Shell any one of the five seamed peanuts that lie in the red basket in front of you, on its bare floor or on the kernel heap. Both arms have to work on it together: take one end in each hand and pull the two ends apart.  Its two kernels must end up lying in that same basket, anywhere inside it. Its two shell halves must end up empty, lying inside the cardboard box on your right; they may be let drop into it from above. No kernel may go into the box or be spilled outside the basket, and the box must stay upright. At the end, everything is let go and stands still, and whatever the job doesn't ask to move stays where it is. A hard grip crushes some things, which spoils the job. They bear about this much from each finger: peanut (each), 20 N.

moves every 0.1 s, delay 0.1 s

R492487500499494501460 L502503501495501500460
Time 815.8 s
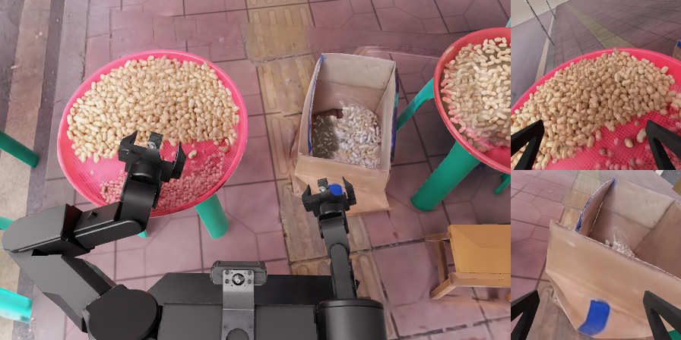C564 R556767371501538592595471512099e578773256 L446700371504531595594532486099e375708313

R486473500497488501460 L503505503491502501460
R490462504501489499460 L503499504493502501460
R491455506503489499460 L502496507494501501461e500480506
R484462501499486501475 L503499507492502501477e500477507
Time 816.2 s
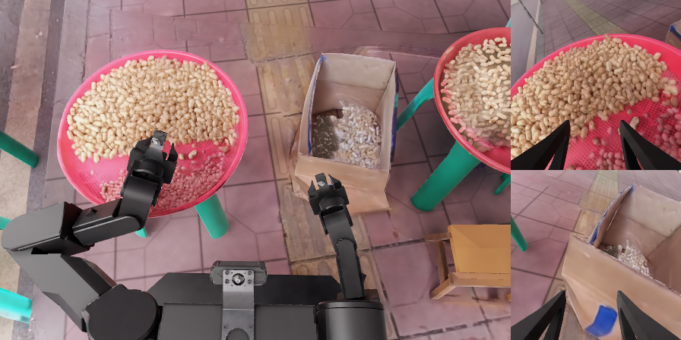C564 R550761371486544589593474527040e583771261 L448704371507543590593530478040e375706314

R489463502501488499492 L501500506492502503493
R489462503502488499500 L500502506492501502500
R484464501499487500500 L501503507490501502500
R488465502500489499500 L500500507492501502500e500476505
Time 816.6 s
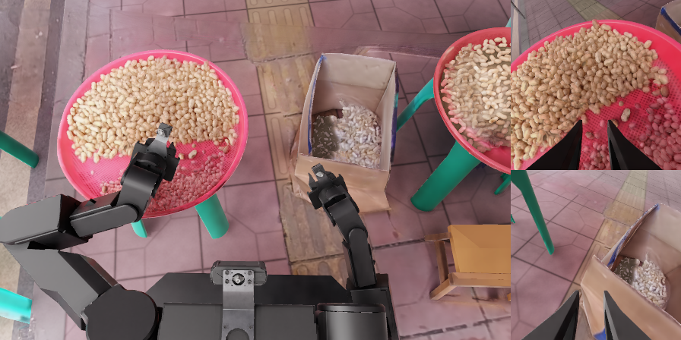C564 R543749371468547582586479546023e589767271 L450706372510556582591529470024e376700316

R487463503502488500500 L502497508494501500500e501472505
R485466500499486500500 L500501506492501503500
R488469502499489499500 L498504506491500502500
R489468505500489499500 L499503507491500502500
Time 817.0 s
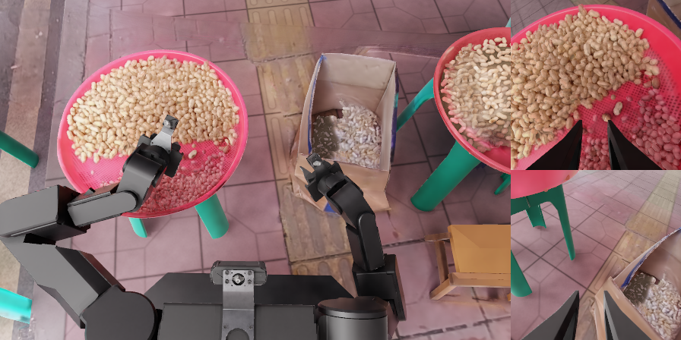C564 R537738371453548574577482561023e593762282 L453707372512565575589526463024e376693318

R484471502498486500500 L502501508491502502500e503476505
R490476506498490499500e518472530 L504499508493502501500e503473504
R488478507497489500500e519468531 L499499509492500503500
R483481506496485498500 L501506507488501502500
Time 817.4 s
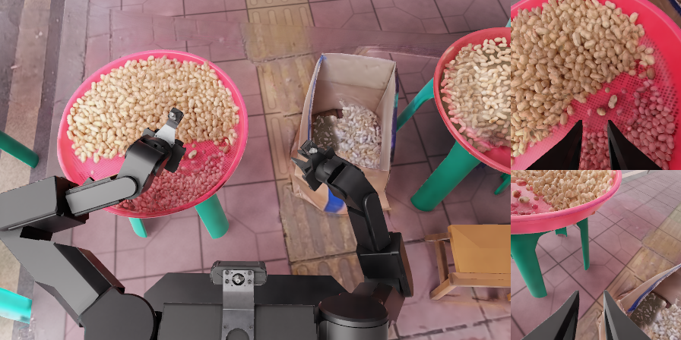C564 R529724371437547562563484576023e597753297 L454710373513577563587522456024e378686320

R489486509498491499500 L502503508493501501500
R485490510497491500500e506475524 L502502508492501500500e505478504
R475495507494485501500e504471528 L503506507488502501500e506474505
R472494513496483498500 L498507512489501504500
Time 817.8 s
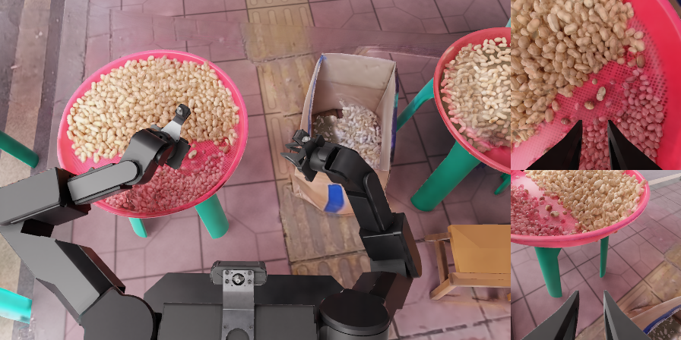C564 R520718371425549545546489588023e600744307 L457714373515586548585514449024e380683322

R473497517495484500500 L502515510486502502500
R481504512495491501500 L501512508492501502500e507486506
R479506511495492501500e492484519 L500514508493500501500e507484505
R479504508496489500500e494479521 L497513506492501503500
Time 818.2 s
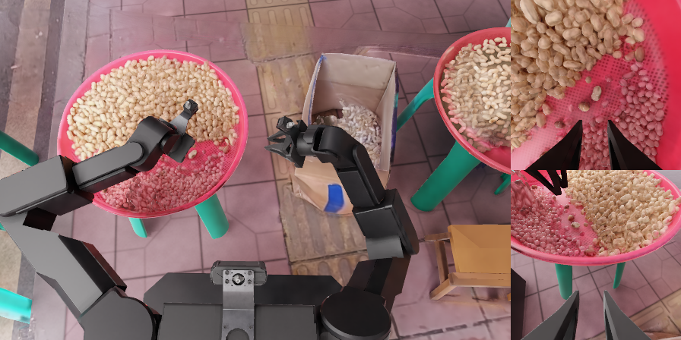C564 R509716375417549526526493596023e596736319 L458719375514593534582508443024e383679325

R481503513496490498500 L499514508492500501500
R490501511497496500500 L500510505495500501500
R487504507497496500500 L499510504495500501500e506484503
R488503504498494500500 L499514503494500501500e507481503
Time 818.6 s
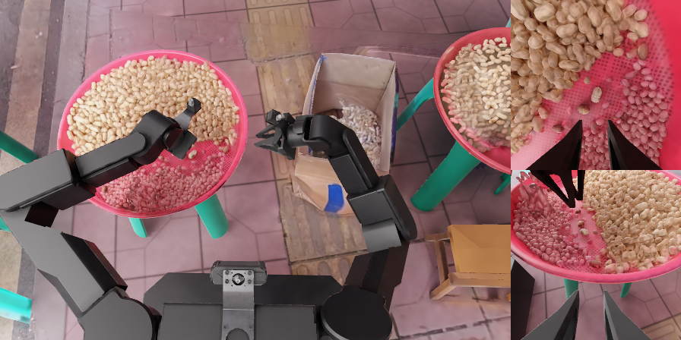C564 R504717377415550515514495599023e594730325 L459723376514596525581504441024e385676326

R487501507497495500500e493487513 L495507507497499503500
R489499506498496500500e495486511 L498503507498500501500
R493501505499497499500 L499506504497500501500
R493501505498497500500 L499507504497500501500e507486503
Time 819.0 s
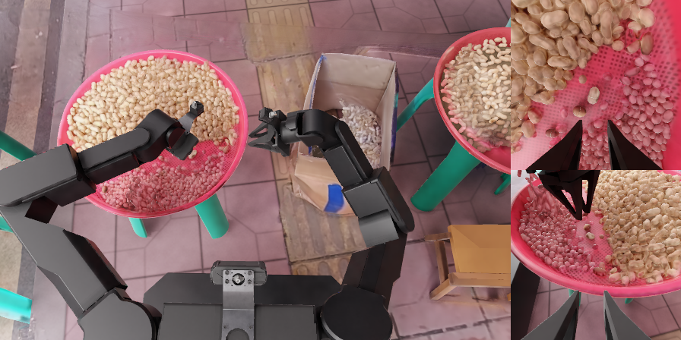C564 R500718378414550508507497600023e591727329 L459726377512597520580502440024e386673327

R491501504498497500500 L499508503496500500500e507484502
R491500505498497500500 L495503506498499502500
R494499503 L498500505
R496500504 L499501503
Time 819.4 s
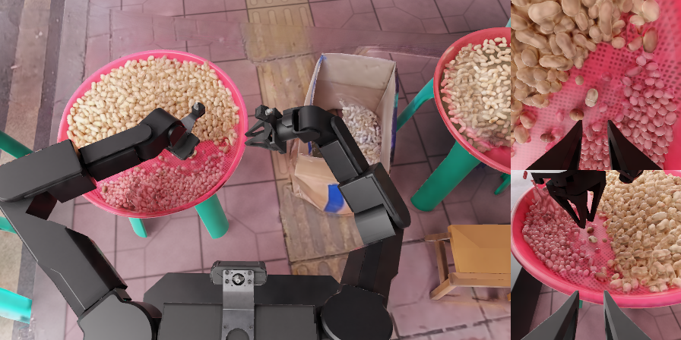C564 R497718379413549502502499600023e589725331 L459729377512598515579499439024e388669328

R498500502 L499500502e503492501
R498500502e501495502 L499500502e503492500
R498499501e501495502 L497497504
R501500502 L499497504
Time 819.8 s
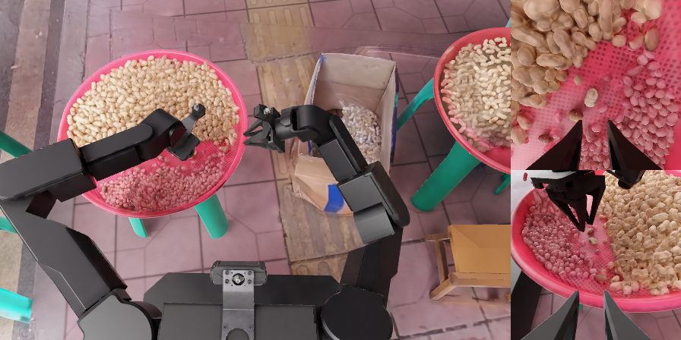C564 R496718379413549502502500600023e588725331 L459730377512598514580499440024e389668328

R501499502 L499497503
R501499502 L500498502
L499499502
hold
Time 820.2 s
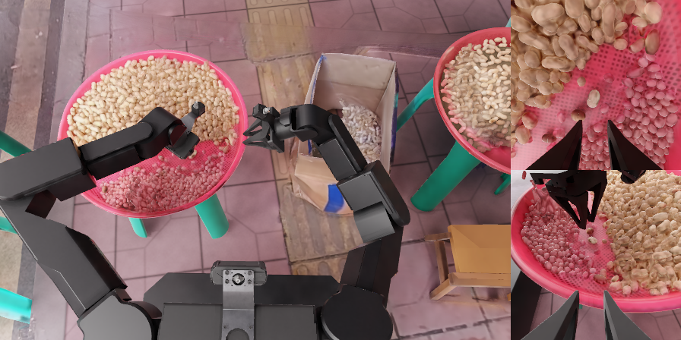C564 R496718380413550502502500600023e588724332 L459729378512598515580499440024e389668328

hold
hold
hold
L500505500500507501500
L500509501499514501500
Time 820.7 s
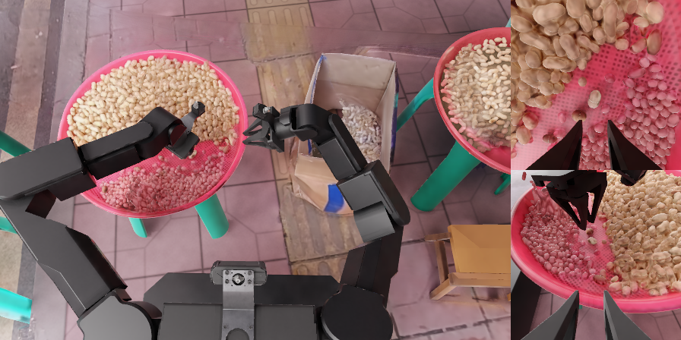C564 R496718380413550502502500600023e588724332 L459730377512598514578499438024e389667328

L496512504499515502500
L495515505498513502500
L495517503498513502500e505499504
L496520502498514502500e506499505
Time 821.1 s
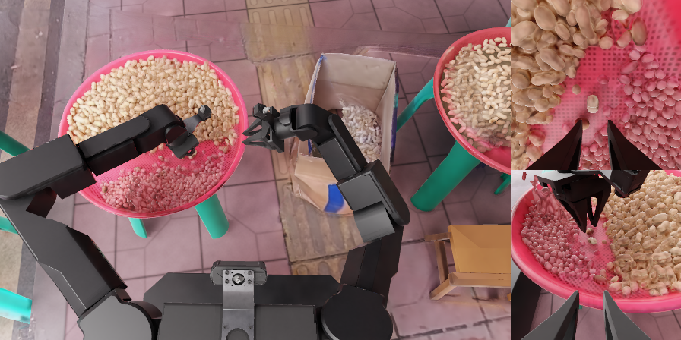C564 R496718380413550502502500600023e588724332 L459731379514598512563500423024e389668329

L495513501498508502500
L497505505
L499506502
L499507500
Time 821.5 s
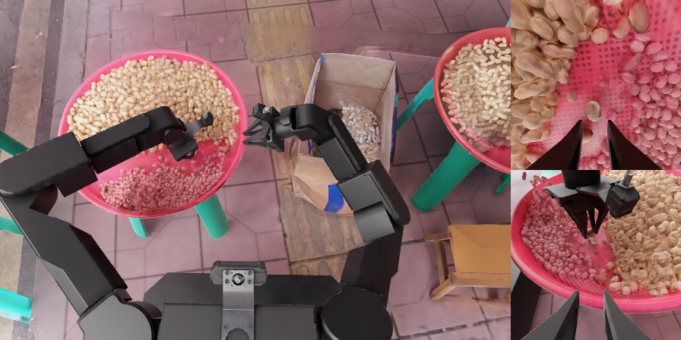C564 R496718380413550502502500600023e588724332 L459736379514599508553499415024e391667330

L499509499e504498502
L499510500e504497503
L498508499
L500503501
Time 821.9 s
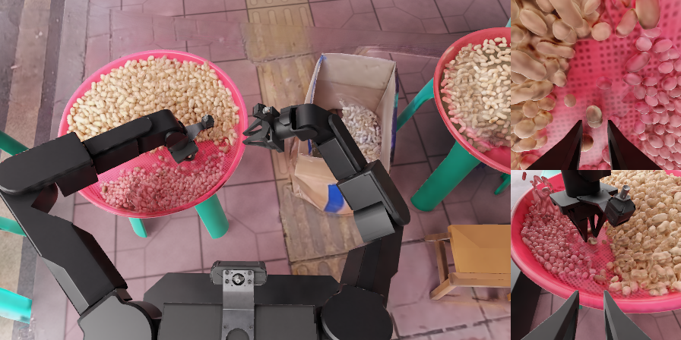C564 R496718380413550502502500600023e588724332 L458739379513599508553499415024e392667331

L500503500
L500504499
L500504499
L500503499
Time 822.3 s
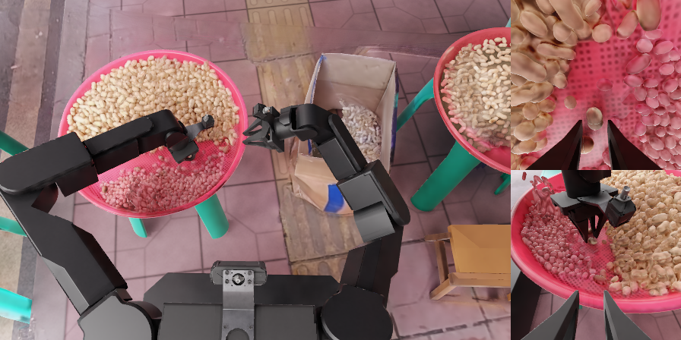C564 R496718380413550502502500600023e588724332 L459740379514599508553499415024e392667331

L500503499
L499503499
L500503499
L499503499
L499502499
hold
L500503500
L500505500
L500505499499499500495
L500504499499499500495
L500504498499500500492
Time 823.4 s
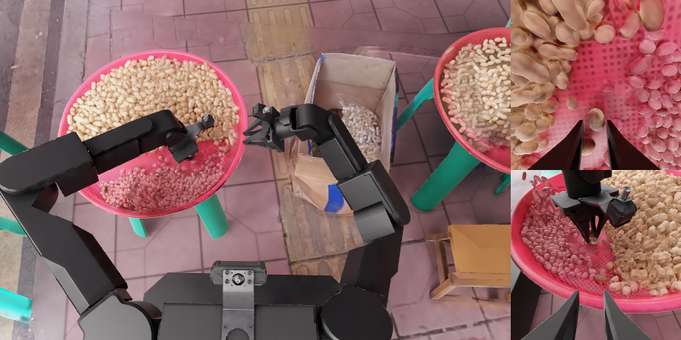C564 R496718380413550502502500600023e588724332 L458740380514599509554500416021e392667331

L500504498499500500493
L500504498
L500504498
L500504498
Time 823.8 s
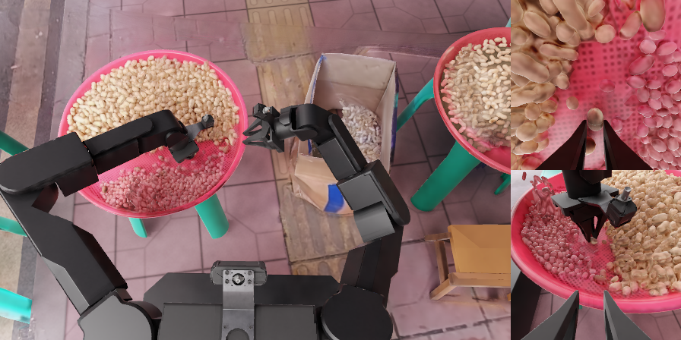C564 R496718380413550502502500600023e588724332 L458740380514599509554500416016e392667331

L500504498
R491503502500499502500 L500488499500502498507
R482505503500498504500 L500474499500503496500
R484506503 L499473502502501496500
R480506501499497503500 L497477509506503492500
R479509504500497503500 L496482509507507487500
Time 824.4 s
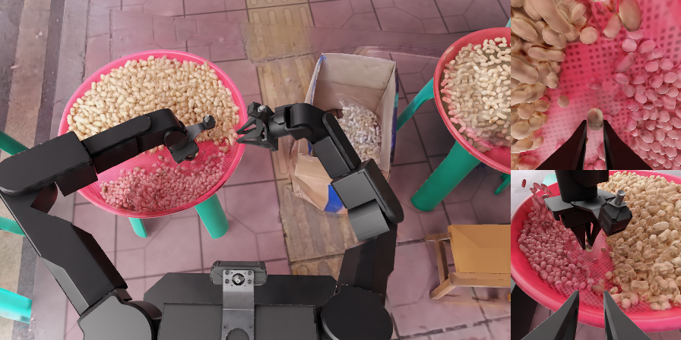C564 R491718381411546500500499600023e584725334 L460737378518598506548497412016e391667330

R473511505499497504500 L492487509507507485500
R472510504499497504500 L490492509506506486500
R475510504499498503500 L490495508505506487500
R476510504498498503500 L492493509506507486500
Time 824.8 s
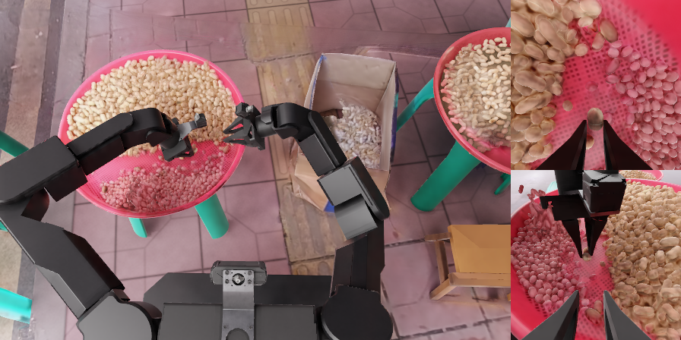C564 R482721383409541496495499600023e576726336 L460734379538592508533494406016e386670326

R475511502499498503500 L491492510506507486500
R474511502499499502500 L490493510506506486500
R484506500 L490494509504501492500
R486507499 L490493509504501492500
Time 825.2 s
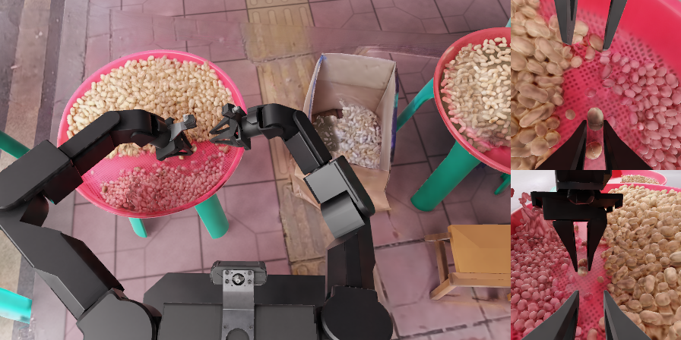C564 R473723384408538494493499600023e568728338 L460734380556583507520494402016e383674324

R487508500 L494491507506506489500
R486507498 L491494508504503492500
R487507497 L490494508503501492500
R490508498 L493491507505503491500
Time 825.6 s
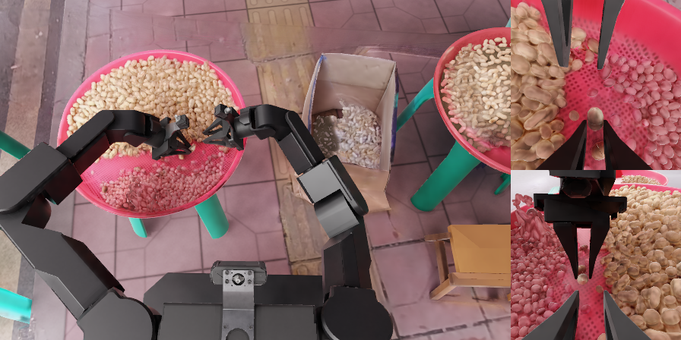C564 R468725384408538494493499600023e564728339 L459734381566575504511496401016e382678324

R491508497 L491493508504503492500
R492507497 L492493507503501494500
R492508497 L494493508502498497500
R491510497 L497492504
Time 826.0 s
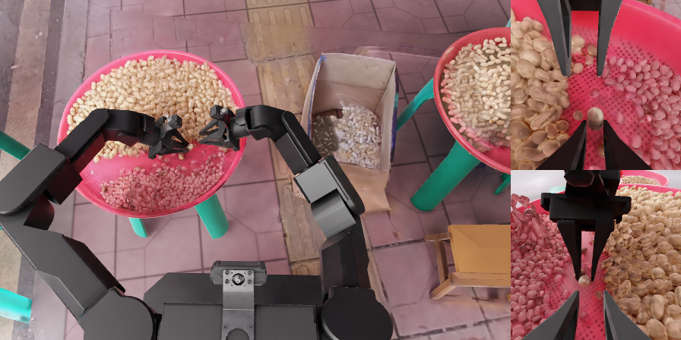C564 R466725384408538494493498600023e563728339 L458734382572569503505498400016e382681324

R491510496 L498492503
R492509496 L498492503
R495508497 L498492503
R497507498 L497494502
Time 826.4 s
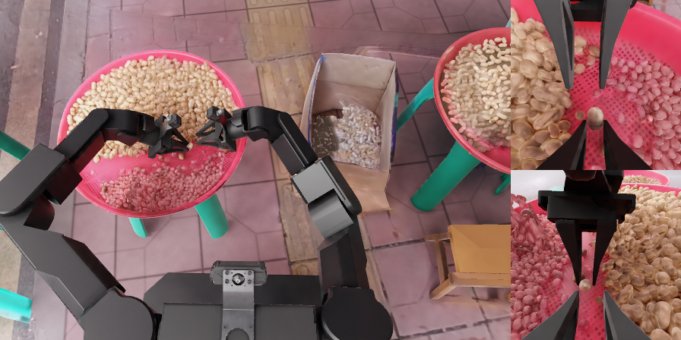C564 R464726384408538494493498600023e561729339 L458734382573569503506499400016e382681324

R497507497 L497496502
R497507497 L497496501
R498505498 L499497501
L500498501
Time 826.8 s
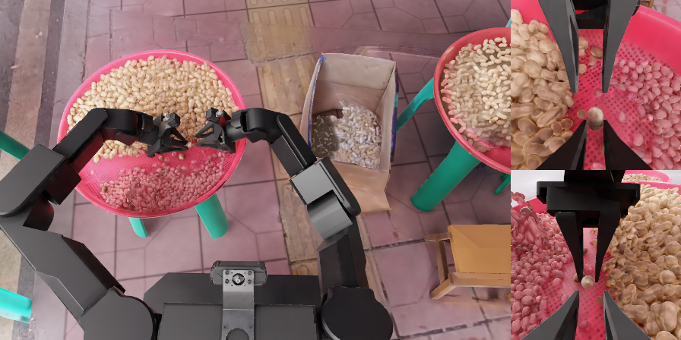C564 R463728383408538494493499600023e560729339 L457733383573568504506499400016e381681324

hold
hold
hold
R496502497
R493503495
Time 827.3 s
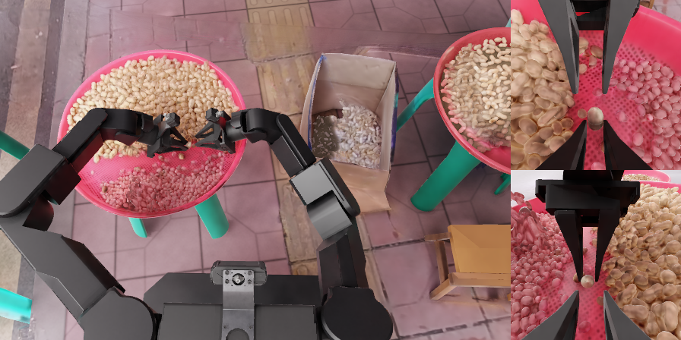C564 R463728384408538494493500600023e560730339 L457733383573568504506499400016e381681324

R494502494
R494501495
R494501497
R492501496
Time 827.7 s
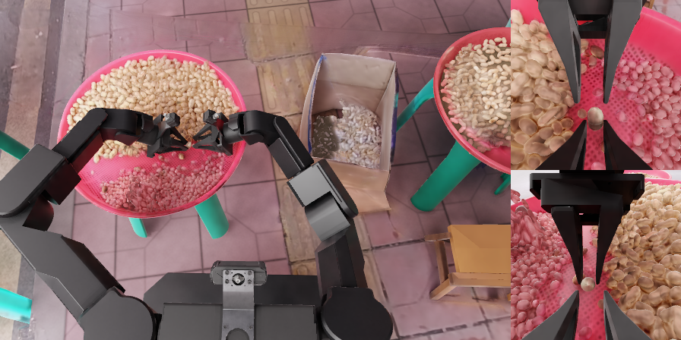C564 R461730383408538494494500600023e559731338 L457733383573568504506499400016e381681324

R492502496
R493502497
R496502498
R499502499
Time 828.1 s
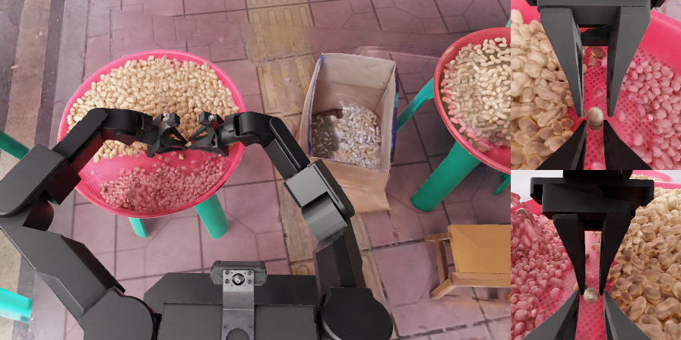C564 R458729382408537494493499600023e557731338 L457733383573568504506499400016e381681324

R500503500
R500503500
R500503500
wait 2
R500501500500500501495
R500501500500500501495
R501501500500500500492
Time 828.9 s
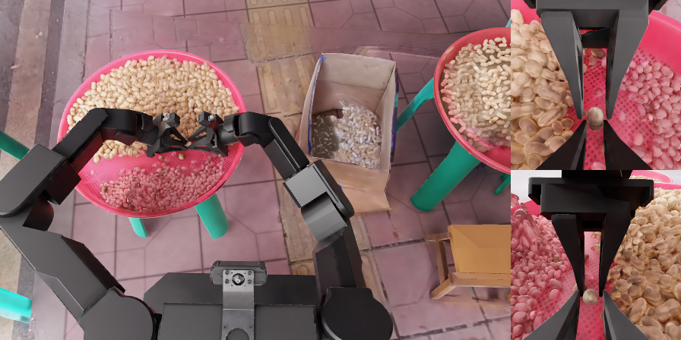C564 R458730382407537494493499600021e557731338 L457733383573568504506499400016e381681324

R500499500500500500494
R500499500500500500495
hold
hold
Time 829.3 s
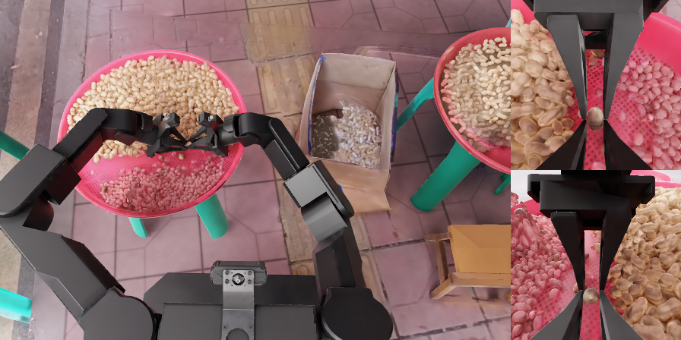C564 R458730382407537494493500600016e557732338 L457733383573568504507499400016e381681324

R502497500500500500506 L500500499
R503497500 L499500499
R504495501 L499501499
R506494501 L498502499
R507492501 L497502499
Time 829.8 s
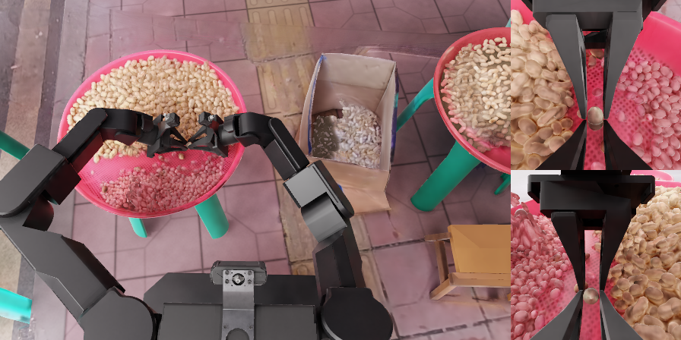C564 R458730382407537493493501600016e557732338 L457733383573568504506499400016e381681324

R509490502 L496503500
R513492503501502495500 L491503500502501508500
R515494505501504490500 L487503499503503516500
R515494504502505489500 L488498498503504518500
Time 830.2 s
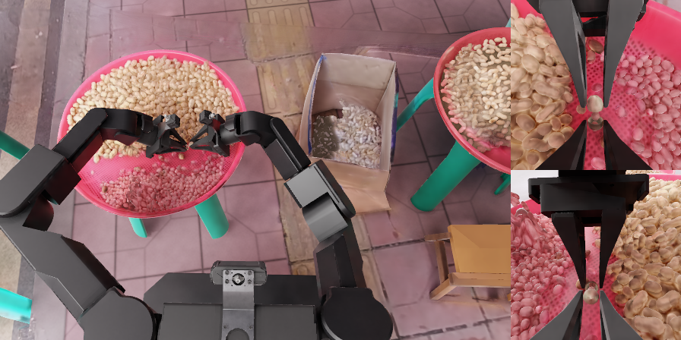C564 R460730382409540493494504600016e557732338 L456734383571570504505500400016e381681324

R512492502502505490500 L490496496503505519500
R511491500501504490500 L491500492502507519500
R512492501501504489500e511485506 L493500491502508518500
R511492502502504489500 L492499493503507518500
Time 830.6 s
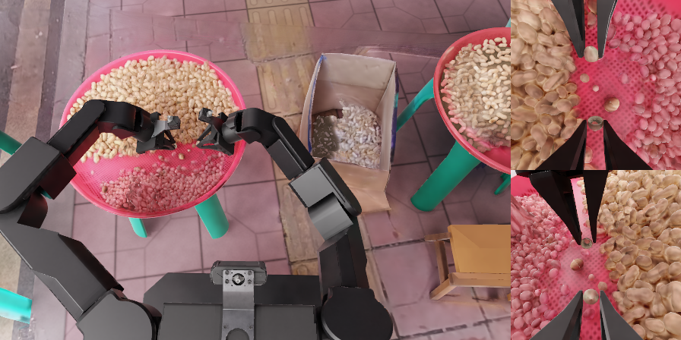C564 R465732384417556499505508600016e561729339 L448733383547588506501506400016e382673323

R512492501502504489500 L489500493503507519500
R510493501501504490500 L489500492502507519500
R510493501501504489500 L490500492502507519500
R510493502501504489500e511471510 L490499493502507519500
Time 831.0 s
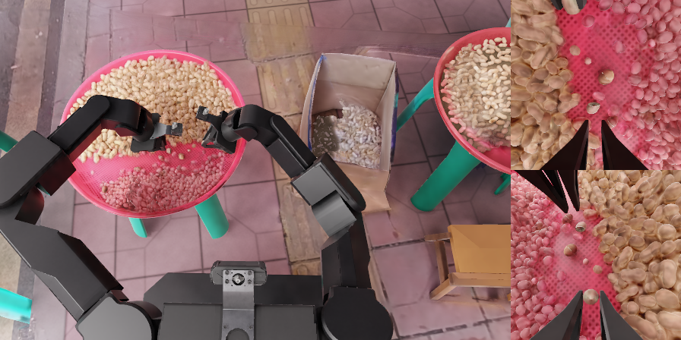C564 R468732384427568503512508599016e562726340 L442732382527596507493509401012e384667324

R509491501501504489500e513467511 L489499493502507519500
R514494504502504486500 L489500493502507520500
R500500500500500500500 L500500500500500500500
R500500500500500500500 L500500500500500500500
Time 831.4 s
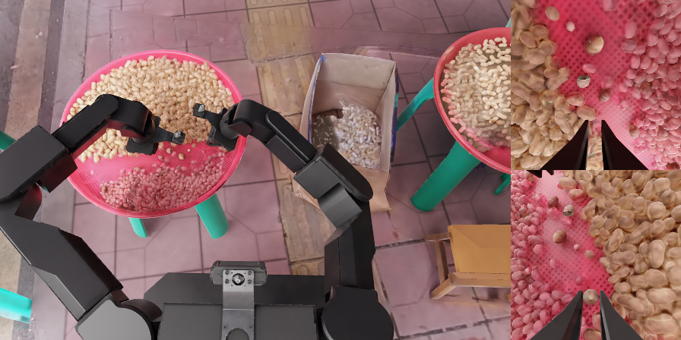C564 R471732385439579506520508598016e565717344 L436731380503599510484510402012e387662324

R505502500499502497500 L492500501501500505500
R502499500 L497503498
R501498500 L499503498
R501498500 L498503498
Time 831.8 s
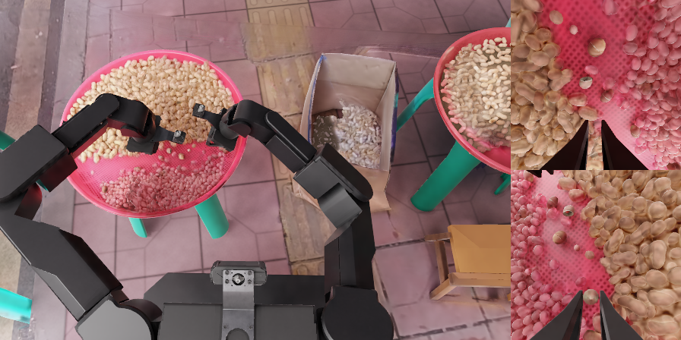C564 R471732385440580506522508597016e565717344 L436731381502599511485511402012e387662325

R501498500 L498502499
R504493499502497504500 L505508501495500495516
R507488497503495509500 L514513504491499487516
R512485498503496511500 L517517508489497484509
R514486497503497511500e525497495 L519520508489498483500
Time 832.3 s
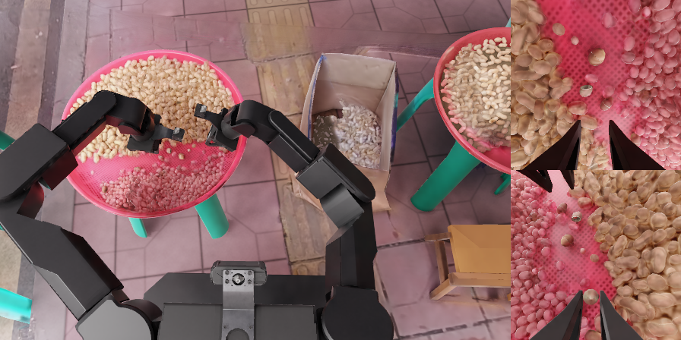C564 R472730385434575506516507598016e567717343 L438733381512599504485505401027e388663326

R511488495503496511500e523497495 L513514507494499490500
R513490495505495509500 L505511505498498497500
R509485496504495511500 L504508501
R508487495503496510500 L504508500
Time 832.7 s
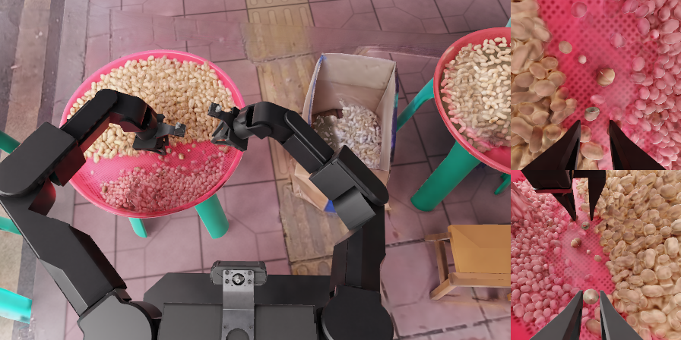C564 R475725383423563504509504600016e574717341 L442737383523597497487500401027e390668329

R508493497502498507500 L503508500
R508494497501498505500 L503507500
R507493497502498505500 L503506500
R507492498502498506500 L503506500
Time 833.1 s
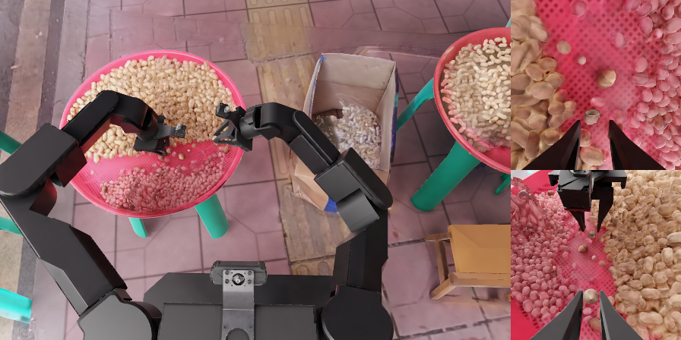C564 R477721382417556503504501600016e577718340 L442738383524597496487500401027e390669330

R507494498502498506500 L503507500
R506497499501499504500 L503506500
R505500500 L503507499
R504500501 L503508499
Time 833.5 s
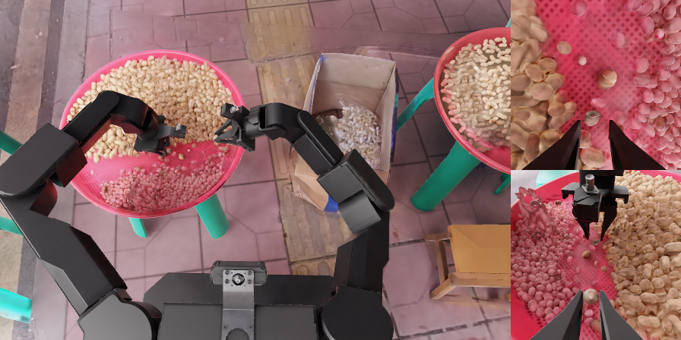C564 R477719381414550501501499600016e578719339 L442739383524597497487500401027e390669330

R504500501 L503507499
R504500501 L503507499
R503501501 L503506499
L503506499
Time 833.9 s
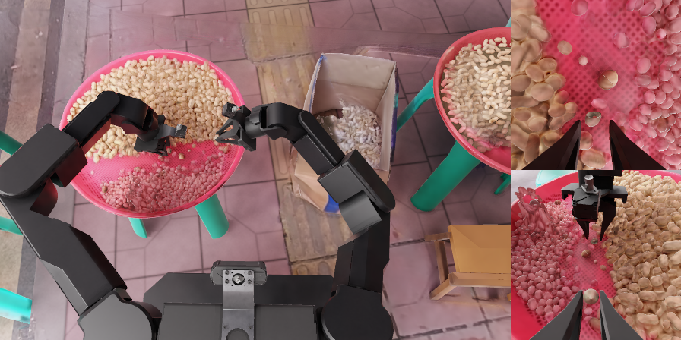C564 R478719381414550502501499600016e578719339 L442739383524597497487500401027e390670330

L502506499
L503506499
L502505499
L501504498
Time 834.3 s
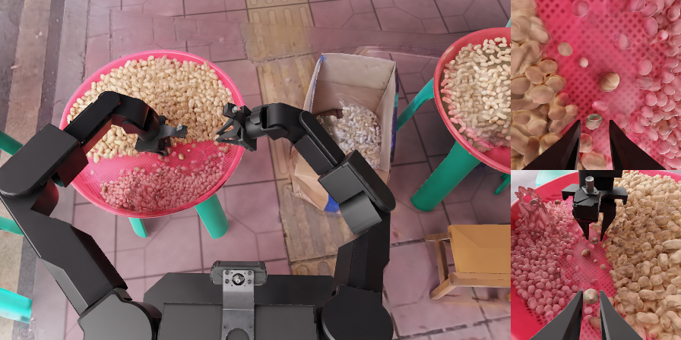C564 R478719381413550502501499600016e579720339 L443740383524597497487500401027e390670330

L500503499
L500502499
L499502499
hold
L502501499500500500495
L504500500500500500495
L504500499
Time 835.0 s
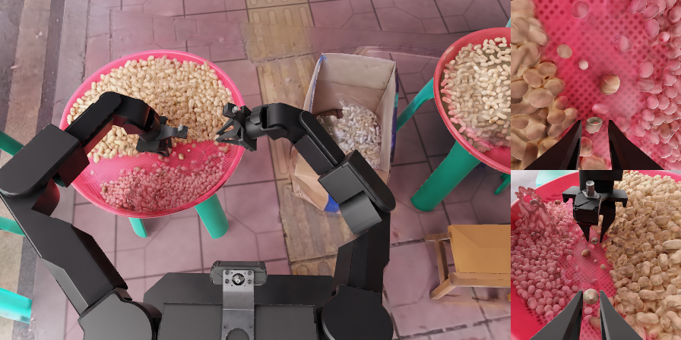C564 R478719381413550502501499600016e579720339 L443740383525597497488500401024e390671330

L504500499
L503500499500501500495
L503500499500501500495
L503500499500501500492
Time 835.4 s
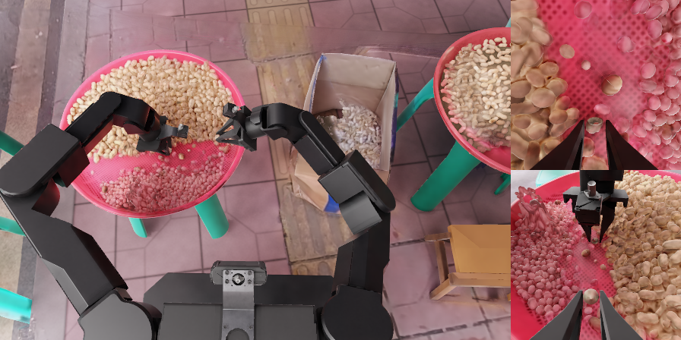C564 R478719381413550502501499600016e579720339 L443740383525597497488500401020e390671330

L503499499500501500495
L503500499
L503499499
L502500499
L503495499
L502491499
L500484499501502506500
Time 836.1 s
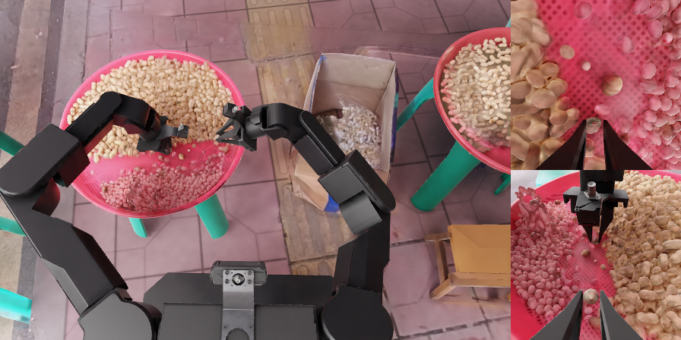C564 R478719381413550502501499600016e579720339 L443740383524597497488500401016e391670331

L498478500503503513500
L493476499506505515500
L489478496507506515500
L481485493506505516500
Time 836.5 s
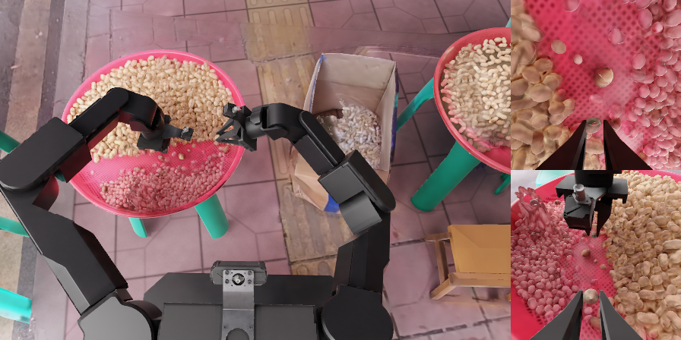C564 R478719381413550502501499600016e579720338 L441736382506600499483500402016e394664331

L479487493505505516500
L481487495506505516500
L481487496506504516500
L490489496504502509500
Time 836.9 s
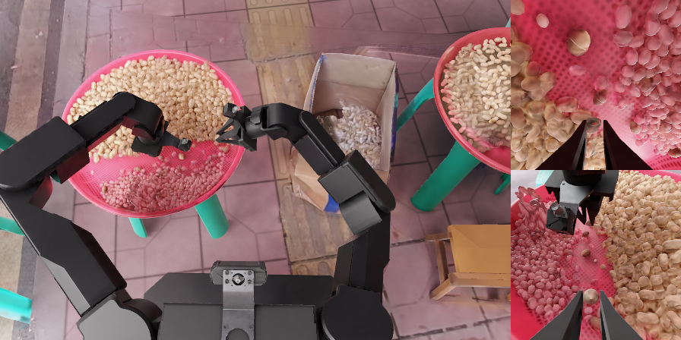C564 R478719381413550502501499600016e579720338 L433735380482598505475501403016e394659330

L490490497504502509500
L487491498505503512500
L490491498504503509500
L494491499504503509500
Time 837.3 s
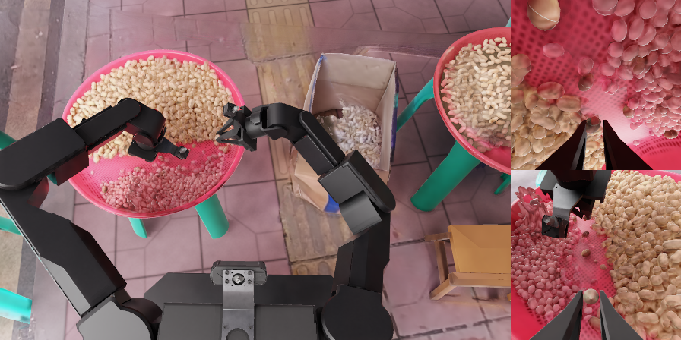C564 R478719381413550502501499600016e579720338 L429734378468594510472501404016e395657329

L492490500505503511500e508484499
L494490499504504510500e510483499
L494489499505504513500
L493490500506505516500
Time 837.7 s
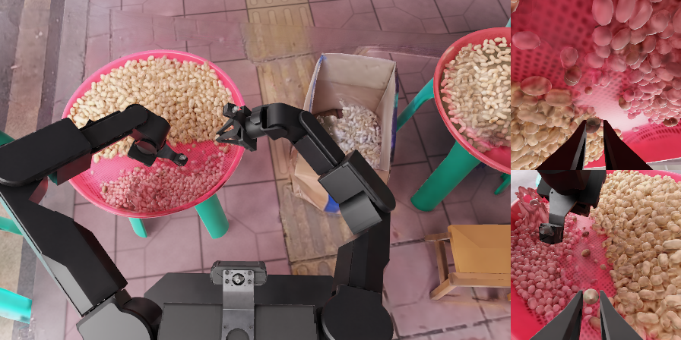C564 R478719381413550502501499600016e579720338 L426734377457589514468500405016e397654330

L496492499505506516500
L498491499505505516500
L499491500504503510500
L501492501502502503500e507489499
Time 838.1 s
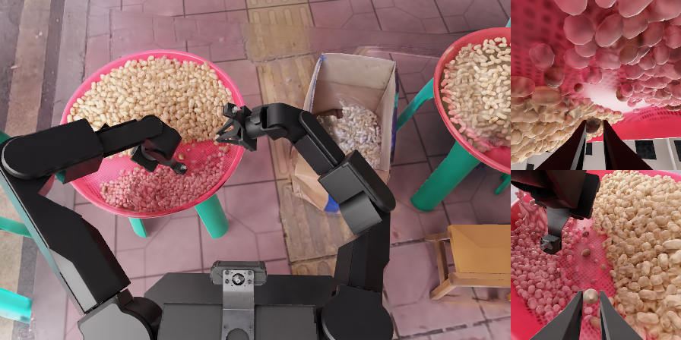C564 R478719381413550502501499600016e579720338 L424734377438575524462497408016e403653333

L498491503e502489496
L498489503
L499490503
L498490503
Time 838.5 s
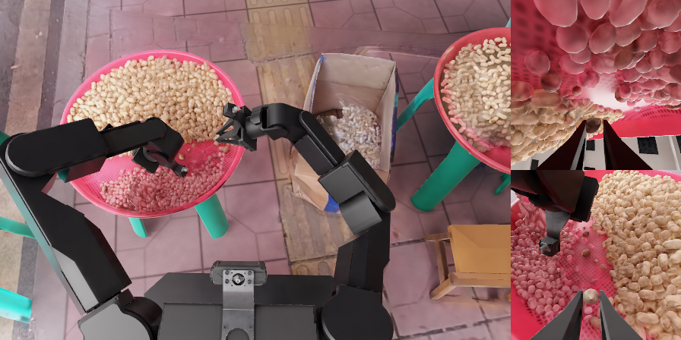C564 R478719381413550502501499600016e579720338 L424733377437574525461497408016e404651333

L499493502
L499497500
hold
hold
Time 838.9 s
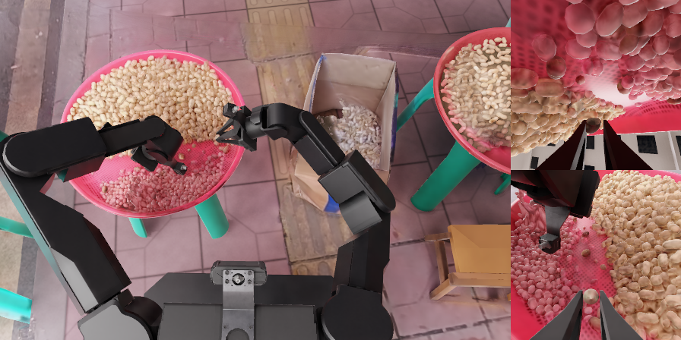C564 R478719381413550502501499600016e579720338 L424732377437573526461498408016e404650332

hold
hold
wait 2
R513493503499505499500 L507491502501498493500
R526486507498509497500 L514483503502496487500
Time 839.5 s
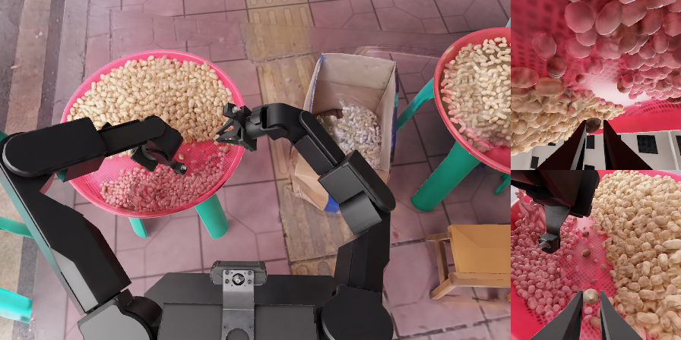C564 R479719381414550503503500600016e579720338 L424731377438574526461499408016e404649332

R527486505500507498500 L513481504502495487500
R527489508500507498500 L513480506503495487500
R528490508499508498500 L515480505502494484500
R526490508500507498500 L512480507503495487500
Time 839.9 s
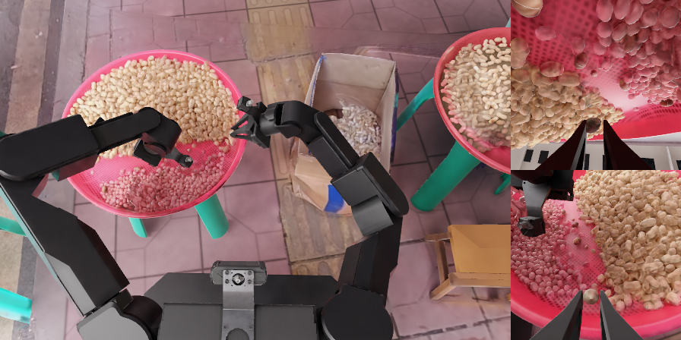C564 R490716384416554511514503599016e587718335 L430726377450583523465505406016e403646329

R528493509500508498500 L514481509504494487500
R529495509500508498500 L520485507502494484500
R526496507500506498500 L516485507502495488500
R529498510499507498500 L519486509503494487500
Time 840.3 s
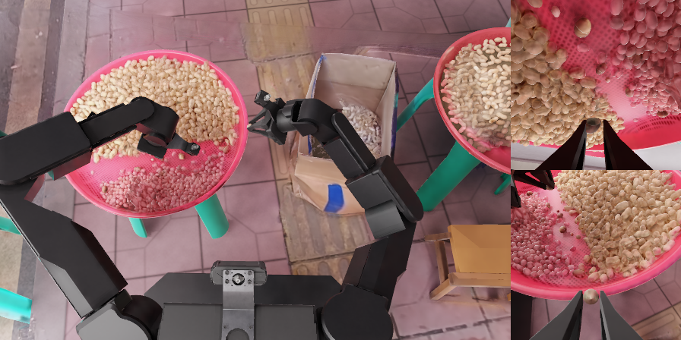C564 R501715387420556519525503597016e594717332 L437720378464590523472513405016e401644327

R529499510499508498500 L528489510502494484500
R527499509499507498500 L524491508502496487500
R528502508499507498500 L526496509502496488500
R528503509498508498500 L534499509501495486500
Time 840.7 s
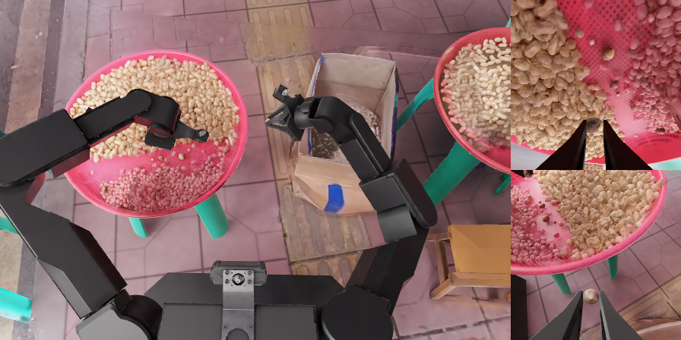C564 R512715391424559527535503594016e601715328 L446716381478595524482520404016e401644326

R527503508498507498500 L534502507500497488500
R528503509499507498500 L534505507500497488500
R529505511498508498500 L537505508500496485500
R529507511498508498500 L534504506499497487500
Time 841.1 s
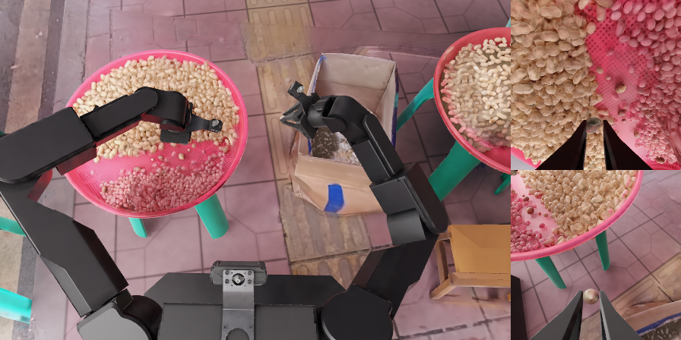C564 R523715394428561532543503590016e605714324 L458715383494596526492525404016e402645328

R530508512498508498500 L535504506499497488500
R533511514498509497500 L538503508500496486500
R532511514497509497500 L535503506499497487500
R533512514497509498500 L535504506499497487500
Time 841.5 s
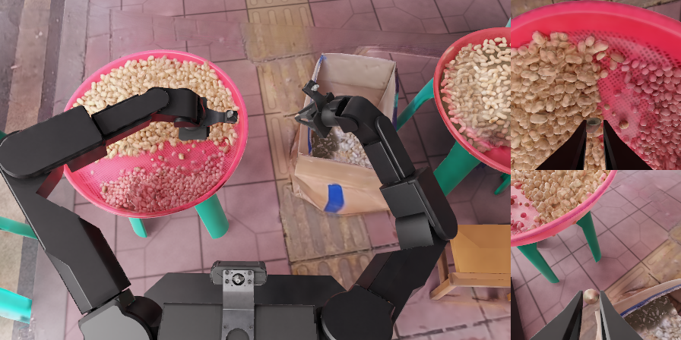C564 R533718396433564538551503586016e610713321 L472715386510596527501527404016e405648332

R533512515498509498500 L538503508500496485500
R532513514497509498500 L534504506499497487500
R532514513497509498500 L534505505499497488500
R532514514498508498500 L537504508500496486500
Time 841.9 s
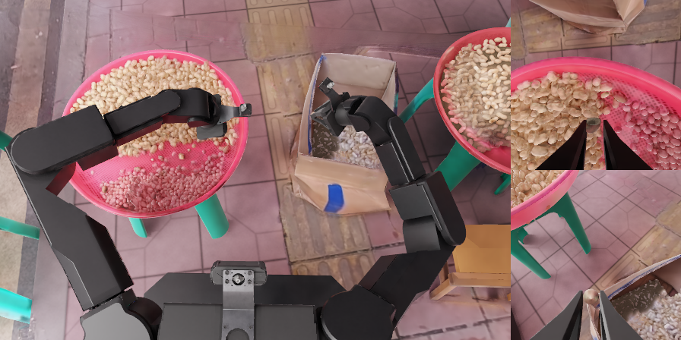C564 R543721400439567543559503581016e613713317 L484715388525592530511528405016e408651335

R531515513498508498500 L536505505499497487500e509522514
R532516514497509498500 L536506505499497488500e510524515
R532516512497508498500 L538506507499496486500
R531516513498508498500 L537505508500497487500
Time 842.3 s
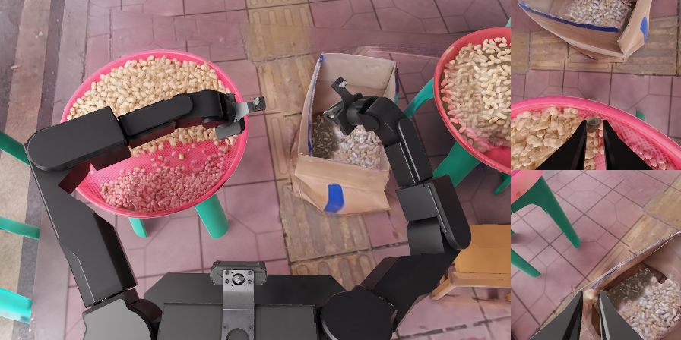C564 R553725404444569546566503575016e615712315 L498715390539586533521526406016e412657339

R532517512498508498500 L537506508500497488500
R531518512497508498500 L537507510500496487500
R532518512497508498500 L539508509500497487500
R532518512498507498500 L538509508500497488500
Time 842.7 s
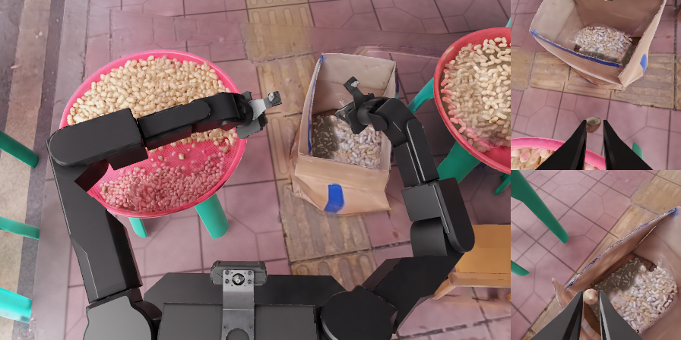C564 R563730408450570550572502570016e616712314 L512716393552577536530523407016e418663344

R533519511497508498500 L538508509500496488500
R533520510497508498500 L538508509499496488500
R523514507498506499500 L525508506499498492500e514524509
R523515507497506499500 L525508507499498492500e515526508
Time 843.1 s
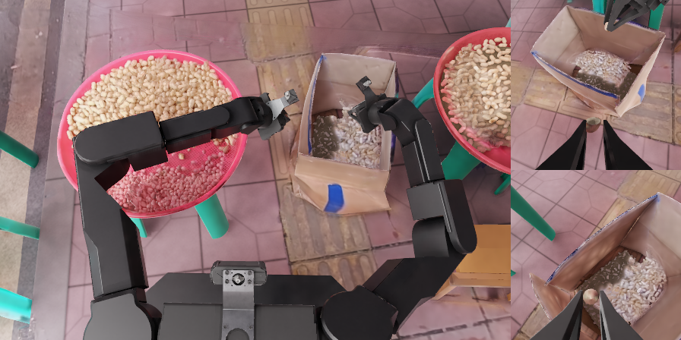C564 R573735411455572553577501564016e617712313 L526718396562568540537520409016e426670348

R525516509497506498500 L530507511499496488500
R531518511497508498500 L538510511499496488500
R521512508498505499500 L527510504498498493500
R520511507498505498500 L524509506499497493500
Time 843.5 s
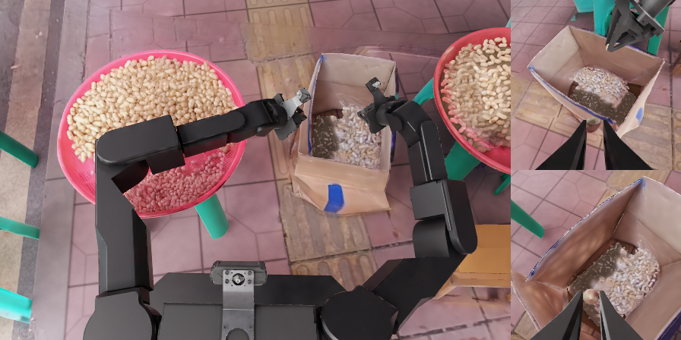C564 R581740414459573554581501559016e617712313 L538720398569560542542515410016e433678351

R523512509498506498500 L528506512500495489500
R527513511498507498500e496501505 L536512512499495488500
R519507509499505499500e496501505 L528513504498498493500
R513503509500504501500 L525511506498497493500
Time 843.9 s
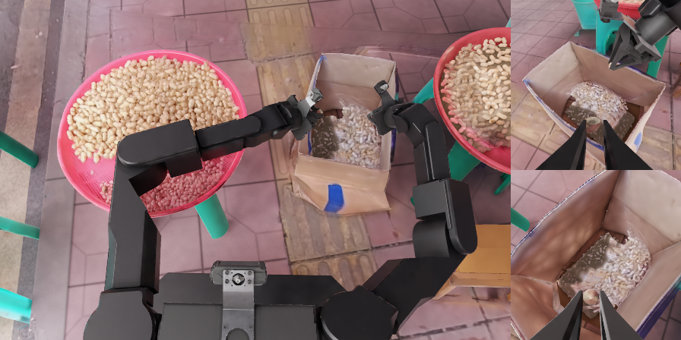C564 R590745415466576555585499553016e617712313 L550721400574550546547511412016e442684352

R509506509499503500500 L524507513500495490500
R511506509499504499500 L526511512499495491500
R509502509500503500500 L526513505498498493500
R503500507 L514508505498498495500e513518499
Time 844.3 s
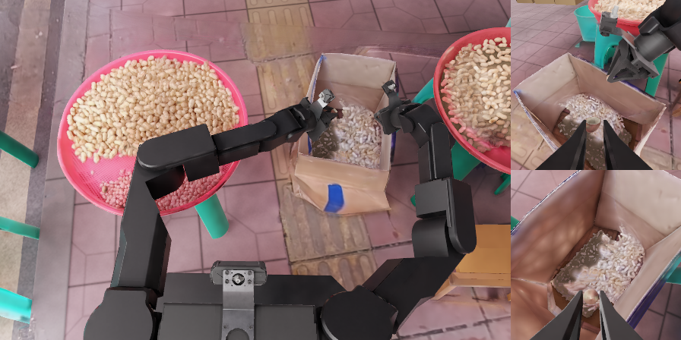C564 R595747417468576556587499550016e617712313 L559723402577541549551507414016e451689352

R500499506 L507507508498497496500e509517499
R496499505 L508508507498497495500
R495498505 L512509505498497496500
R495498505 L513508502498498496500
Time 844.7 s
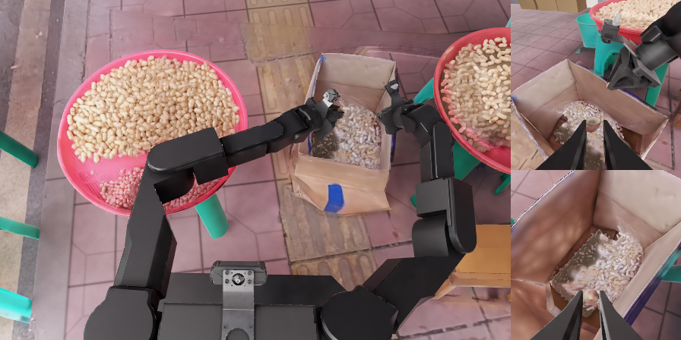C564 R596748417468576557587500549016e617711313 L563723404578537550553505415016e455693352

R496498505 L510507503498499496500
R497498504 L506508505498498497500
R500500502 L505508506498497497500
L508507503498498497500
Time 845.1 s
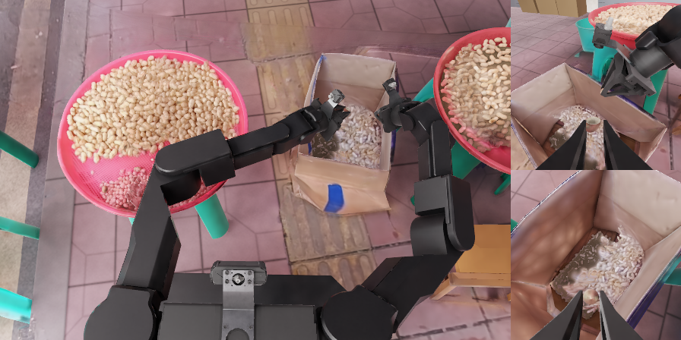C564 R595747418468576557587500549016e616711314 L567723405579534551553503416016e459694351

L507508502498499497500
L504507502498499498500
L500507503498498499500
L500506502
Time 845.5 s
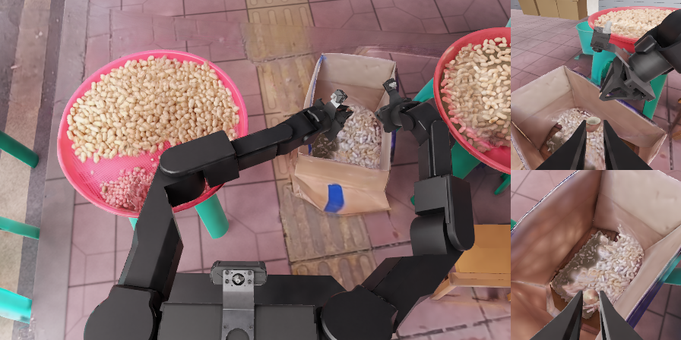C564 R595747418468576557587500549016e616711314 L569724405579532552554502416016e461695351

L501506500
L501506500
L501505500
L500502501
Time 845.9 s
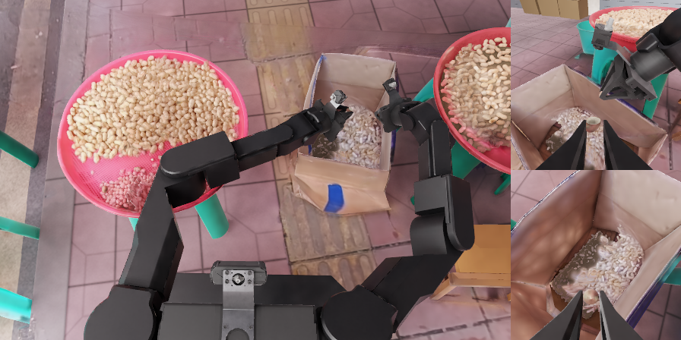C564 R595747418469576557587500549016e616711314 L569725405579532552555501416016e461696351

hold
hold
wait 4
R500499500500500500524 L500500500500500500525
R500500500500500500524 L500500500500500500525
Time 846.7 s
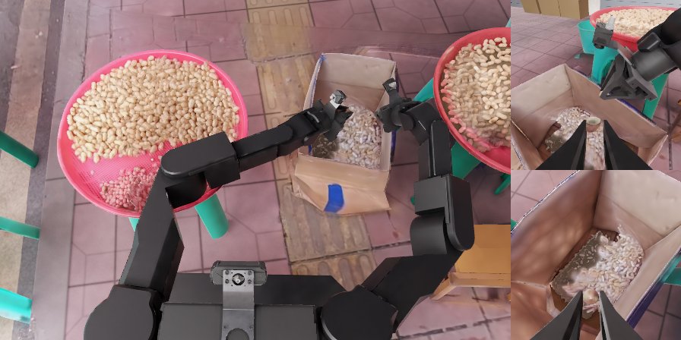C564 R595747418468576557587500549020e616711315 L569725406579532552555500416020e461697351

R500499500500500500515 L500500500500500500515
hold
hold
hold
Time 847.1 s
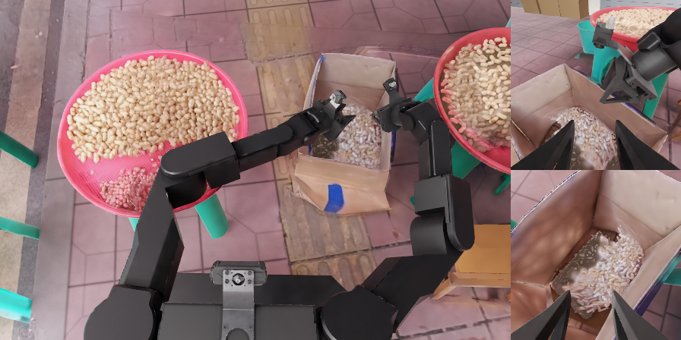C564 R595747419468576557587500549039e616711315 L569725406579532552555500416039e461697351

hold
R502489496 L495492496
R504478493 L490484492
R506461489 L485472485
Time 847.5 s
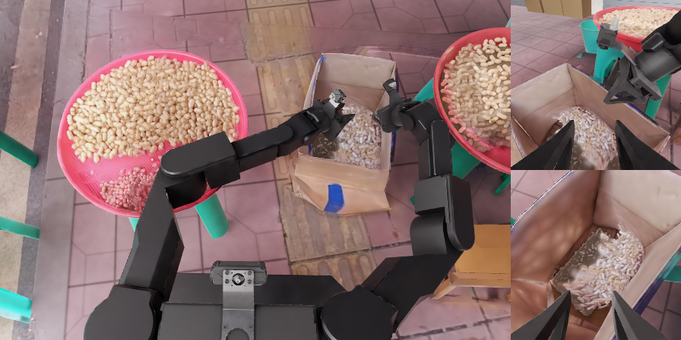C564 R595747418469578555587501549039e616710314 L568725405578533553556500417039e460696351

R512449487503500500500 L478465486
R514453488504500499500 L479462490
R509463491503500500500 L486466489501502498500
R503481494 L494480491
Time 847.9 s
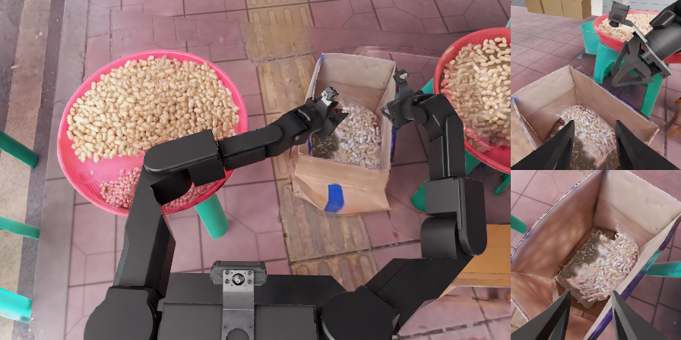C564 R598734414469577555587500549039e620707311 L562717402578533553556500417039e452694352

R502490497 L497488495
R503494497 L496492500
R503495497 L496492500
R504495497 L496492500
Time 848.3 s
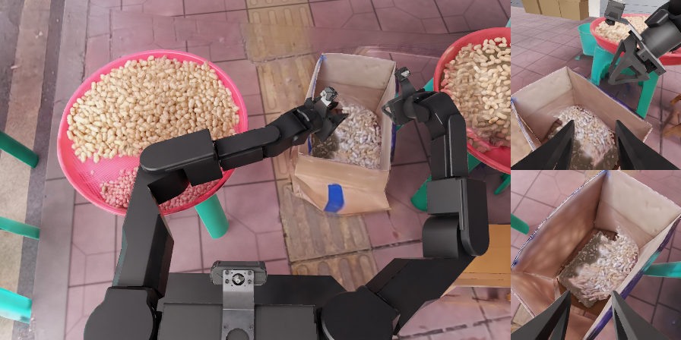C564 R597730413468577555587500549039e620706310 L562714400579533552555499417039e450693352

R504495497 L496492500
R503497497 L496493501
R501499498 L498497501
hold
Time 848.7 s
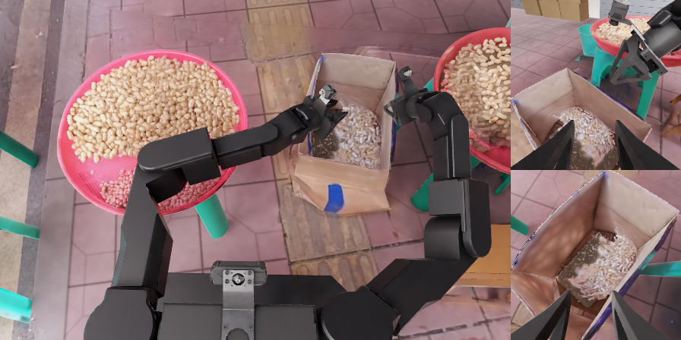C564 R598729413469577556587500549039e621706310 L561712400579532552555499416039e449692352

hold
hold
hold
hold
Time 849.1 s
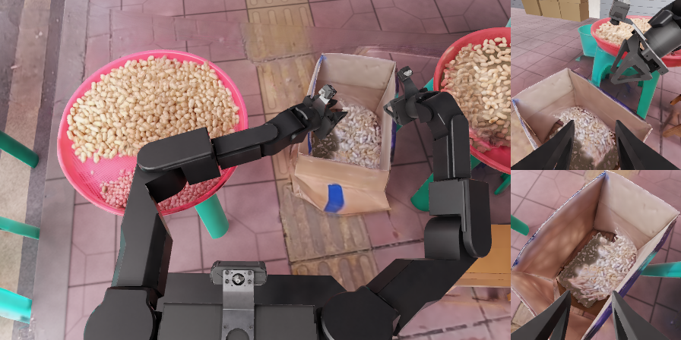C564 R598728412468576556587500549039e621706310 L561712400579532552555499416039e449692352

R501502500
R500502500
R500502500
R500502500
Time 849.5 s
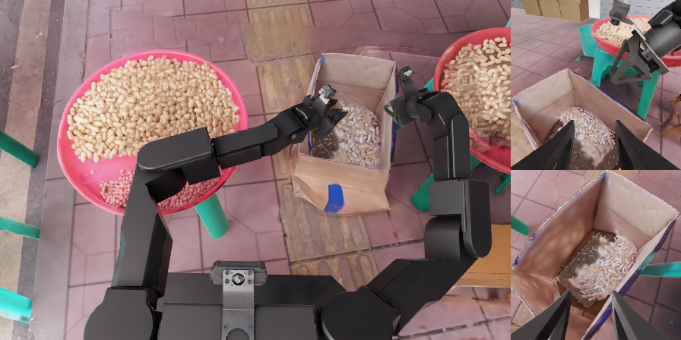C564 R598728412469576556587500549039e621706310 L561712400579532552555499416039e449692352

hold
hold
hold
hold
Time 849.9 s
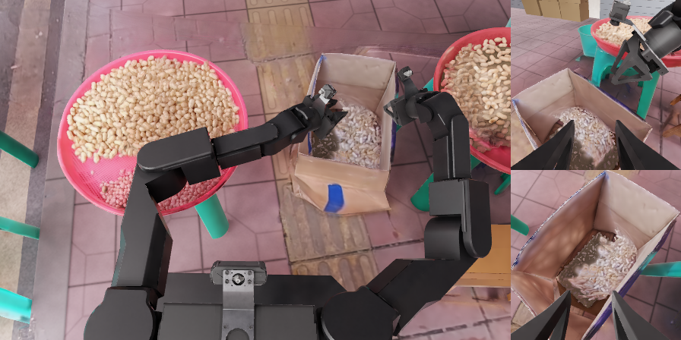C564 R598729412469576556587500549039e621706310 L561712400579532552555499416039e449692352

done
